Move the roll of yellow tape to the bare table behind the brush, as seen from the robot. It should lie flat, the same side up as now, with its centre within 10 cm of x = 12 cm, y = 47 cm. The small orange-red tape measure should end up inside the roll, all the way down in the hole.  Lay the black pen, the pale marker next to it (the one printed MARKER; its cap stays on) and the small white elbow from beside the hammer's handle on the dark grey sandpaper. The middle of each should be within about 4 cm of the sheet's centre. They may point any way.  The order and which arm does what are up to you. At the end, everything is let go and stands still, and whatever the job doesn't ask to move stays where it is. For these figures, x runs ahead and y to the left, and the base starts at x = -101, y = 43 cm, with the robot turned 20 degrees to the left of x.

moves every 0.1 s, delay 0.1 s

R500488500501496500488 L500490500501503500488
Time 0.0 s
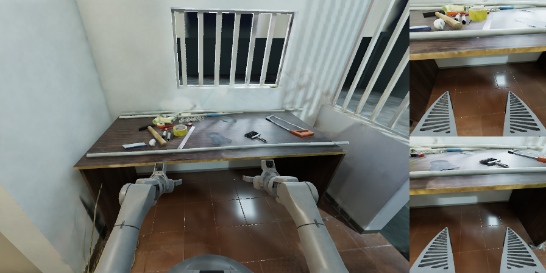C530 R568658412501562579600501498119e555604264 L453661411501564577600499499119e439604264 E500530

R499475500501492500488 L500479500501506500488
R501460500502487500470 L500467500502510500472
R501449501502483500477 L500458500503513500478
R506444502503483499468 L498452501503514500467
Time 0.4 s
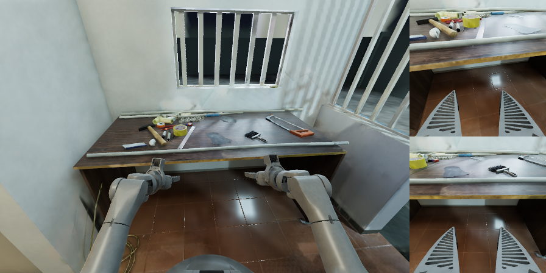C530 R565647411488560579599502513087e564604265 L454652411511562578599499488088e433602264 E500530

R507444502503483499479 L496450501503513500478
R506457502503487499480 L495452502503513500470
R507467503502492499492 L496455502503512500481
R503482502501496500500 L495469502502507501482
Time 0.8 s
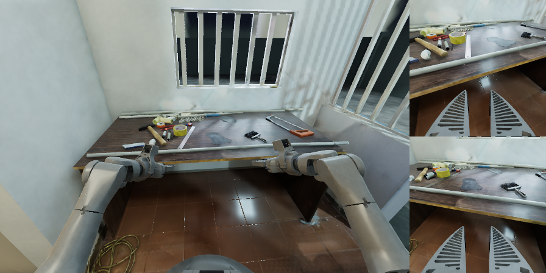C530 R566629411472558576594501534052e580601270 L455633411527559576595498469043e419597267 E500530

R503491502 L497483501501504501493
R500497501 L500492500
R500497501 L500493501501502500500
R500497501 L500493501
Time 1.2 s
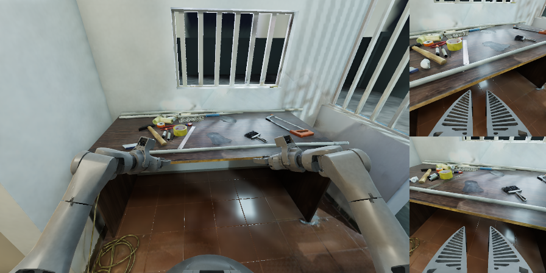C530 R567627412470558576593501536050e583599271 L454627411531558575593499463030e414593268 E500530

R500498500 L499493501
L500493501501501499500
L501495500
L500497501
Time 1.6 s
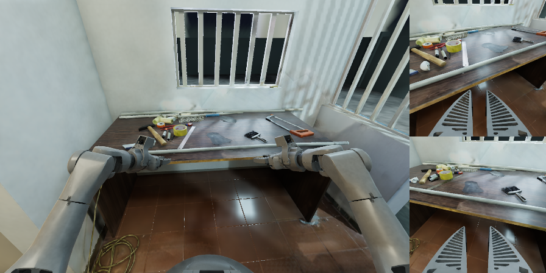C530 R567626412470558576593501536050e583599271 L454625411532557575592499462030e413593268 E500530

hold
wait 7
B505499503
B510497507
B514496510
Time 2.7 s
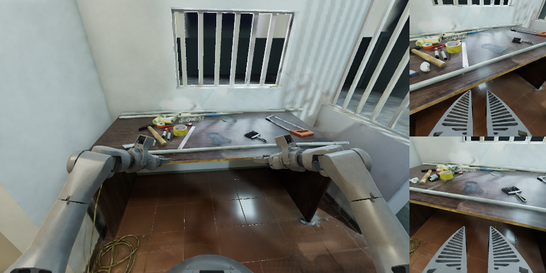C530 R567626412470557576593501536050e583599272 L454624411532557576592499462030e413593269 E500530

B518495511
B520494512
B521493512
B521493512
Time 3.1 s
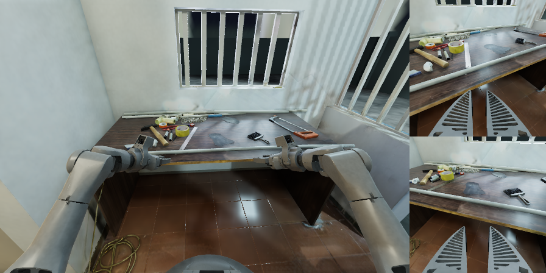C531 R568630412470557576593501536050e585603271 L455628411532557576593499462030e415596268 E500530

B521493512
B521493512
B521493512
B521493512
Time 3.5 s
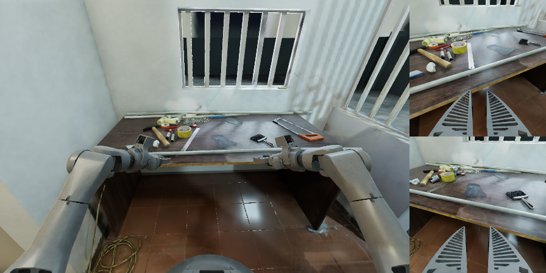C530 R562623414470557576593501536050e579596273 L449622413532557576593499462030e409590270 E500530

B521493512
B521493512
B521493513
B522493512
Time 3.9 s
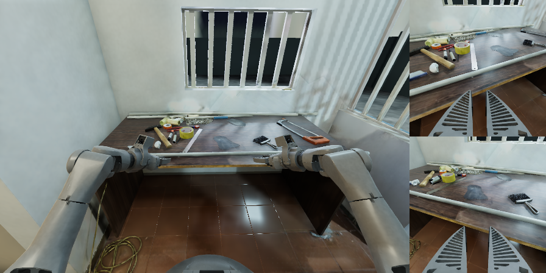C530 R568627414469557576593501537050e585600273 L454625412531557576593499462030e414594269 E500530

B522493512
B522493512
B521493512
B521493512
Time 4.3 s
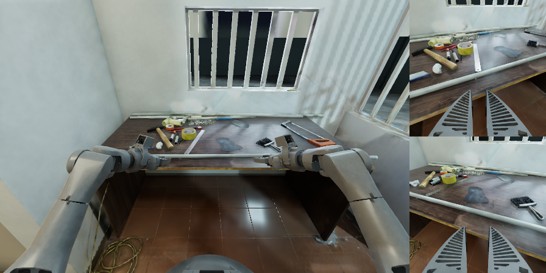C531 R566627412470557576593501536050e582600272 L452625412532557576592499462030e411593269 E500530

B521493513
B521493512
B521493512
B521493512
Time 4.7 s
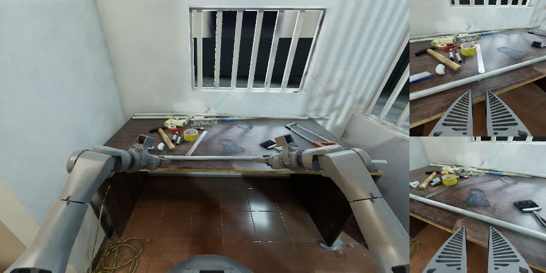C530 R568624412469557576593501537050e585597272 L455622411531557576593499462030e414590268 E500530

B521493512
B521492512
B521492512
B521492513
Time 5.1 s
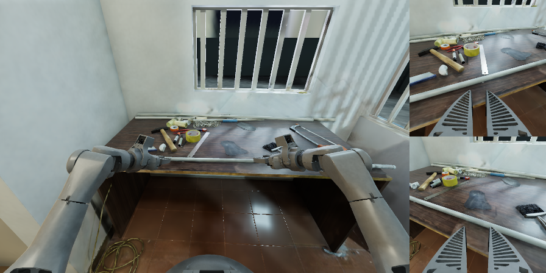C530 R567625411470557576593501536050e583598270 L453623410532557576592499462030e412591267 E500530

B521493512
B521493512
B521493512
B521493512
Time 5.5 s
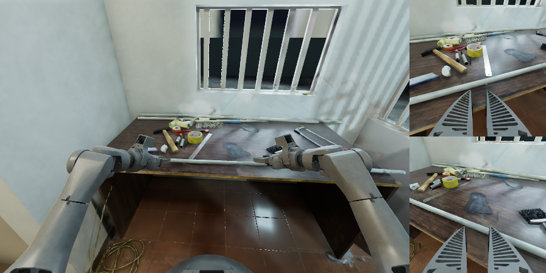C530 R566623415470557576593501536050e582597274 L453622414532557576592499462030e412590271 E500530

B521493513
B521493513
B521493512
B521493512
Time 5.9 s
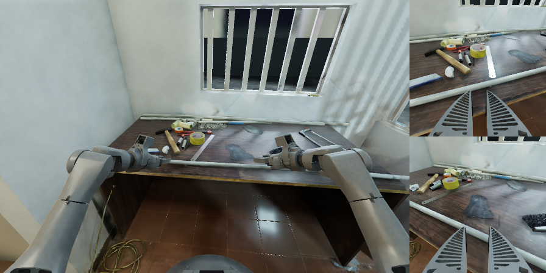C530 R565627415470557576593501536050e582600274 L452625414532557576592499462030e411593271 E500530

B521493512
B521493512
B521492512
B521492512
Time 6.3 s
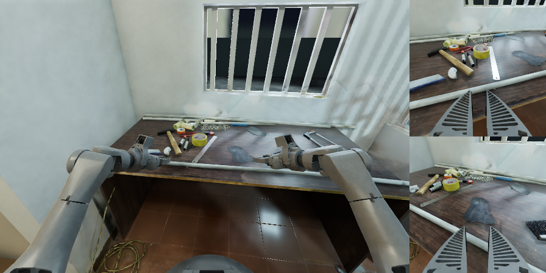C530 R567625415470557576593501536050e584598274 L454623414532557576592499462030e413591271 E500530

B521492512
B521493512
B520493512
B520493512
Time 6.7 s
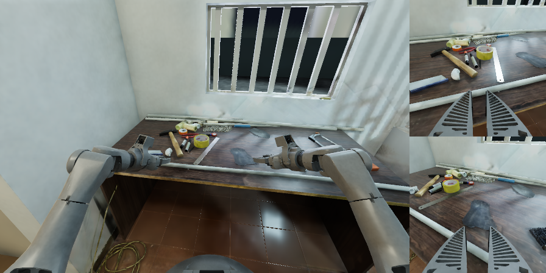C530 R566625412470557576593501536050e582598271 L453624411532557576592499462030e412592268 E500530

B520493512
B521493512
B521493512
B521493513
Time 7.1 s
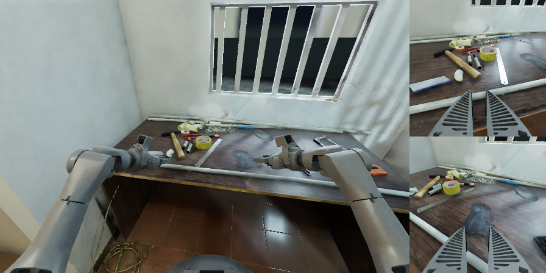C530 R566627414469557576593501537050e584600273 L453626412531557576593499463030e413594268 E500530

B521492513
B521492512
B521492512
B521493512
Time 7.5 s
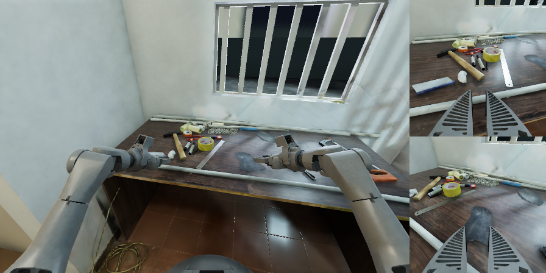C530 R568626414470557576593501536050e584599273 L454624413532557576592499462030e413592270 E500530

B521493512
B521493512
B521493512
B521493512
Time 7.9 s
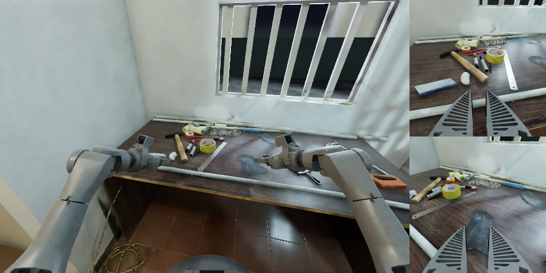C530 R566624415469557576593501537050e584598275 L453623413531557576593499463030e414591270 E500530

B521493512
B521493512
B521494512
B521494512
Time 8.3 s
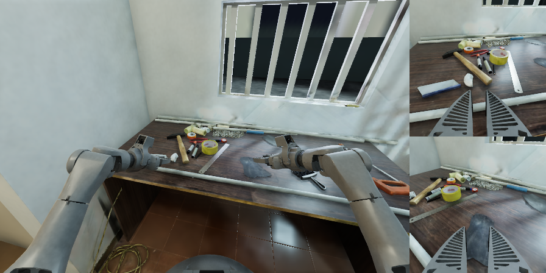C530 R568625415469557576593501538050e587598275 L455623413531557576593499463030e416591269 E500530

B521494513
B521494512
B521495512
B521495512
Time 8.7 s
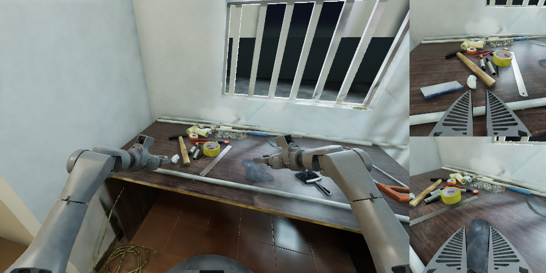C530 R565626410470557576593501536050e581600269 L452625409532557576592499462030e411593267 E500530

B521495513
B521495512
B522495513
B522495513
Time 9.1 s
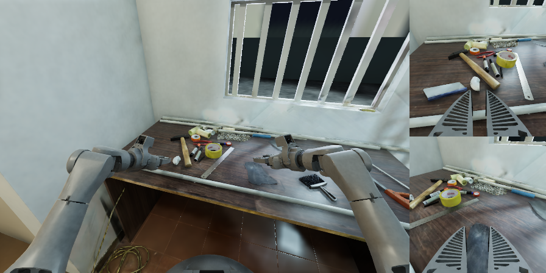C530 R566627413470557576593501536050e582600272 L452625412532557576592499462030e411594269 E500530

B522496512
B522496512
B522496512
B522495512
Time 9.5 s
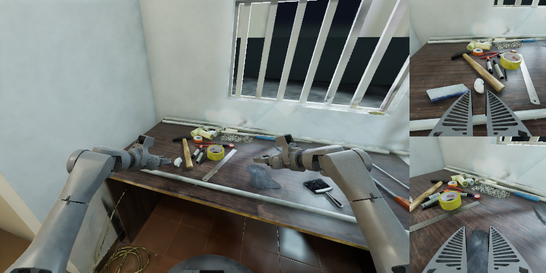C530 R566628412470557576593501537050e583601272 L453627411532557576593499462030e413595268 E500530

B522495512
B522495512
B521495512
B521495512
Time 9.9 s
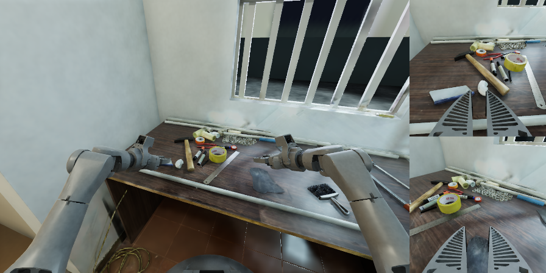C530 R565625416469557576593501537050e583598276 L452623414531557576593499463030e413591270 E500530

B521495512
B522495512
B522495512
B522495513
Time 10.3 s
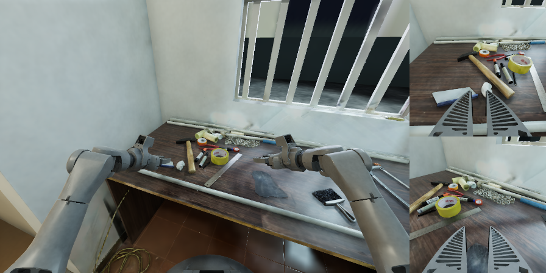C530 R567626414469557576593501537050e584599273 L454624413531557576593499462030e413592269 E500530

B522495513
B522495512
B522495512
B522495512
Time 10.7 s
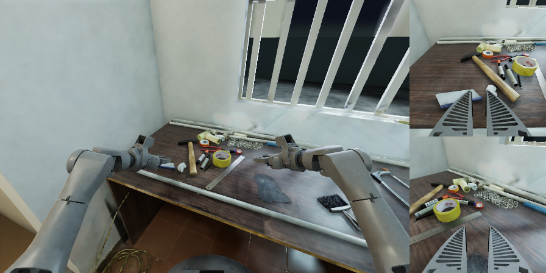C530 R570626418470557576593501536050e586599278 L457624418532557576592499462030e415592275 E500530

B522495512
B522495512
B522495512
B521496512
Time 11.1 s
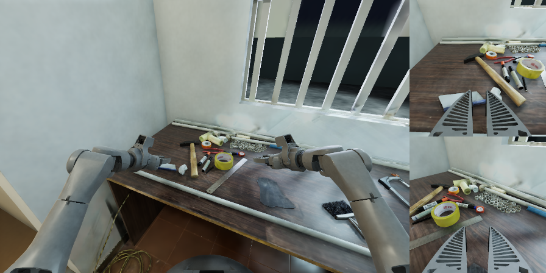C530 R567626409469557576593501537050e585599268 L454624407531557576593499462030e414592264 E500530

B521496512
B521495512
B522495512
B522495512
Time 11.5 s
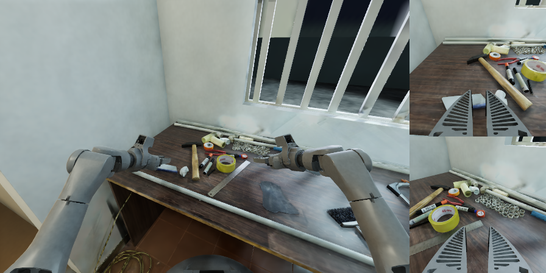C530 R565625413470557576593501536050e582598273 L452623412532557576593499462030e411591269 E500530

B522495512
B517496509
B512498505
B508499503
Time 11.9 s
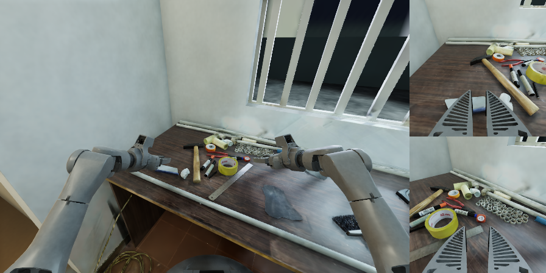C530 R570625415468557575592501539050e590599274 L457624411530557577593499464030e420592267 E500530

hold
hold
hold
hold
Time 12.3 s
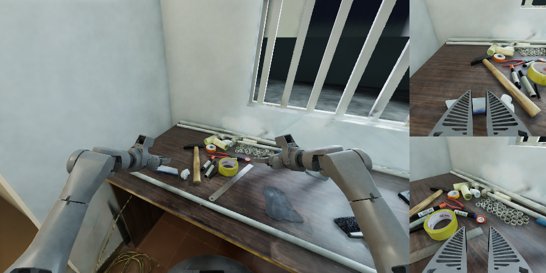C530 R570625414468557575592501539050e591598276 L457624411530557577593499464030e420592267 E500530

hold
R498504509500498500500
R497508517499495499500
R495509524499493499500
R497507528500493499500
R497507529500493499500
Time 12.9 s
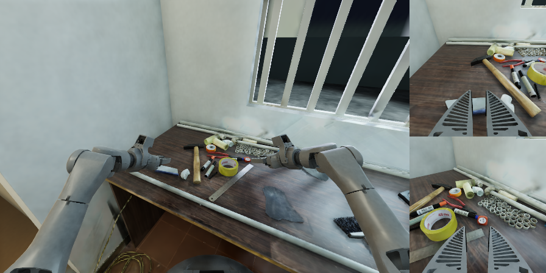C530 R568630420463559571589502545050e592596280 L457624411530557577593499464030e419592267 E500530

R498506528500493499500
R501502521501496499500
R502501518501497499500
R499504516500496499500
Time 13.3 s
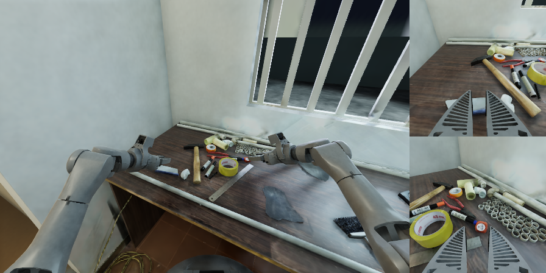C530 R566634428457560568585502552050e593590289 L457624411530557577593499464030e419592267 E500530

R500502516500496499500
R500500514500497499500
R500499510
R499500508501498499500
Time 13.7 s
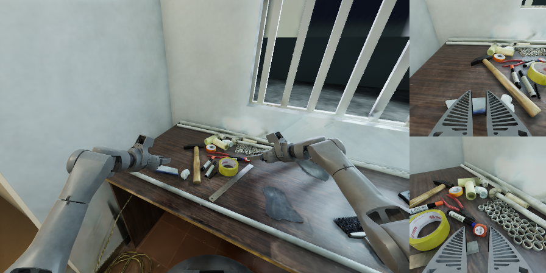C530 R566636433454560565583502556050e592587295 L457624411530557577593499464030e419592267 E500530

R498501507
R499501507500498500500
R498500507
R499500507500498499500
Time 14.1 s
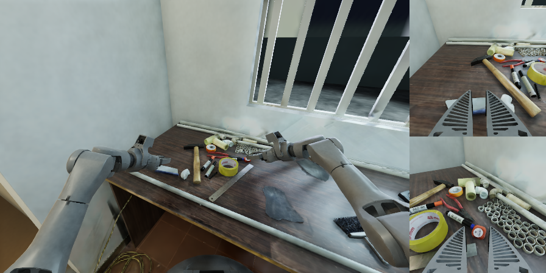C530 R566637435453560564581502558050e592585298 L457624411530557577593499464030e419592267 E500530

R498501507
R499499506
R499499503
R499499502
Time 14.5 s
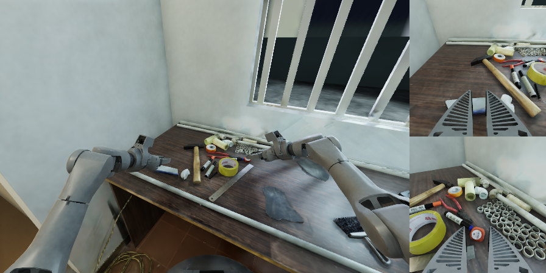C530 R565637437452561564581502559050e591583300 L457624411530557577593499464030e419592267 E500530

hold
hold
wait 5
R496505505505499503500
R493509510509498506500
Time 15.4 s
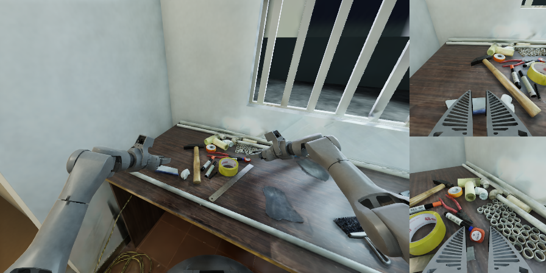C530 R565637438452560564580500560050e590583300 L457624411530557577593499464030e419592267 E500530

R495517506507499506500
R496520504504500505500
R499518502502501503500
R500513502
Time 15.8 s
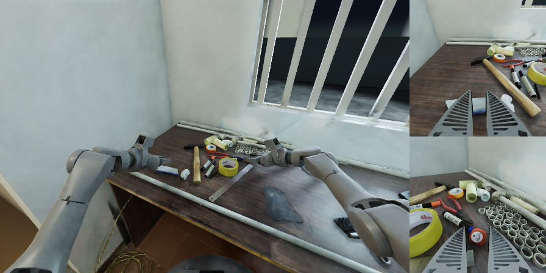C530 R563644440447551568579500561050e587583301 L457624411530557577593499464030e419592267 E500530

R500507502
R500504501
hold
hold
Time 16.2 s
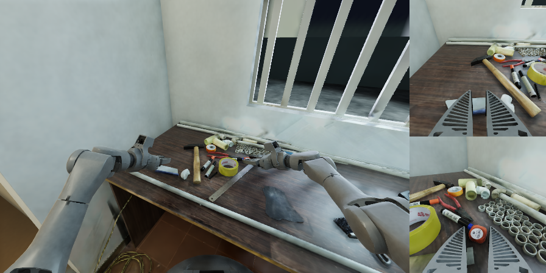C530 R563647440447550568579501561050e585583302 L457624411530557577593499464030e419592267 E500530

R501500501500500500488
R501500501500500500488
R500499501500500500495
hold
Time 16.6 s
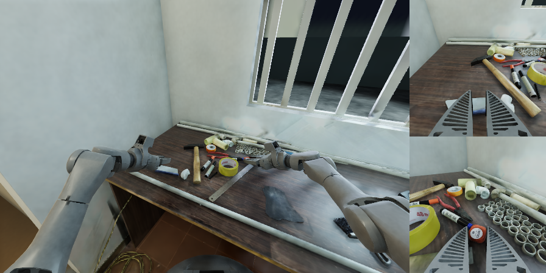C530 R563647440447550568579501561039e585583302 L457624411530557577593499464030e419592267 E500530

hold
hold
R500500500500500500481
R500500500500500500481
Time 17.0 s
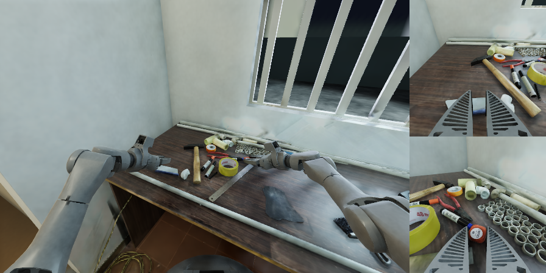C530 R563647440447550568579501561038e585583302 L457624411530557577593499464030e419592267 E500530

R500500500500500500483
R500501500500500500483
R500501500500500500483
R500491500
R500482500
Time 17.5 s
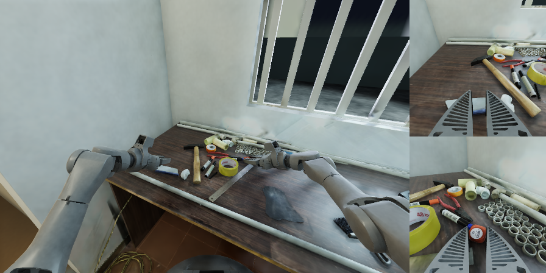C530 R562646440447550568579500561038e586583302 L457624411530557577593499464030e419592267 E500530

R502481499
R503483498
R502491499
R502498499
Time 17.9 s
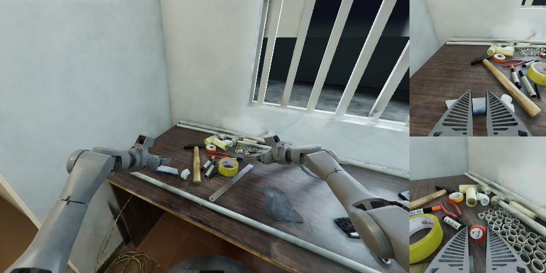C530 R562638440447550568579500561038e588584300 L457624411530557577593499464030e419592267 E500530

R501501499
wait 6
R509500494500503500490
R518500489500506500490
R525503482500508500490
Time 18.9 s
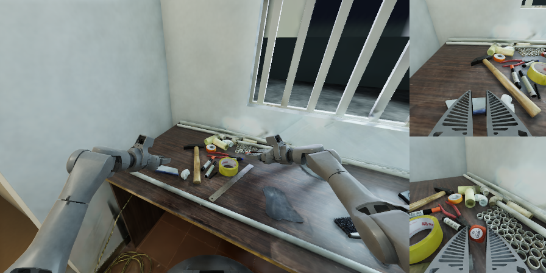C530 R565637439449550570581500559038e589586297 L457624411530557577593499464030e419592267 E500530

R528504479499509500490
R529506477499509499490
R529505477499509499490
R528505477499509500490
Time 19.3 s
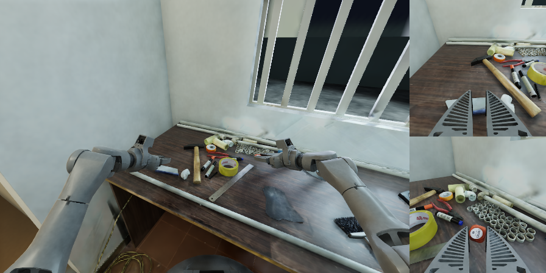C530 R577637433458549576588501548038e593592286 L457624411530557577593499464030e419592267 E500530

R528505478499509500490
R528505478499509499490
R527504478500509500490
R526504478500509500490
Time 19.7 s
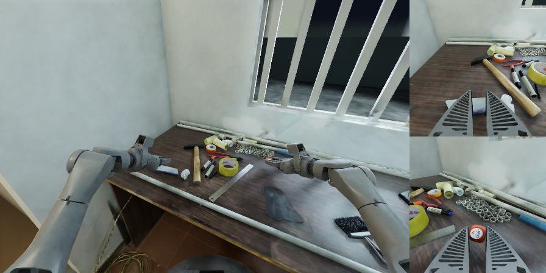C530 R589637425469550581594500535038e595597275 L457624411530557577593499464030e419592267 E500530

R526505478499510500490
R526504479499510500490
R526503479500509500490
R527503479500509500490
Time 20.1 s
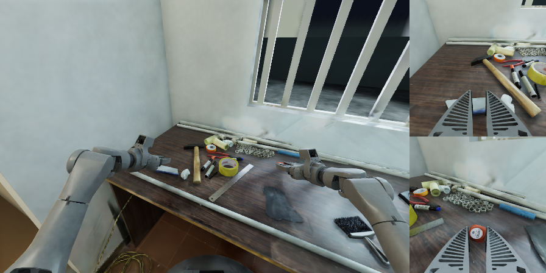C530 R602637417481550585598500522038e594600266 L457624411530557577593499464030e419592267 E500530

R527503479499509500490
R526503479499509500490
R527502479500510500490
R527502479500510501490
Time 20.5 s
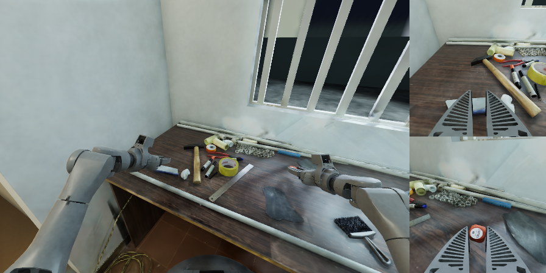C530 R614637409493550586600500508038e593602258 L457624411530557577593499464030e419592267 E500530

R526503480500509501490
R527502480500509500490
R528502480500509500490
R528501480500510500490
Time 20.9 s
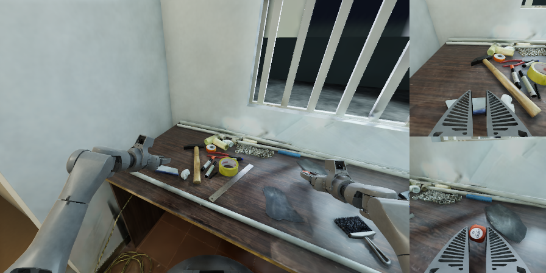C530 R626637402504550587600501495038e590604253 L457624411530557577593499464030e419592267 E500530

R528501480499510500490
R527501480500509500490
R528501480500509500490
R528501480500510500490
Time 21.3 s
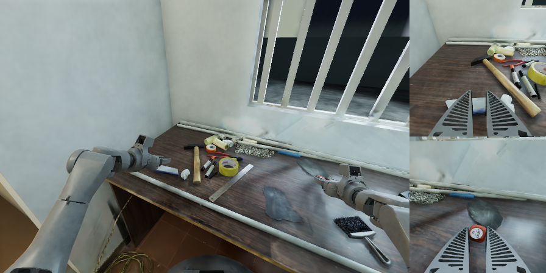C530 R638638394516550585598501481038e587604249 L457624411530557577593499464030e419592267 E500530

R529500480500510500490
R529501480500510500490
R529501480500510500490
R529500480500510500490
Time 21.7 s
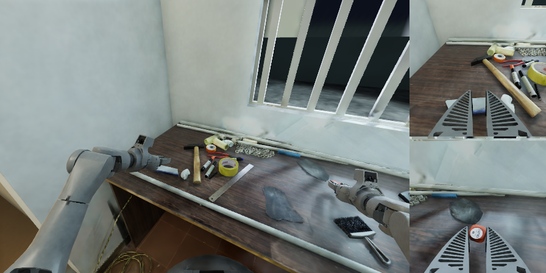C530 R650638386527550582595501468038e583605248 L457624411530557577593499464030e419592267 E500530

R530500480500510500490
R518500488500506500490
R515501490500505499490
R519501489500506499490
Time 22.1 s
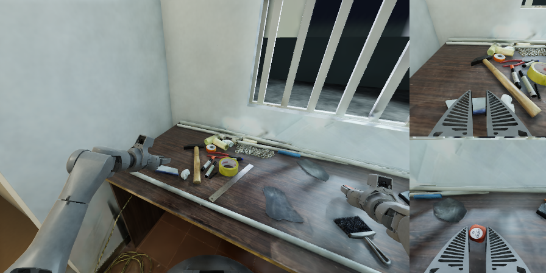C530 R659638380536550579591502458038e581605247 L457624411530557577593499464030e419592267 E500530

R519501489500506499490
R513505493500504499490
R509508497
R508508497500502499490
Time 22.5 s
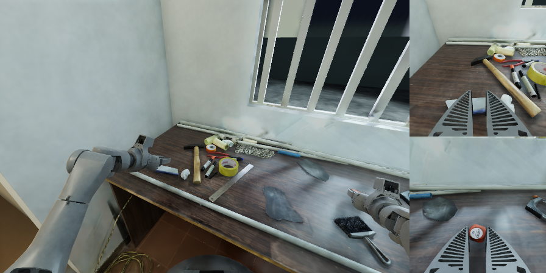C530 R665640376540550576588501453038e580606247 L457624411530557577593499464030e419592267 E500530

R507507497
R505507498
R504506499
R502505499
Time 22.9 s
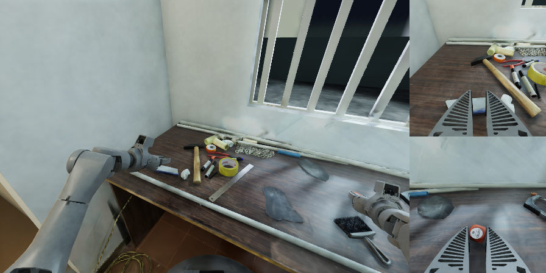C530 R666643376542550576587501451038e579606247 L457624411530557577593499464030e419592267 E500530

R501505500
R501506500
R500506500
R499504501500500500514
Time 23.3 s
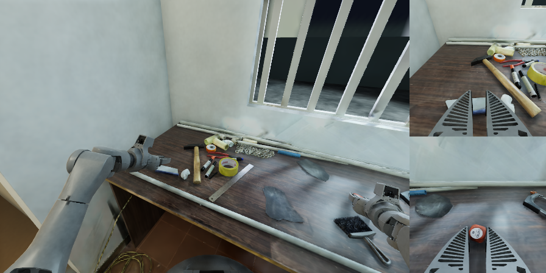C530 R667645375542550576587501451038e579606247 L457624411530557577593499464030e419592267 E500530

R499502501500500500513
R499500502500500500511
R499500502
R499500502
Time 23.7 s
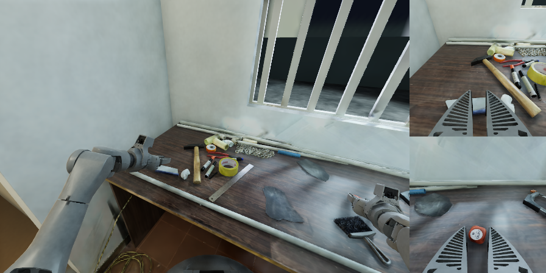C530 R667646375542550575587501451048e579606247 L457624411530557577593499464030e419592267 E500530

hold
R499499502
hold
hold
hold
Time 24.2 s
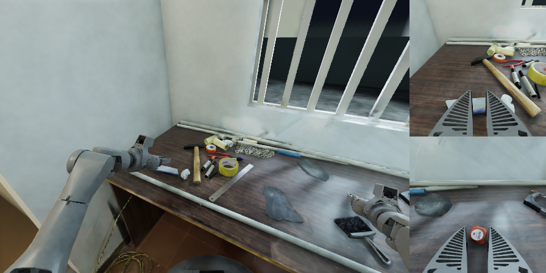C530 R667646375542550576587501451048e579606247 L457624411530557577593499464030e419592267 E500530

hold
R500488500501500499500
R500476500503500498500
R493468502504499498500
R487468502503498498500
R477478506501496499500
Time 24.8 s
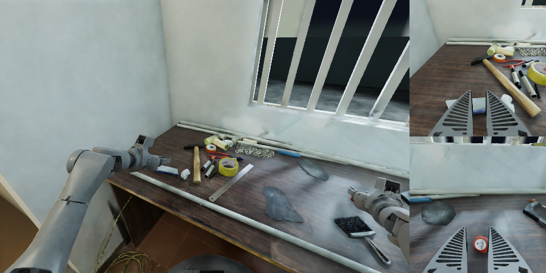C530 R665636377543546578588501452048e578606246 L457624411530557577593499464030e419592267 E500530

R469489510499494501500
R467497511498493502500
R466499512498493501500
R466499513498493501500
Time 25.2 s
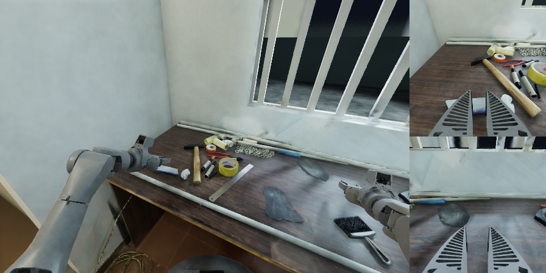C530 R653631381536547580591501459048e578606246 L457624411530557577593499464030e419592267 E500530

R467499512497493501500
R467498513498493501500
R466497514498493501500
R466498513498494502496
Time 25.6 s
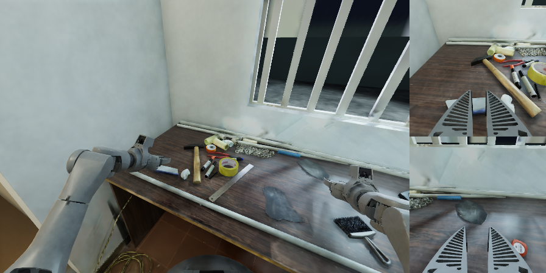C530 R640632385528551582595500467048e578606247 L457624411530557577593499464030e419592267 E500530

R467497514498494501500
R467498514498493501500
R468497513498493501500
R467497513498493501500
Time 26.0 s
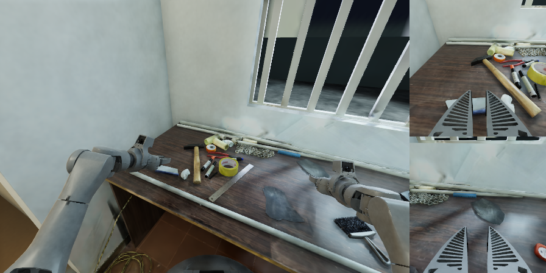C530 R626632390520554582597500476044e578606250 L457624411530557577593499464030e419592267 E500530

R465497514498493501500
R466498514498493501500
R466497514498494501500
R466498514497494501500
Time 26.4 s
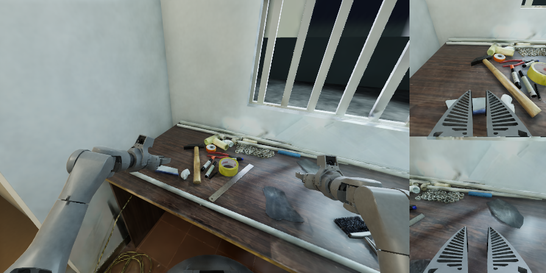C530 R613632395512557581599500485044e578605254 L457624411530557577593499464030e419592267 E500530

R467499513497493501500e507498514
R469499513498493500500e508497513
R470500513498494500500
R468500513497494500500
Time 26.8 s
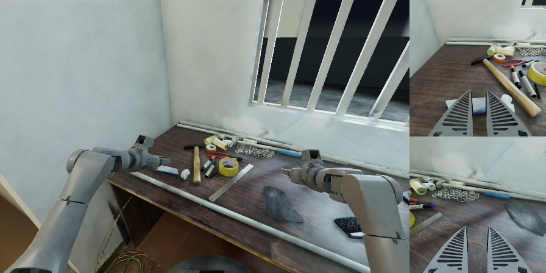C530 R599631400504560580600500494044e579605260 L457624411530557577593499464030e419592267 E500530

R467499513497494500500
R467498513498493501495
R467499513498493501495
R467500513497493500500
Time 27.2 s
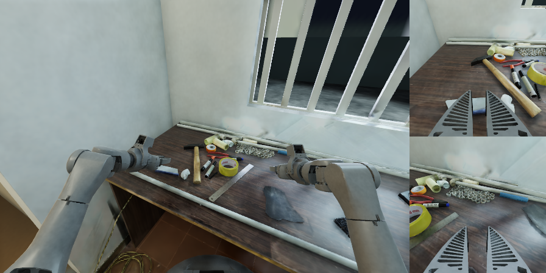C530 R586631404498563578600500503041e578603267 L457624411530557577593499464030e419592267 E500530

R467499513497494500500
R467498514497494500500
R467498513497494501500e507492520
R471498513498494500500
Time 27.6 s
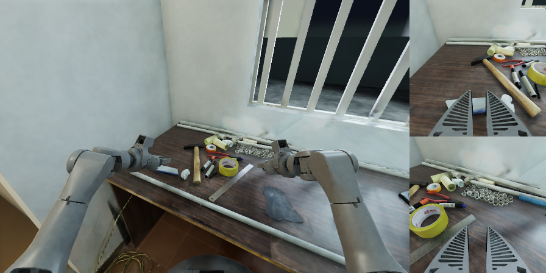C530 R571632409490566575599501512040e578601274 L457624411530557577593499464030e419592267 E500530

R473498514498494499500
R468499514498493500500
R472498513498494500500
R481498509498496500500
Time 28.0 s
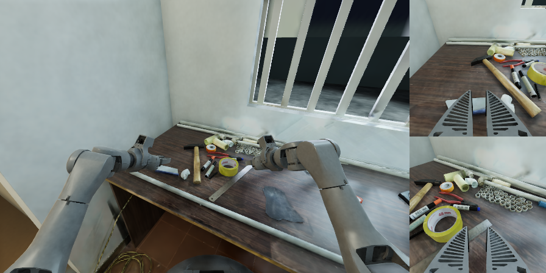C530 R559632414484568571598500521040e579598282 L457624411530557577593499464030e419592267 E500530

R485497507499497500496
R486499507499497500495
R484499506499497500500
R485498505499497500500
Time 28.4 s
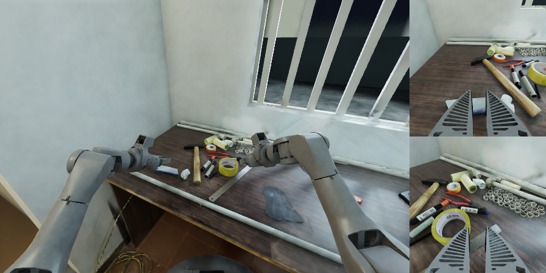C530 R553632416482570569597500525035e579595287 L457624411530557577593499464030e420592267 E500530

R490499503e508495507
R493500502e510495506
R498499505500499500500
R495499504
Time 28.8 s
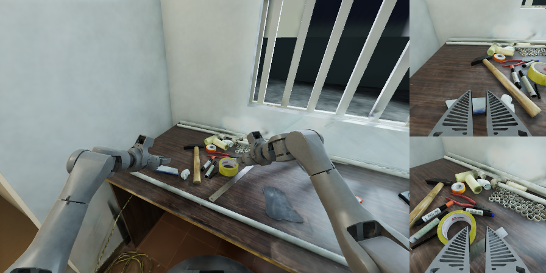C530 R549632417480571568596500528035e580593289 L457624411530557577593499464030e420592267 E500530

R494498503
R493499502
R493499502499499500500e508495506
R493500502e512494506
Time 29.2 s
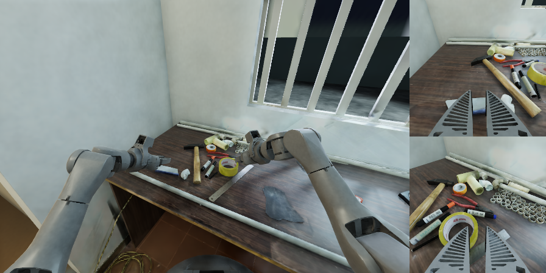C530 R546632418479571567596500529035e581593291 L457624411530557577593499464030e419592267 E500530

R502497504
R501498502
hold
hold
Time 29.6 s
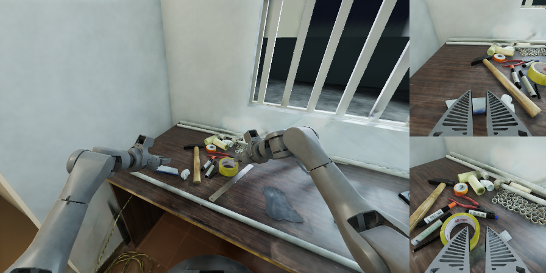C530 R546632419480571567596500529035e583591292 L457624411530557577593499464030e419592267 E500530

hold
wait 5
R498502508498500500500
R496505516496501500500
R495507516497502500500
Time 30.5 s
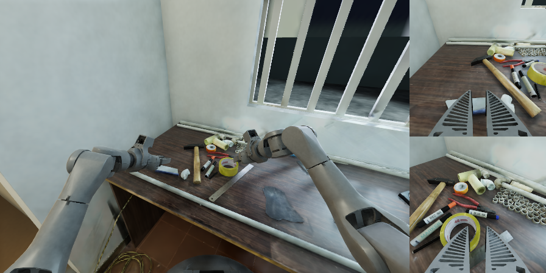C530 R545633420480573565596501529035e583590294 L457624411530557577593499464030e420592267 E500530

R497510513498501499500
R499513507e509495504
R501513504e514498499
R507512503
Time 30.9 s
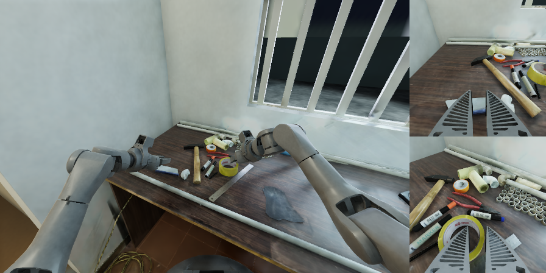C530 R542638424480575563596501529035e581587298 L457624411530557577593499464030e420592267 E500530

R504512501
R501509499500500500465
R502506498500501500465
R501504498500500500485
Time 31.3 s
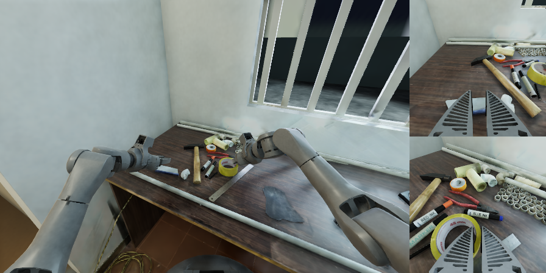C530 R543640425481574564596501528014e584587298 L457624411530557577593499464030e419592267 E500530

R501504498499500499488e504500500
R501504498499500499488
R501504498499500499488
R501495498
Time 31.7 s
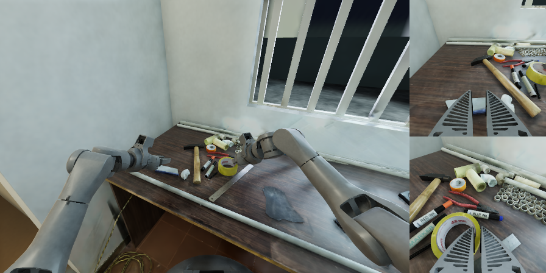C530 R543640425481574564596501527013e584587298 L457624411530557577593499464030e419592267 E500530

R501485498
R500480499
R499478501
R499487500e508495504
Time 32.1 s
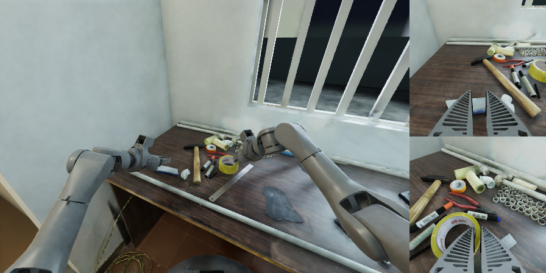C530 R544636424482575564596500527013e584586299 L457624411530557577593499464030e419592267 E500530

R499494501e509497501
R503497503
R502498502
hold
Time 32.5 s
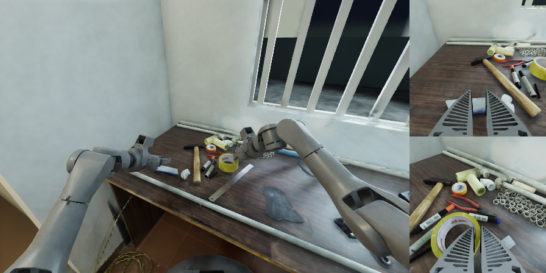C530 R544633424481575564596501527013e586584300 L457624411530557577593499464030e419592267 E500530

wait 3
R509499496501502500490
R518499492501503500490
R526503487499504501490
R530505484498505500490e522503486
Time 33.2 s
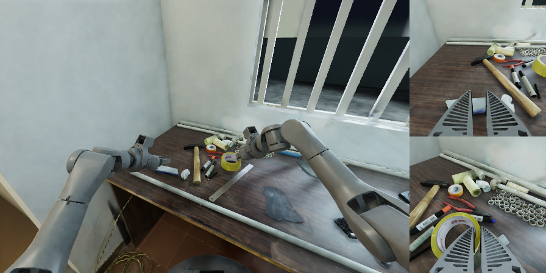C530 R548632423483574565597501524013e588585298 L457624411530557577593499464030e419592267 E500530

R532505483499505500490e526503484
R536503485500506499490
R535503484500506499490
R532505482499505500490e523501482
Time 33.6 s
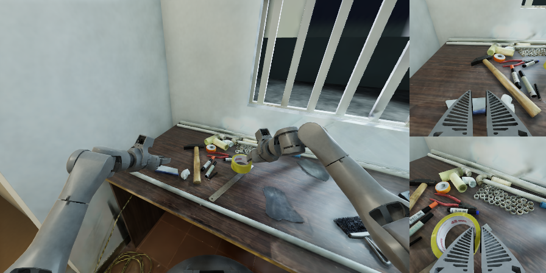C530 R561631419488574566599501517013e596587293 L457624411530557577593499464030e420592267 E500530

R532506481499505500490e527499481
R538503484500506499490
R535502484499506499490
R533503483499506500490
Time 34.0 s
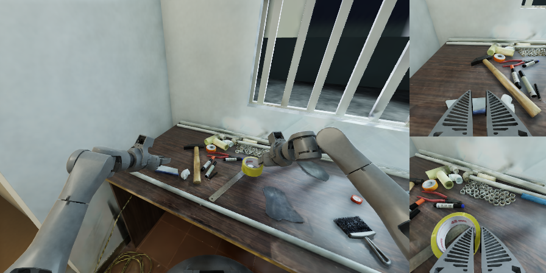C530 R576631412494574567600501508013e605587285 L457624411530557577593499464030e419592267 E500530

R532504482499505500490e523496480
R533505482499505500490e525493479
R536503484500506499490
R535502484500506499490
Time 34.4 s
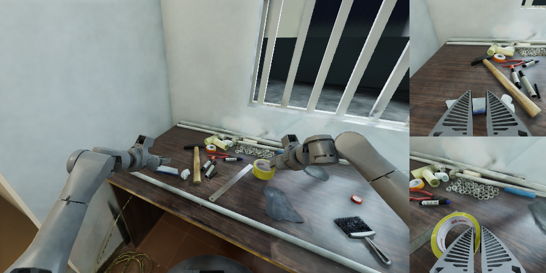C530 R587631407498574567600501501013e611586279 L457624411530557577593499464030e420592267 E500530

R532504482499505500490
R532504482499505500490
R532504483499505500490
R531504483499505500490e516492481
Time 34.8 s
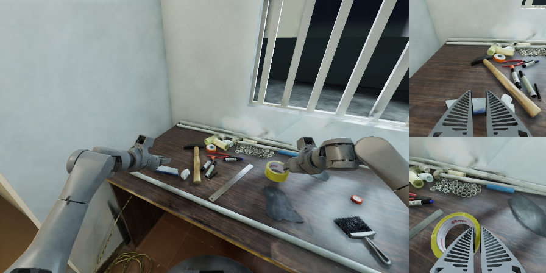C530 R601631402504574567600501493013e617585272 L457624411530557577593499464030e420592267 E500530

R531504483499506500490e516492480
R533503483499506499490
R533503482499505499490
R532503482499505500490
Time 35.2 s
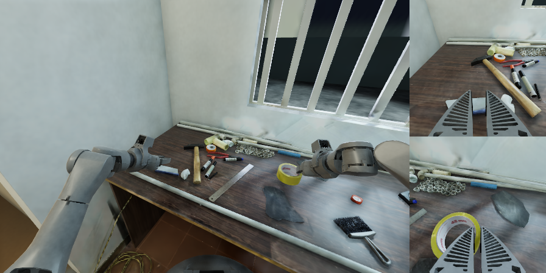C530 R616630396510574566599500484013e622582265 L457624411530557577593499464030e419592267 E500530

R530504482499505501490
R531505482499505500490
R532506482499506500490
R533505482499506500490
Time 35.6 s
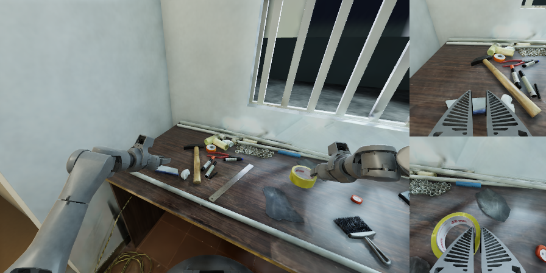C530 R627630392514574566598501478013e625580260 L457624411530557577593499464030e419592267 E500530

R533504483499506500490
R533505483499506500490
R533504483499505500490
R534504482499505500490
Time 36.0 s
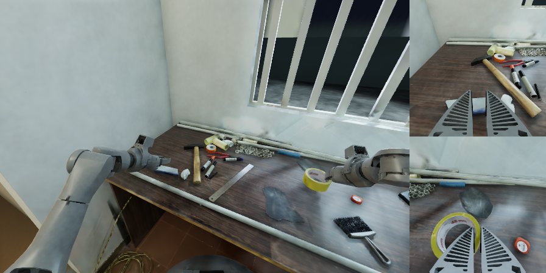C530 R640630386519574565595502470013e626580255 L457624411530557577593499464030e419592267 E500530

R534505482499506500490e499502490
R533506481499506500490e499502491
R532506481499506500490
R533505481498505499490
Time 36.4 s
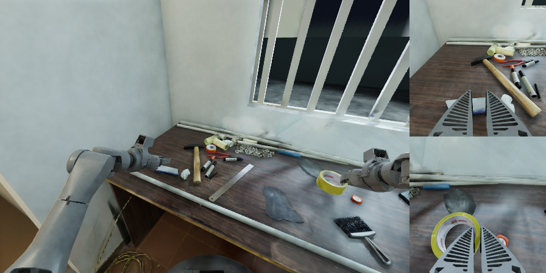C530 R653629381524574563593502462013e627579251 L457624411530557577593499464030e419592267 E500530

R533504482498505500490
R534503482499506500490
R534503482499506499490
R531504483499505500490
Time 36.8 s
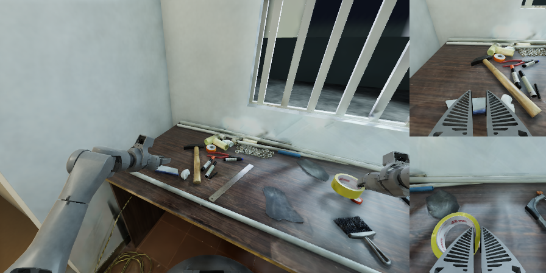C530 R667629376529574561589502455013e628578249 L457624411530557577593499464030e419592267 E500530

R521504488499503500490
R516509490499503500490
R515512491
R513510493499502500490
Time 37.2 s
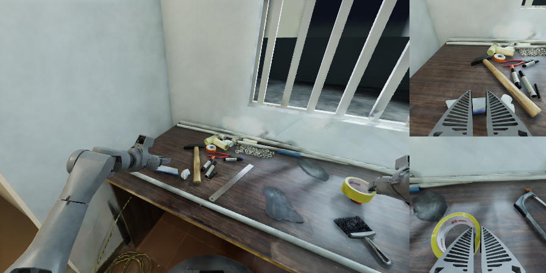C530 R674631372531574559587502451013e628578247 L457624411530557577593499464030e419592267 E500530

R508511495
R504511497
R501512498
R501509497
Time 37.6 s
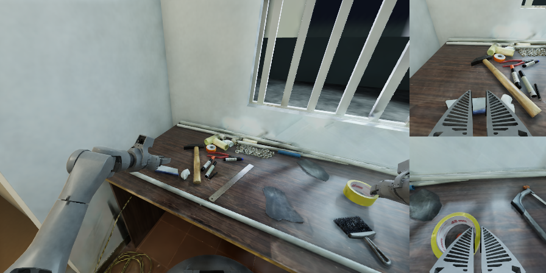C530 R677635371532574559587502450013e628578247 L457624411530557577593499464030e419592267 E500530

R501509497
R501509497
R501509497
R501508497
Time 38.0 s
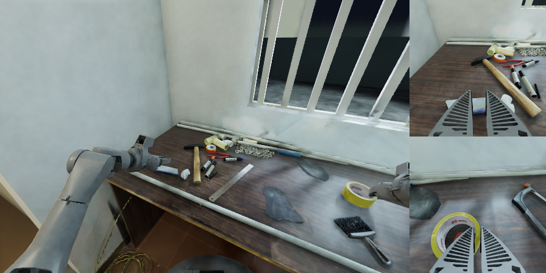C530 R677637371532574559587502450013e627579246 L457624411530557577593499464030e419592267 E500530

R501509497
R501509497
R501506497499500499516
R501504497499500499516
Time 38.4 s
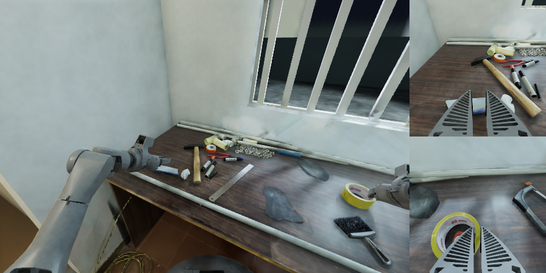C530 R677639371532574559587502450013e627579246 L457624411530557577593499464030e419592267 E500530

R501503497500500500514
R500503498
R500502498
hold
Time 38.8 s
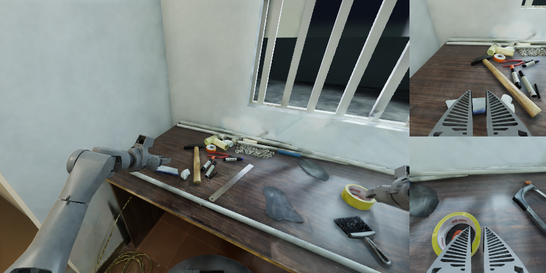C530 R677640371532574558587502450026e627580245 L457624411530557577593499464030e419592267 E500530

hold
hold
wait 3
R500487500501500499500 L512502499499502501500
R500475500503500498500 L523504499498504501500
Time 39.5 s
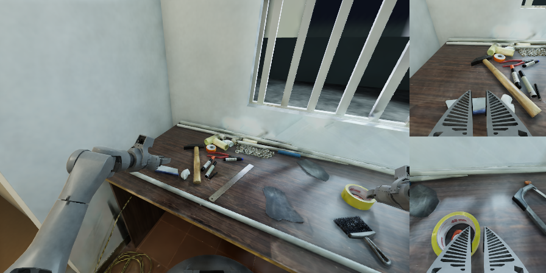C530 R677639371533574559587501450026e627580245 L458624411530557576593499464030e420592267 E500530

R503473494504499498500 L529504500498505501500
R508475487503499498500 L530505500498505501500
R515487479501498499500 L533505500497505501495
R519497475500497500500 L533505500497504502495
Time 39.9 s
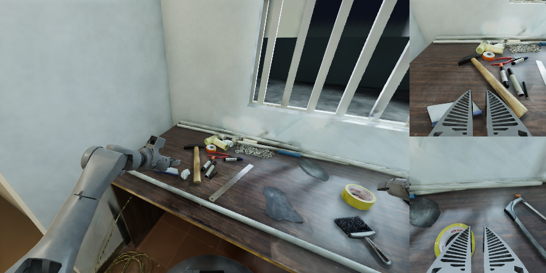C530 R681626369535569564587502450026e628578240 L470626410535560572590499457029e421591272 E500530

R522503471499497500500 L532503501498504502495
R524504470 L533504500498505501500
R521504474498499500500 L532504501498505501500
R518503478499498500500 L533504501498505502500
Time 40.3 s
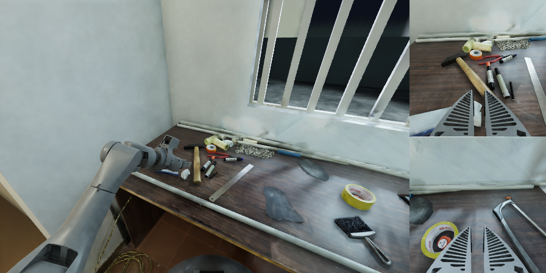C530 R691623360533568566589501454026e629574233 L485629410539563567587499450023e425590279 E500530

R509504487 L533504501498505502500
R503505493e498503500 L533503501498505502500
R500503498e498504503 L532503501498504502495
R498501501 L531503501498504501495
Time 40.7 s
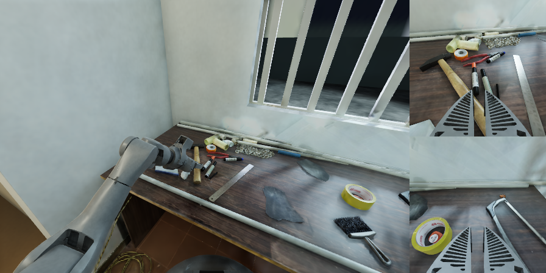C530 R695624355533568566589501455026e630573230 L499631409542567561583499444022e429588285 E500530

R498500502 L520502501499503501500
R498501501 L516501501499502501500
R498501501 L517501501499502501500
L517502501499503501500e504493512
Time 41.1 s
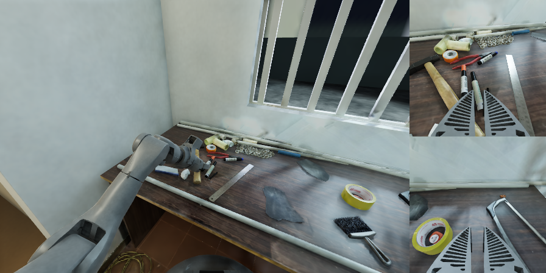C530 R695624355533568566589501455026e630574230 L508632409544568558580499440018e433587290 E500530

L513501501e502493510
L507500502
L506500501500501500500
L508500500
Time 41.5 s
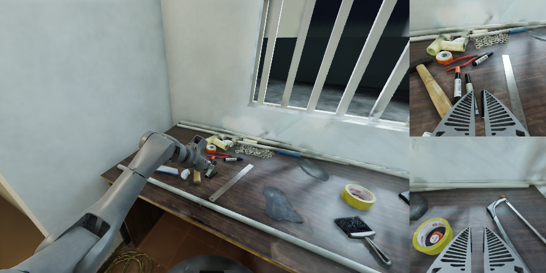C530 R694624355533568566589501455026e630574230 L512633410545569557579499439018e434585293 E500530

L509499500499502500500
L509500500
L508500500
L508501499
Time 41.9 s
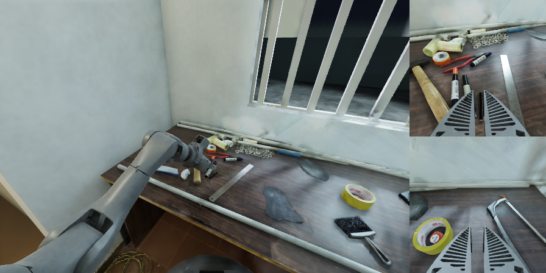C530 R694624355532568566589501455026e629574230 L515633410545570555578499437018e435584295 E500530

L506501500500501501500
L505500500
L502499501
hold
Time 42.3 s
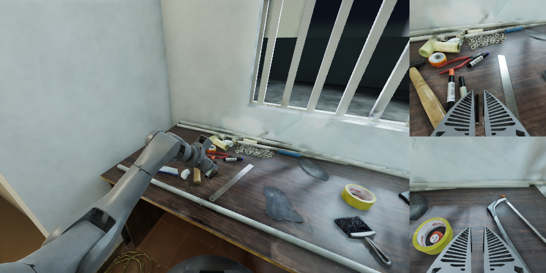C530 R694624355532568566589501455026e629574230 L517634409546570555577499436018e436583296 E500530

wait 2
L503509504497499502500
L507517509495499504500
L507516508497499503500
L504512506
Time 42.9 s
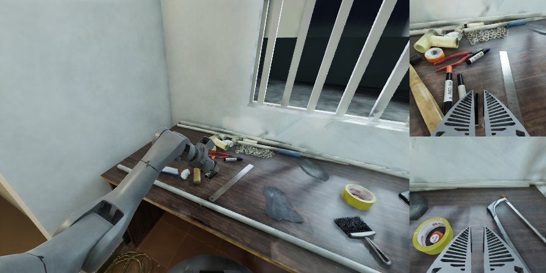C530 R694624355532568566589501455026e629574230 L518639411543574552578499437018e439582299 E500530

L503511502
L502512500
L501512500
L501512500
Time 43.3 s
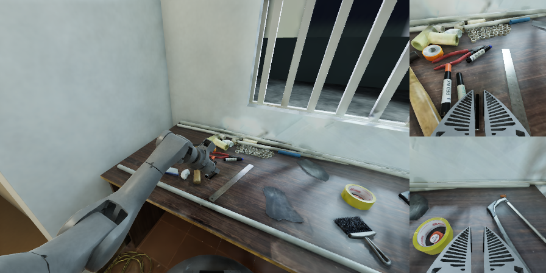C530 R694624355532568566589501455026e629574230 L519643412542574552578500438018e441582299 E500530

L501509499
L501506499
L501504499e498498502
L501504500
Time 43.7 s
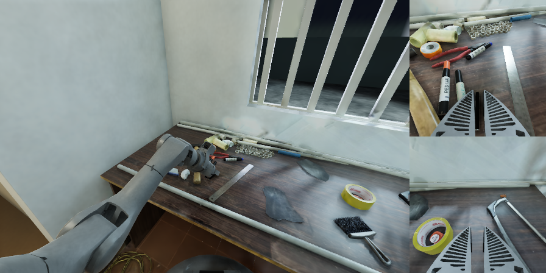C530 R694624355532568566589501455026e629574230 L519645412542574552578500438018e441582299 E500530

L499503500
L499502499
L499502499499500500490
L500502499499500500490
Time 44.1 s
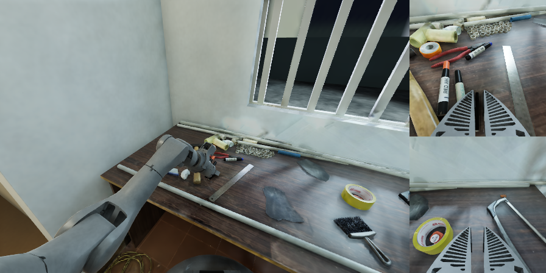C530 R694624355532568566589501455026e629574230 L519646412542574552578500438015e440582299 E500530

L500502499
L499502499
L500502499
hold
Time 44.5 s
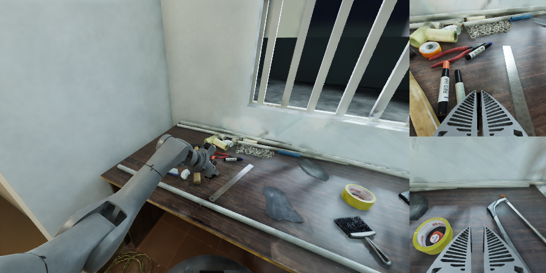C530 R694624355532568566589501455026e629574230 L519646412542574552578499437007e440582299 E500530

L500502499499500500493
L500502499499500500493
L499501499500500500494
L499502499500500500494
L500501500500500500494
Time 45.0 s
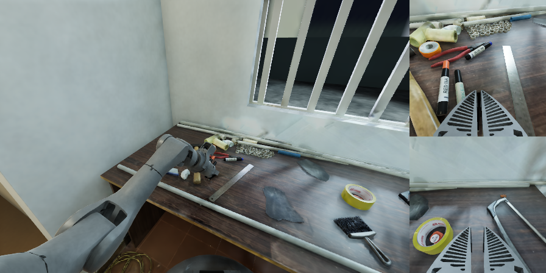C530 R694624355532568566589501455026e629574230 L519646412542574552578499437006e440582300 E500530

L500492500
L500483500
L500477501
L502476502
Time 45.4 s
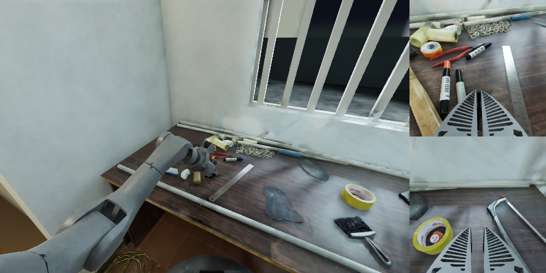C530 R694624355532568566589501455026e629574230 L519642412542575552578499438006e440581300 E500530

L502484502
L503491502
L503495501
L503496501
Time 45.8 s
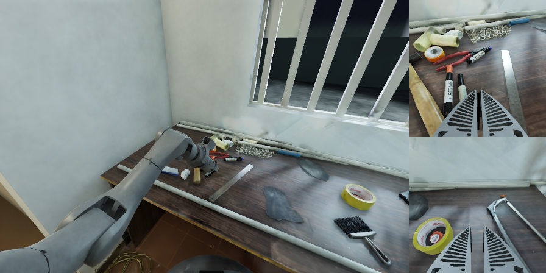C530 R694624355532568566589501455026e629574230 L519639412542575552578499438006e440580301 E500530

L503496501
L502496501
L502496501
L501498501
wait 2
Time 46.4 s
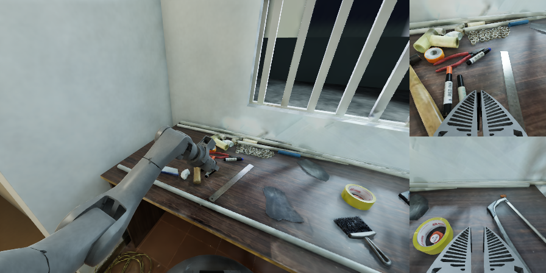C530 R694624355532568566589501455026e629574230 L519638412542574552578499438006e440580301 E500530

hold
L510499496
L520499490
L528502484499499500494
L530504481
L533504480499498501494
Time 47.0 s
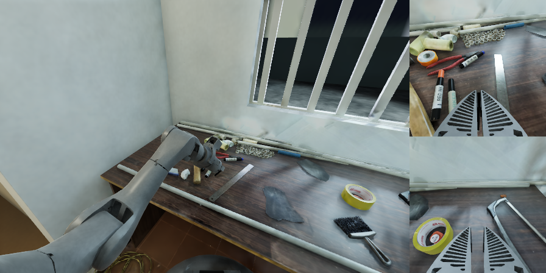C530 R694624355532568566589501455026e629574230 L527637409542574552579499438006e445582300 E500530

L532503481
L534503479
L532503480500499500494
L532503480
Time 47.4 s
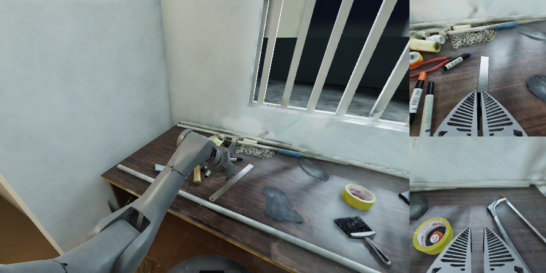C530 R694624355532568566589501455026e629574230 L541637402541574553580499440006e457586297 E500530

L532503480499498500494
L531503481
L532504479e520501496
L531503480499499501494
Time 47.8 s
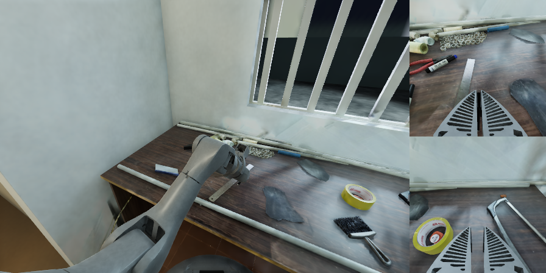C530 R694624355532568566589501455026e629574230 L554637396540574554581499441006e466588294 E500530

L532503480
L533503479499499500494
L532503481
L533502481500498500494e520498494
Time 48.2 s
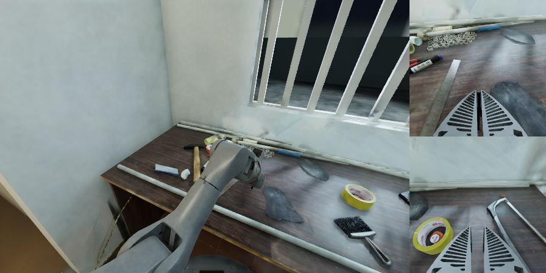C530 R694624355532568566589501455026e629574230 L565637390539574554582499443006e474588292 E500530

L532502481e518496496
L530502482
L532501482499499500494
L530502483
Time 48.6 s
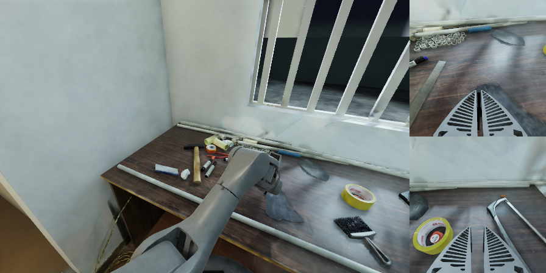C530 R694624355532568566589501455026e629574230 L578637383538574555583499444006e482586290 E500530

L526502485500499500494
L519503488e506494504
L513507492
L505510499
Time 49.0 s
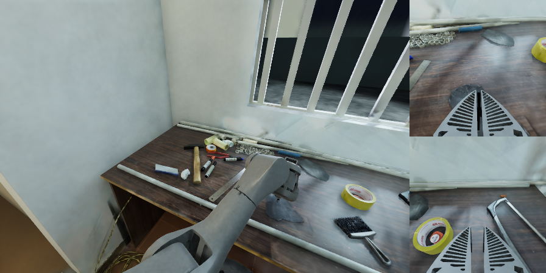C530 R694624355532568566589501455026e629574230 L588638377538574555583498445006e487584289 E500530

L504511498500499501494
L503509498e496496509
L502505499e494495511
L496505505
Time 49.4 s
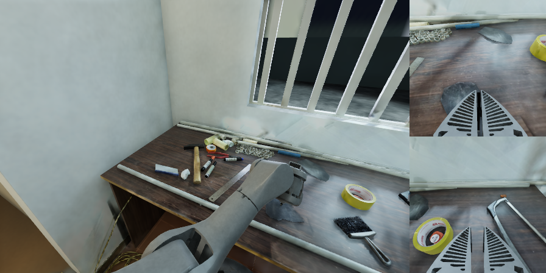C530 R694624355532568566589501455026e629574230 L591641376538574555584498445006e487583290 E500530

L497506503
L499507500
L499507500e493496510
L499507500e492495512
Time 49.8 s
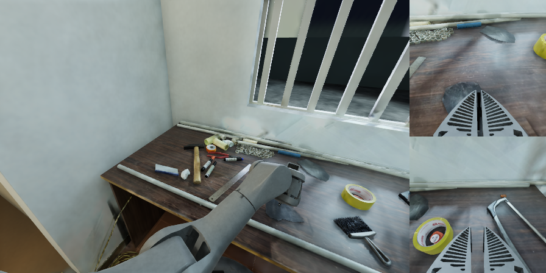C530 R694624355532568566589501455026e629574230 L591643375538575555583498445006e485583292 E500530

L494506506
L497504503501499501514
L499502500500499501508
L499502500500500501506
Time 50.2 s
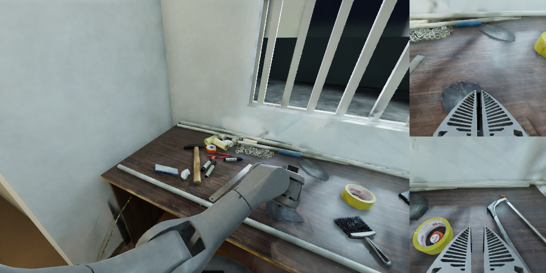C530 R694624355532568566589501455026e629574230 L590644377537574556584499446011e484582294 E500530

hold
hold
L499502499
L499502499
L499501500
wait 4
L498488501501500499500
L497477502503500498500
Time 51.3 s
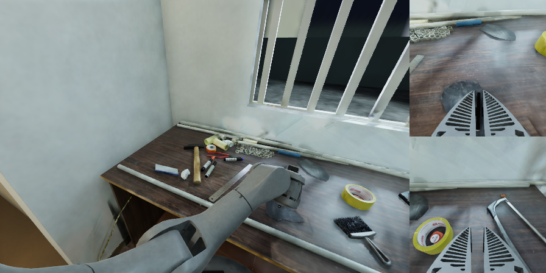C530 R694624355532568566589501455027e629574230 L590644377537574556584499446014e483582294 E500530

L488477506503499497500
L479484509501498498500
L471493513e478505506
L471499514500498500500e476504508
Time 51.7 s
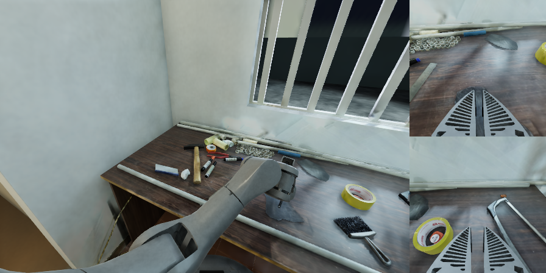C530 R694624355532568566589501455027e629574230 L584636380538572559585499447014e479584294 E500530

L466500519
L467499518501498500500
L468499517500498500504
L470500516
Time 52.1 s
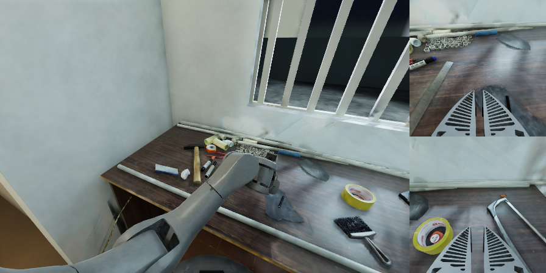C530 R694624355532568566589501455027e629574230 L571635386536571560586500449015e470586296 E500530

L470501515500498499500
L469500516
L469501515500498500500e476498505
L469501515
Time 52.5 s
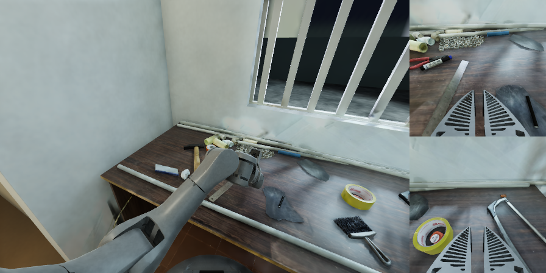C530 R694624355532568566589501455027e629574230 L559636392535571561587499451017e461586297 E500530

L468498519501498500505
L469498518500497499505
L469499516
L470499516500498500500
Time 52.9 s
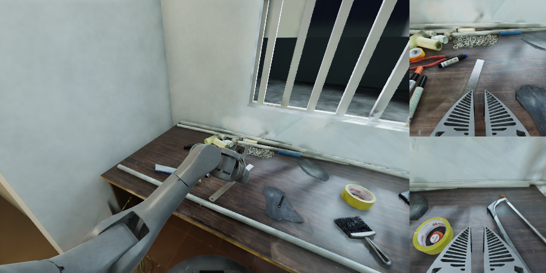C530 R694624355532568566589501455027e629574230 L546636398533571562589499454021e453585298 E500530

L469499517
L470499516500499500500e474489507
L468499517500498500500e472487508
L465498520501497500500
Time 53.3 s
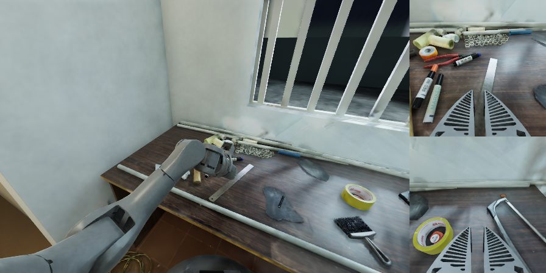C530 R694624355532568566589501455027e629574230 L534636404532572562589499455021e444583300 E500530

L466499520501497500505
L470498517500498499505
L481498511
L484499510
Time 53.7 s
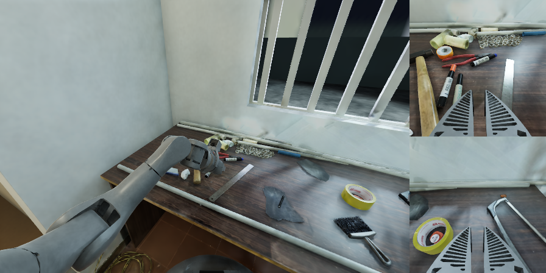C530 R694624355532568566589501455027e629574230 L520636410530571563591499458025e436578301 E500530

L486499509500499500500e486489504
L484498510e486489505
L485497511501498500500
L492498506
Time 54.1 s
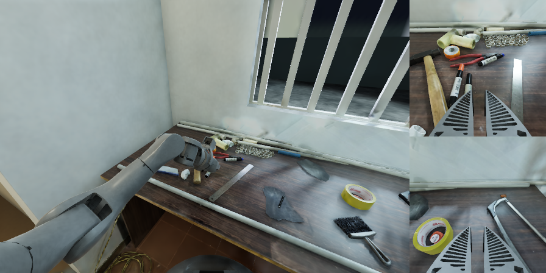C530 R694624355532568566589501455027e629574230 L516636413529572563591500459025e432576302 E500530

L495498504
L495498504
L494498505e492493502
L494498505e492492503
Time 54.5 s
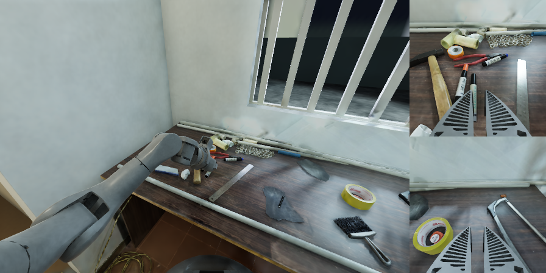C530 R694624355532568566589501455027e629574230 L513636414529572564591500459025e431575302 E500530

L493498506
L495498505
L497499503
L498499502
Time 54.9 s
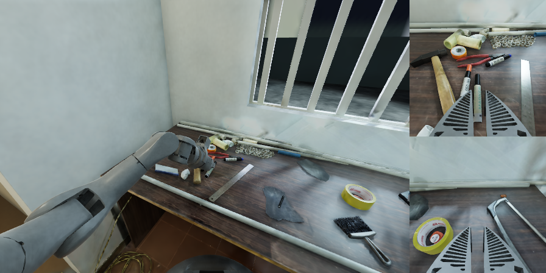C530 R694624355532568566589501455027e629574230 L510636415528572564592500460025e428573303 E500530

L499499502
L501499502
L501499501
L501499501
L502499501
hold
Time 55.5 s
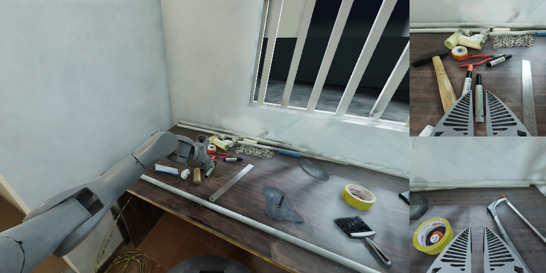C530 R694624355532568566589501455027e629574230 L510636416528572564592499460025e428572303 E500530

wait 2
L503505506498499501500
L506511512496499502500
L505512510497500501500
L502510505
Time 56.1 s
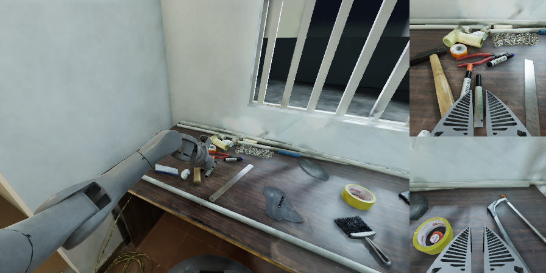C530 R694624355532568566589501455027e629574230 L511639418527574562592499460025e431571306 E500530

L500510502
L499510501
L499511500
L498512499
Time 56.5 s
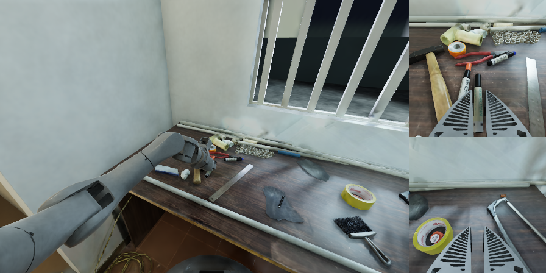C530 R694624355532568566589501455027e629574230 L512642419528574562592499460025e432570306 E500530

L498510499
L498507500
L498505500
L499503499
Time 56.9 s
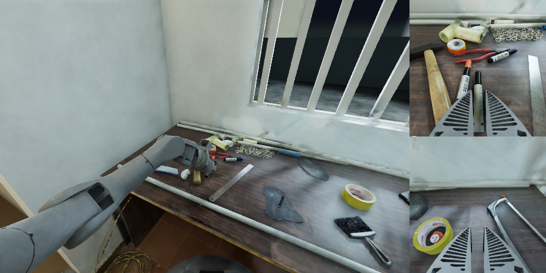C530 R694624355532568566589501455027e629574230 L512645419528574561592499460025e433571306 E500530

L499502499500500501481
L499502499500500501481
L499502500499500501491
L499501500499500500491
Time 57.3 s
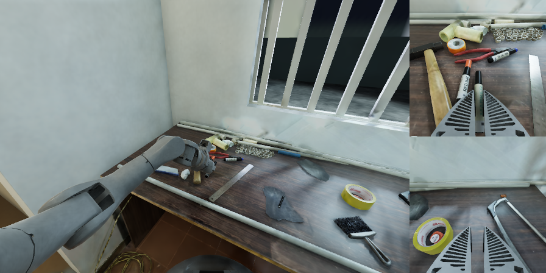C530 R694624355532568566589501455027e629574230 L512645419527574561592499460017e433571306 E500530

L499501499500500500491
L499491499
L499480500
L500476500
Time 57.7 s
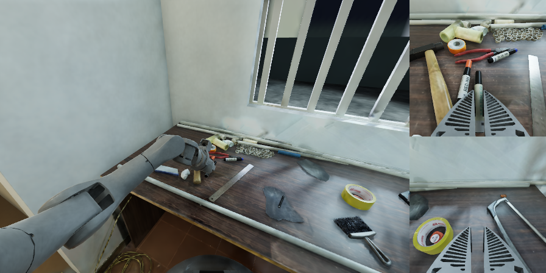C530 R694624355532568566589501455027e629574230 L511643419527574561592499460017e433570306 E500530

L501477501
L502486501
L503493501
L502497501
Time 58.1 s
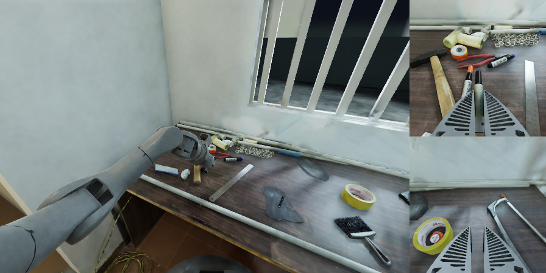C530 R694624355532568566589501455027e629574230 L511637419527574561592500460017e432569307 E500530

L502497501
L502497501
L502497501
L501498501
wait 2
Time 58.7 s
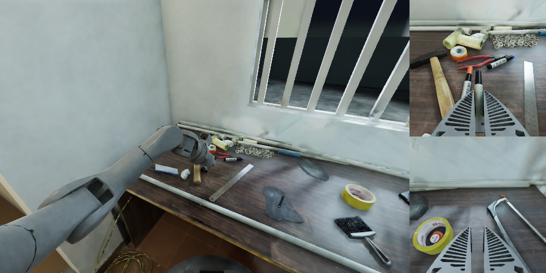C530 R694624355532568566589501455027e629574230 L511636419527574561592499460017e432569307 E500530

hold
L510500493
L519500486500501500490
L528502479499503500490
L530503477499503500490
L532503476500503500490
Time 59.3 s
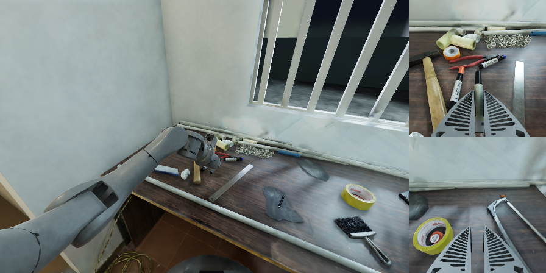C530 R694624355532568566589501455027e629574230 L519635415528574561591499459017e435572307 E500530

L533504475500503500490e510506499
L532504475499503500490e510504500
L529499480500503500490
L530498479500503500490
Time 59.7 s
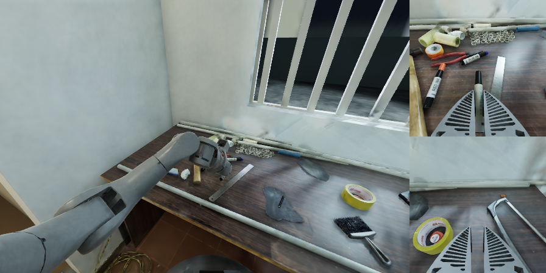C530 R694624355532568566589501455027e629574230 L531636406530574560589499455017e440574306 E500530

L532502476500503500490
L532503476500503499490
L531502476500503499490
L530501477500502500490
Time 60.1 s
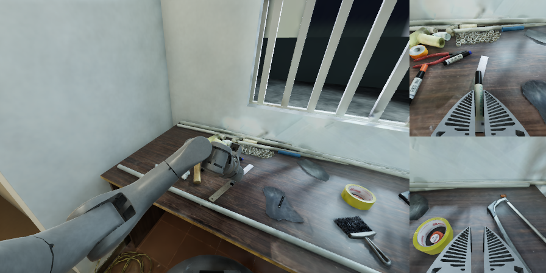C530 R694624355532568566589501455027e629574230 L545636396533574558587499451017e447577305 E500530

L531501477500503500490
L533501476499503500490
L531501477500503500490
L532502476
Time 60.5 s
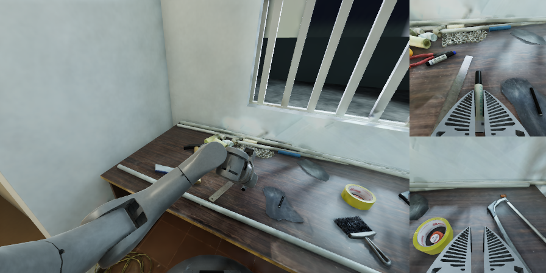C530 R694624355532568566589501455027e629574230 L556636389535574557586500448017e453579304 E500530

L530502478500502500490
L530501479500502499490
L529501479500502500490
L527502480500502500490
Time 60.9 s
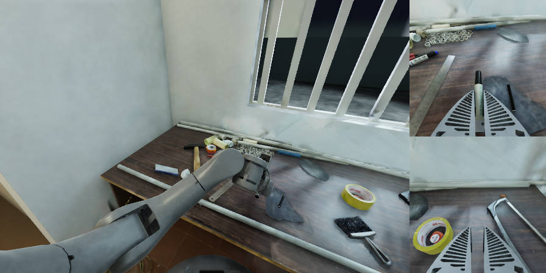C530 R694624355532568566589501455027e629574230 L568636380537574556584499445016e461581303 E500530

L524502483e519507490
L517502488500501500490e516507490
L514509488
L509512492
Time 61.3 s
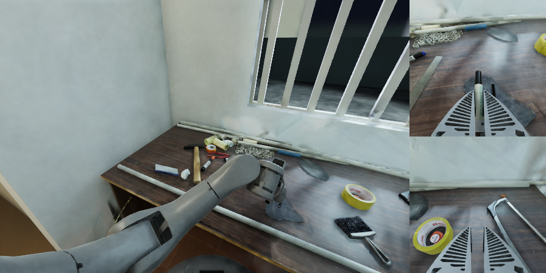C530 R694624355532568566589501455027e629574230 L576637375538574555582499443016e467582300 E500530

L507512494
L505509496500501500490
L503505498
L500505501e501505495
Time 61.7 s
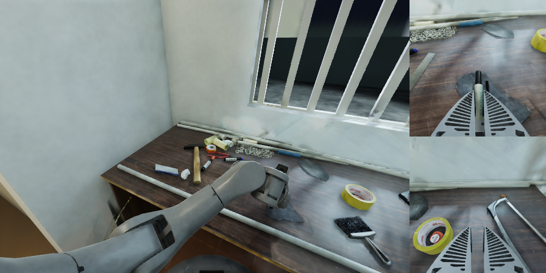C530 R694624355532568566589501455027e629574230 L580640372539575554581499442017e469583299 E500530

L499506502e501505494
L500509497
L500508498
L500508500
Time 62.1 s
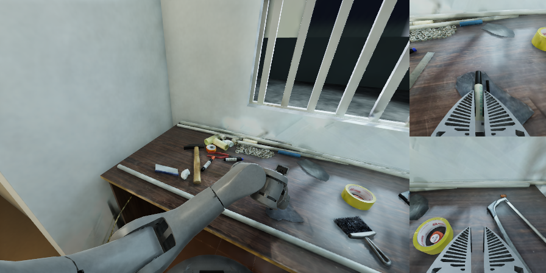C530 R694624355532568566589501455027e629574230 L580642372539574554581499442016e469584298 E500530

L499508500
L498505500500499500514
L499503500500499500508
L499502501500499500505
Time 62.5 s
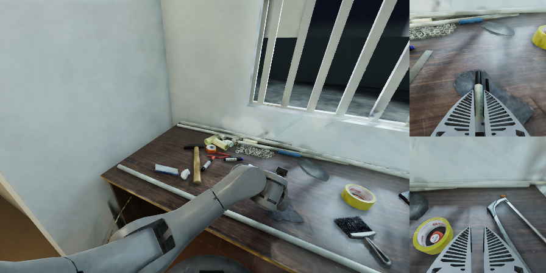C530 R694624355532568566589501455027e629574230 L580644372539575554581499442024e469584298 E500530

L498502502
L499501501
L499501501
hold
hold
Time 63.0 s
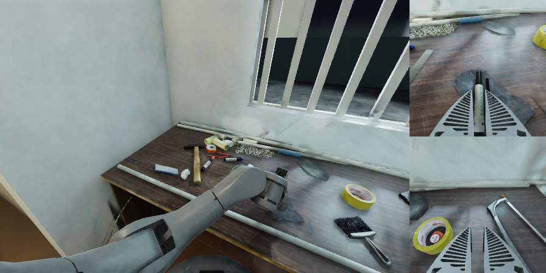C530 R694624355532568566589501455027e629574230 L580644372539574554582499443024e469584298 E500530

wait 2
L499487501502500499500
L499474501503500498500
L489474503503501498500
L479480505502501498500
L469491509
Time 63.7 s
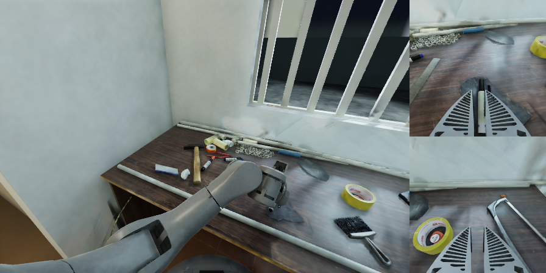C530 R694624355532568566589501455027e629574230 L577635374541571557582499443024e466585297 E500530

L466499509e476507495
L465503509499501501504e475506495
L465504508
L466503509500501500505
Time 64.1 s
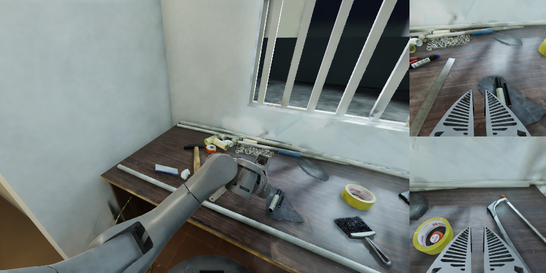C530 R694624355532568566589501455027e629574230 L563633378541571558582499443026e456587296 E500530

L465503509
L464503510
L464503510
L465502510
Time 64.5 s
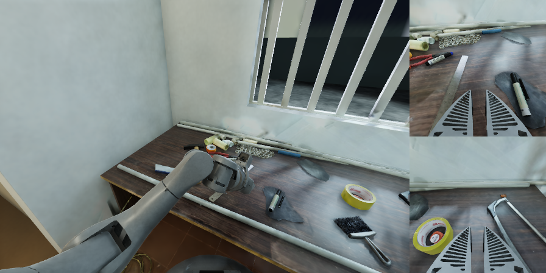C530 R694624355532568566589501455027e629574230 L549633383541570558582499443029e444587295 E500530

L464501510500500501500e466485505
L465501511500500501506e465482506
L462499516500499501506
L463498514500500500505
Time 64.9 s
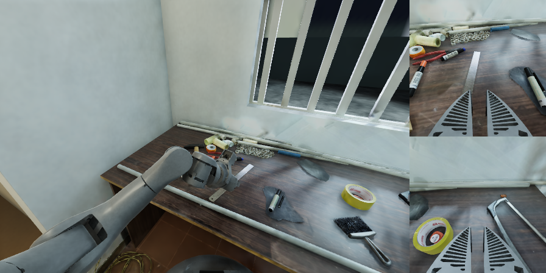C530 R694624355532568566589501455027e629574230 L535634387541571558582499443032e432582295 E500530

L465499512
L464499513e469479500
L463499514e470477500
L463498514
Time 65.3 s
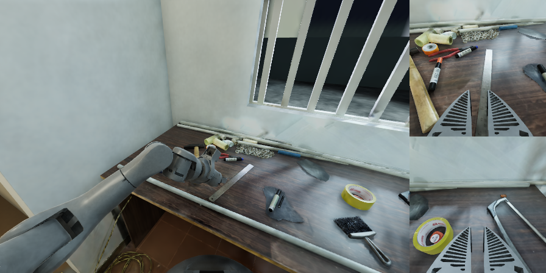C530 R694624355532568566589501455027e629574230 L522634391541571558582498443035e421576294 E500530

L463498513
L463498515501499501506
L463499514501499501506
L463499514500499500505
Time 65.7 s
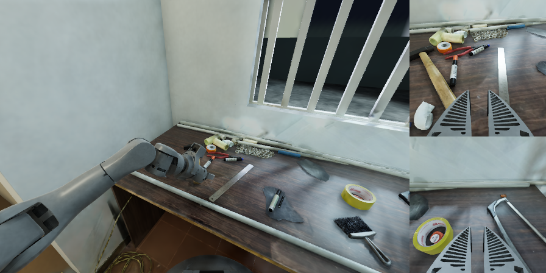C530 R694624355532568566589501455027e629574230 L506634396541571558582499443040e411568291 E500530

L462499514
L462499514
L465499513
L476499510
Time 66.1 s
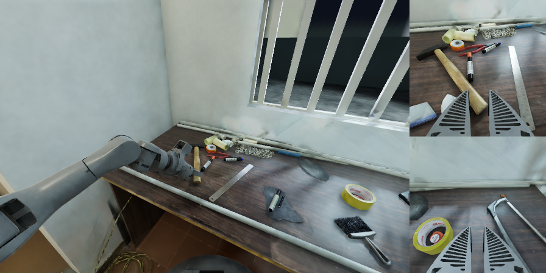C530 R694624355532568566589501455027e629574230 L494634400541571558583498444042e405564289 E500530

L480498508500499501505
L482498507500500500505
L481498508
L484499507
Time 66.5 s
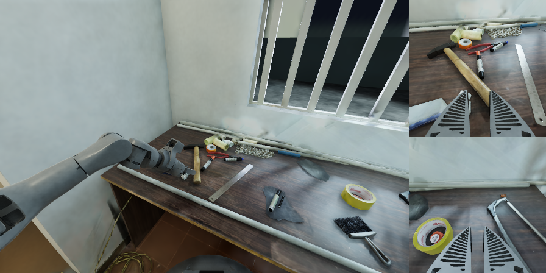C530 R694624355532568566589501455027e629574230 L486634403540571558583498444046e402560288 E500530

L490499504
L493499502
L493499502
L492500503
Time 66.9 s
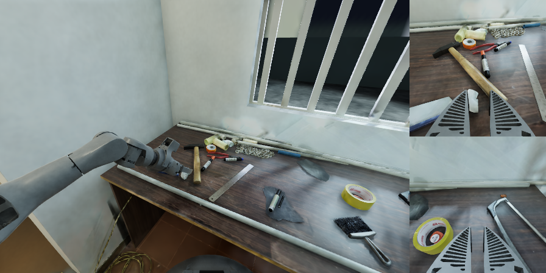C530 R694624355532568566589501455027e629574230 L482634405540571558583498444046e401558287 E500530

L493500503
L494499502
L495499502
L495499502
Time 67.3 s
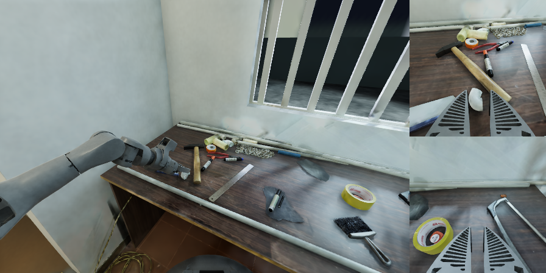C530 R694624355532568566589501455027e629574230 L479634405540571558583498444046e400557287 E500530

L496500502
L498500501
hold
hold
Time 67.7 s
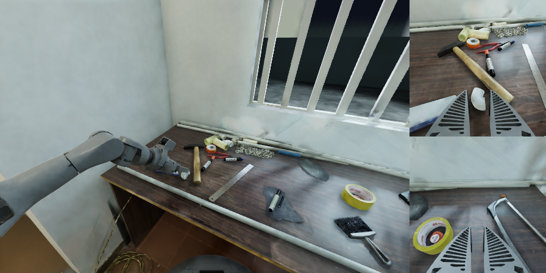C530 R694624355532568566589501455027e629574230 L478634406540571558583499444046e400557287 E500530

hold
L503506504498499502500
L507513509495499504500
L506516507497499503500
L503513505
L501517501
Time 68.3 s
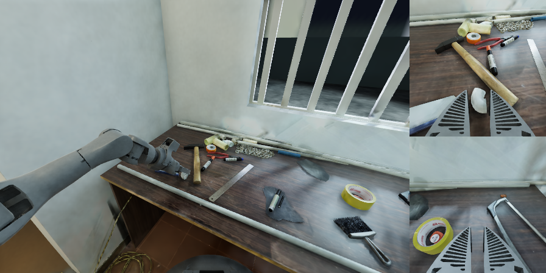C530 R694624355532568566589501455027e629574230 L479639408537574556584500446046e404558292 E500530

L501520498
L502512498
L502505498
L502502499499500500474
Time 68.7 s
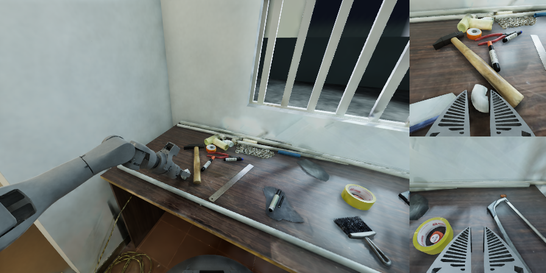C530 R694624355532568566589501455027e629574230 L479644409537574556584500446046e405560292 E500530

L502502499499500500474
L501501498499501500488
L500501499500501500490
L499501500500500500490
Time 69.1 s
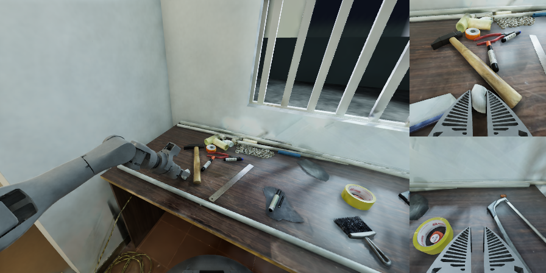C530 R694624355532568566589501455027e629574230 L480644408537574556584499445031e405560292 E500530

L499501500500500500490
L500490500
L500480500
L500474501
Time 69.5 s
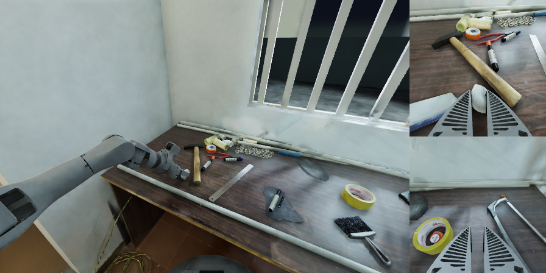C530 R694624355532568566589501455027e629574230 L480642408537574556584499445031e405559292 E500530

L500477501
L500486501
L500494501
L501497500
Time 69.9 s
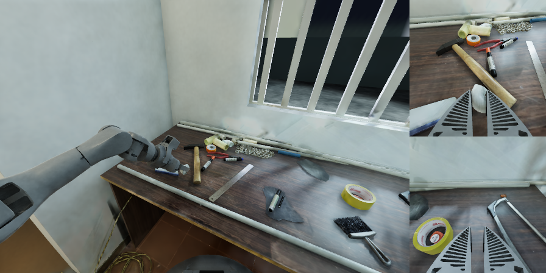C530 R694624355532568566589501455027e629574230 L479636408537574556584499445031e404557292 E500530

L501497500
hold
hold
hold
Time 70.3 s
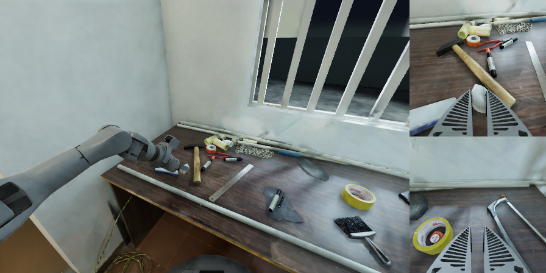C530 R694624355532568566589501455027e629574230 L480635408537574556584499445031e404557292 E500530

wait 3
L509500496
L519500493
L530502487
L534503485
L536503484
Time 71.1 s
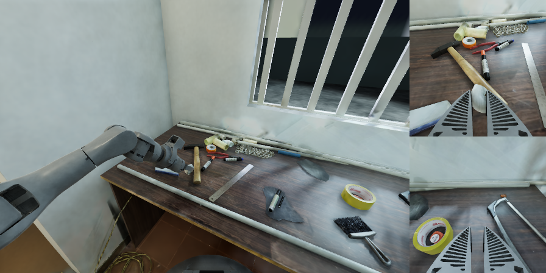C530 R694624355532568566589501455027e629574230 L487634406536574557584500446031e406560293 E500530

L536503484
L536503484
L536502484
L536502484e514508508
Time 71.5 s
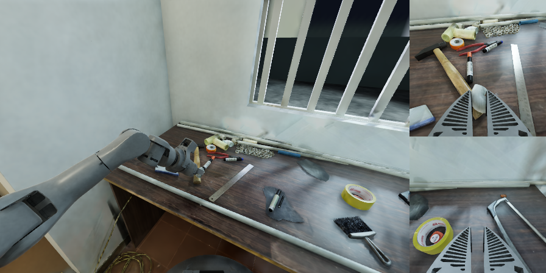C530 R694624355532568566589501455027e629574230 L501634400536574556584500446031e412566295 E500530

L537502484e514506509
L535497489
L536496489
L537500485
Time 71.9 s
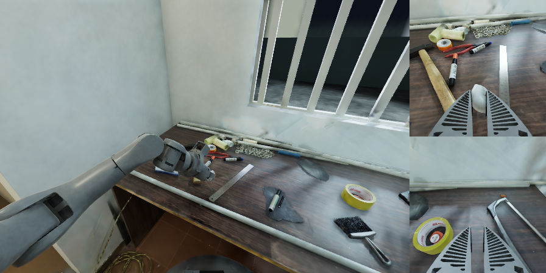C530 R694624355532568566589501455027e629574230 L513634396536574556584500446031e417569298 E500530

L537502483499502499490
L537502483e518504509
L536502484e519503509
L533497490
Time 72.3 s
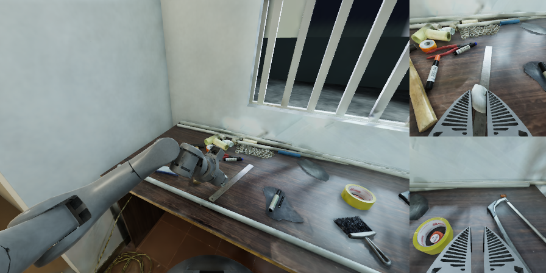C530 R694624355532568566589501455027e629574230 L527635390537575555583499444031e425573300 E500530

L535497489
L536499487
L537500486
L536501485
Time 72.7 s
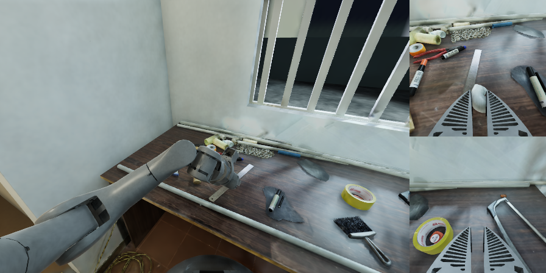C530 R694624355532568566589501455027e629574230 L539634386537574556583500444031e434575303 E500530

L536501484
L536501484
L536501485499501500490
L536500485
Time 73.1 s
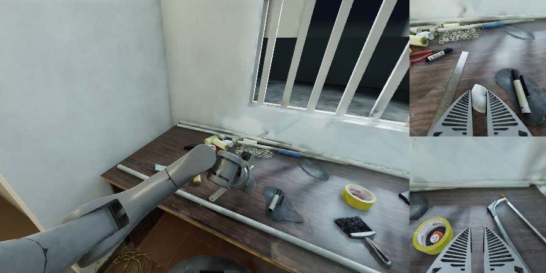C530 R694624355532568566589501455027e629574230 L553634381538574555583500444031e445578304 E500530

L535498487
L535498487
L535499488
L535498488
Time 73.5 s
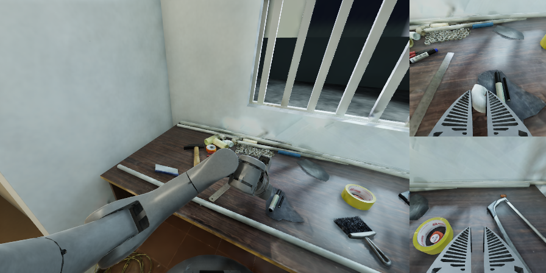C530 R694624355532568566589501455027e629574230 L566634376538575555583500444031e456579305 E500530

L535501484
L536503481499501499490e529502493
L535502483e526498496
L521499492
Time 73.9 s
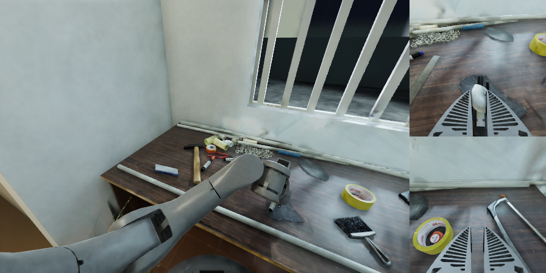C530 R694624355532568566589501455027e629574230 L581635370538575554582499443031e469581301 E500530

L518500494
L519505493
L519505492
L513507495
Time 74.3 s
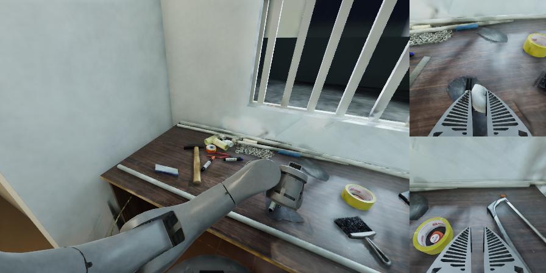C530 R694624355532568566589501455027e629574230 L587635368538575555582499443031e475580300 E500530

L508509498e507505492
L505509499e505506491
L505510495
L503509496
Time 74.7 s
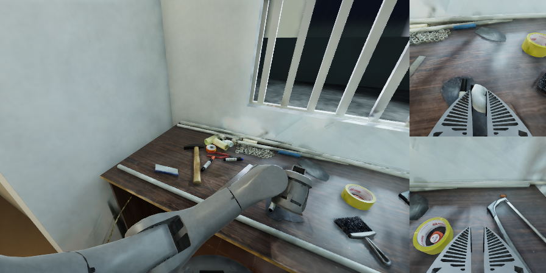C530 R694624355532568566589501455027e629574230 L589638367538574555582499443031e477581299 E500530

L502507498
L501507499
L500508500
L500508500e502507492
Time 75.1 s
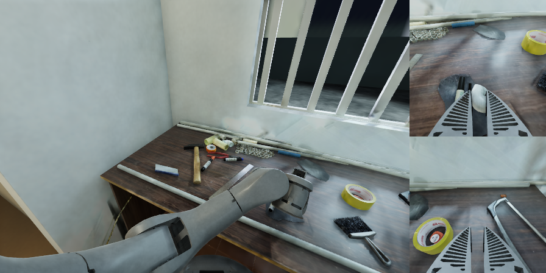C530 R694624355532568566589501455027e629574230 L590640367539574555582499443031e478581298 E500530

L500507500e502507491
L501506495499501500514
L501503497500501500509
L500501499500500500506
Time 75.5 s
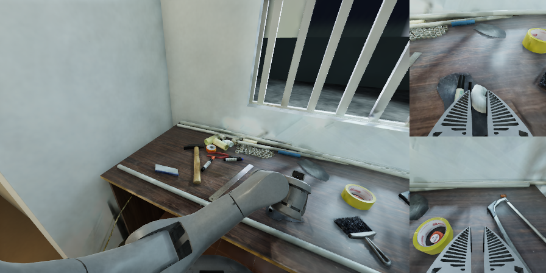C530 R694624355532568566589501455027e629574230 L590642367539574555582499443036e478583296 E500530

hold
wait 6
L500488500502500499500
L500475500503500498500
L494464492504500497523
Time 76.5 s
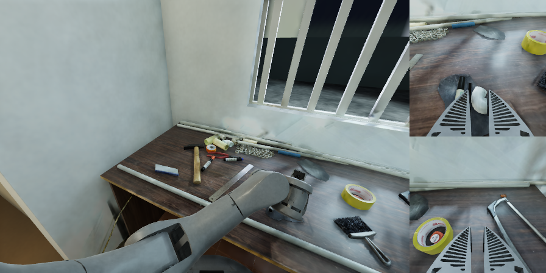C530 R694624355532568566589501455027e629574230 L590639367539573556582499443039e478584295 E500530

L489459483504501497523
L490468482503501497526
L493478484502501498515
L498490488500501499508
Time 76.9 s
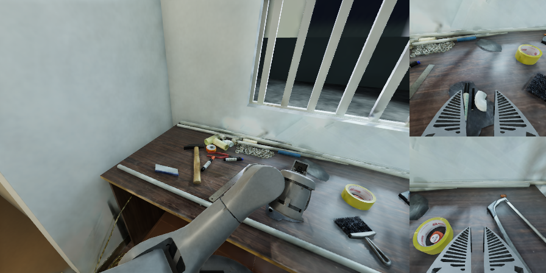C530 R694624355532568566589501455027e629574230 L586624363542568560582500443070e476589289 E500530

L501498493
hold
hold
hold
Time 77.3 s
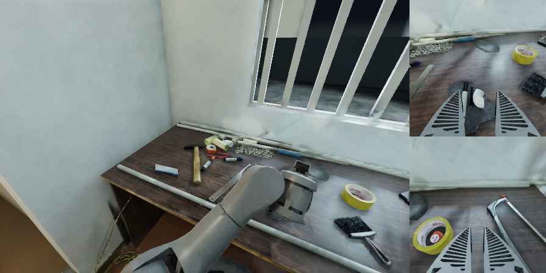C530 R694624355532568566589501455027e629574230 L586623360542568560582499443074e477591286 E500530

hold
hold
hold
hold
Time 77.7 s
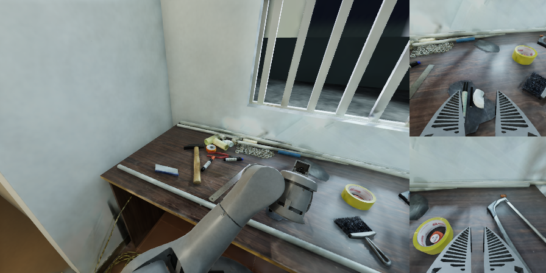C530 R694624355532568566589501455027e629574230 L586623360542568560582499443074e477591286 E500530

hold
hold
hold
hold
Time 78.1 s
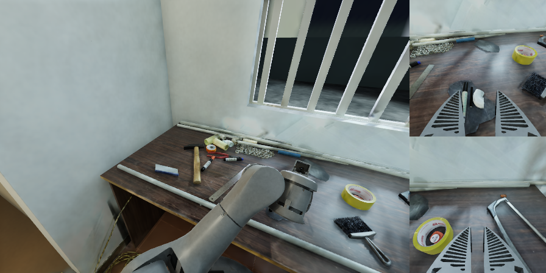C530 R694624355532568566589501455027e629574230 L586623360542568560582499443074e477591286 E500530

hold
hold
hold
hold
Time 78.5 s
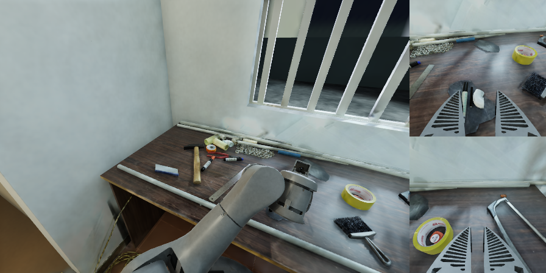C530 R694624355532568566589501455027e629574230 L586623360542568560582499443074e477591286 E500530

done
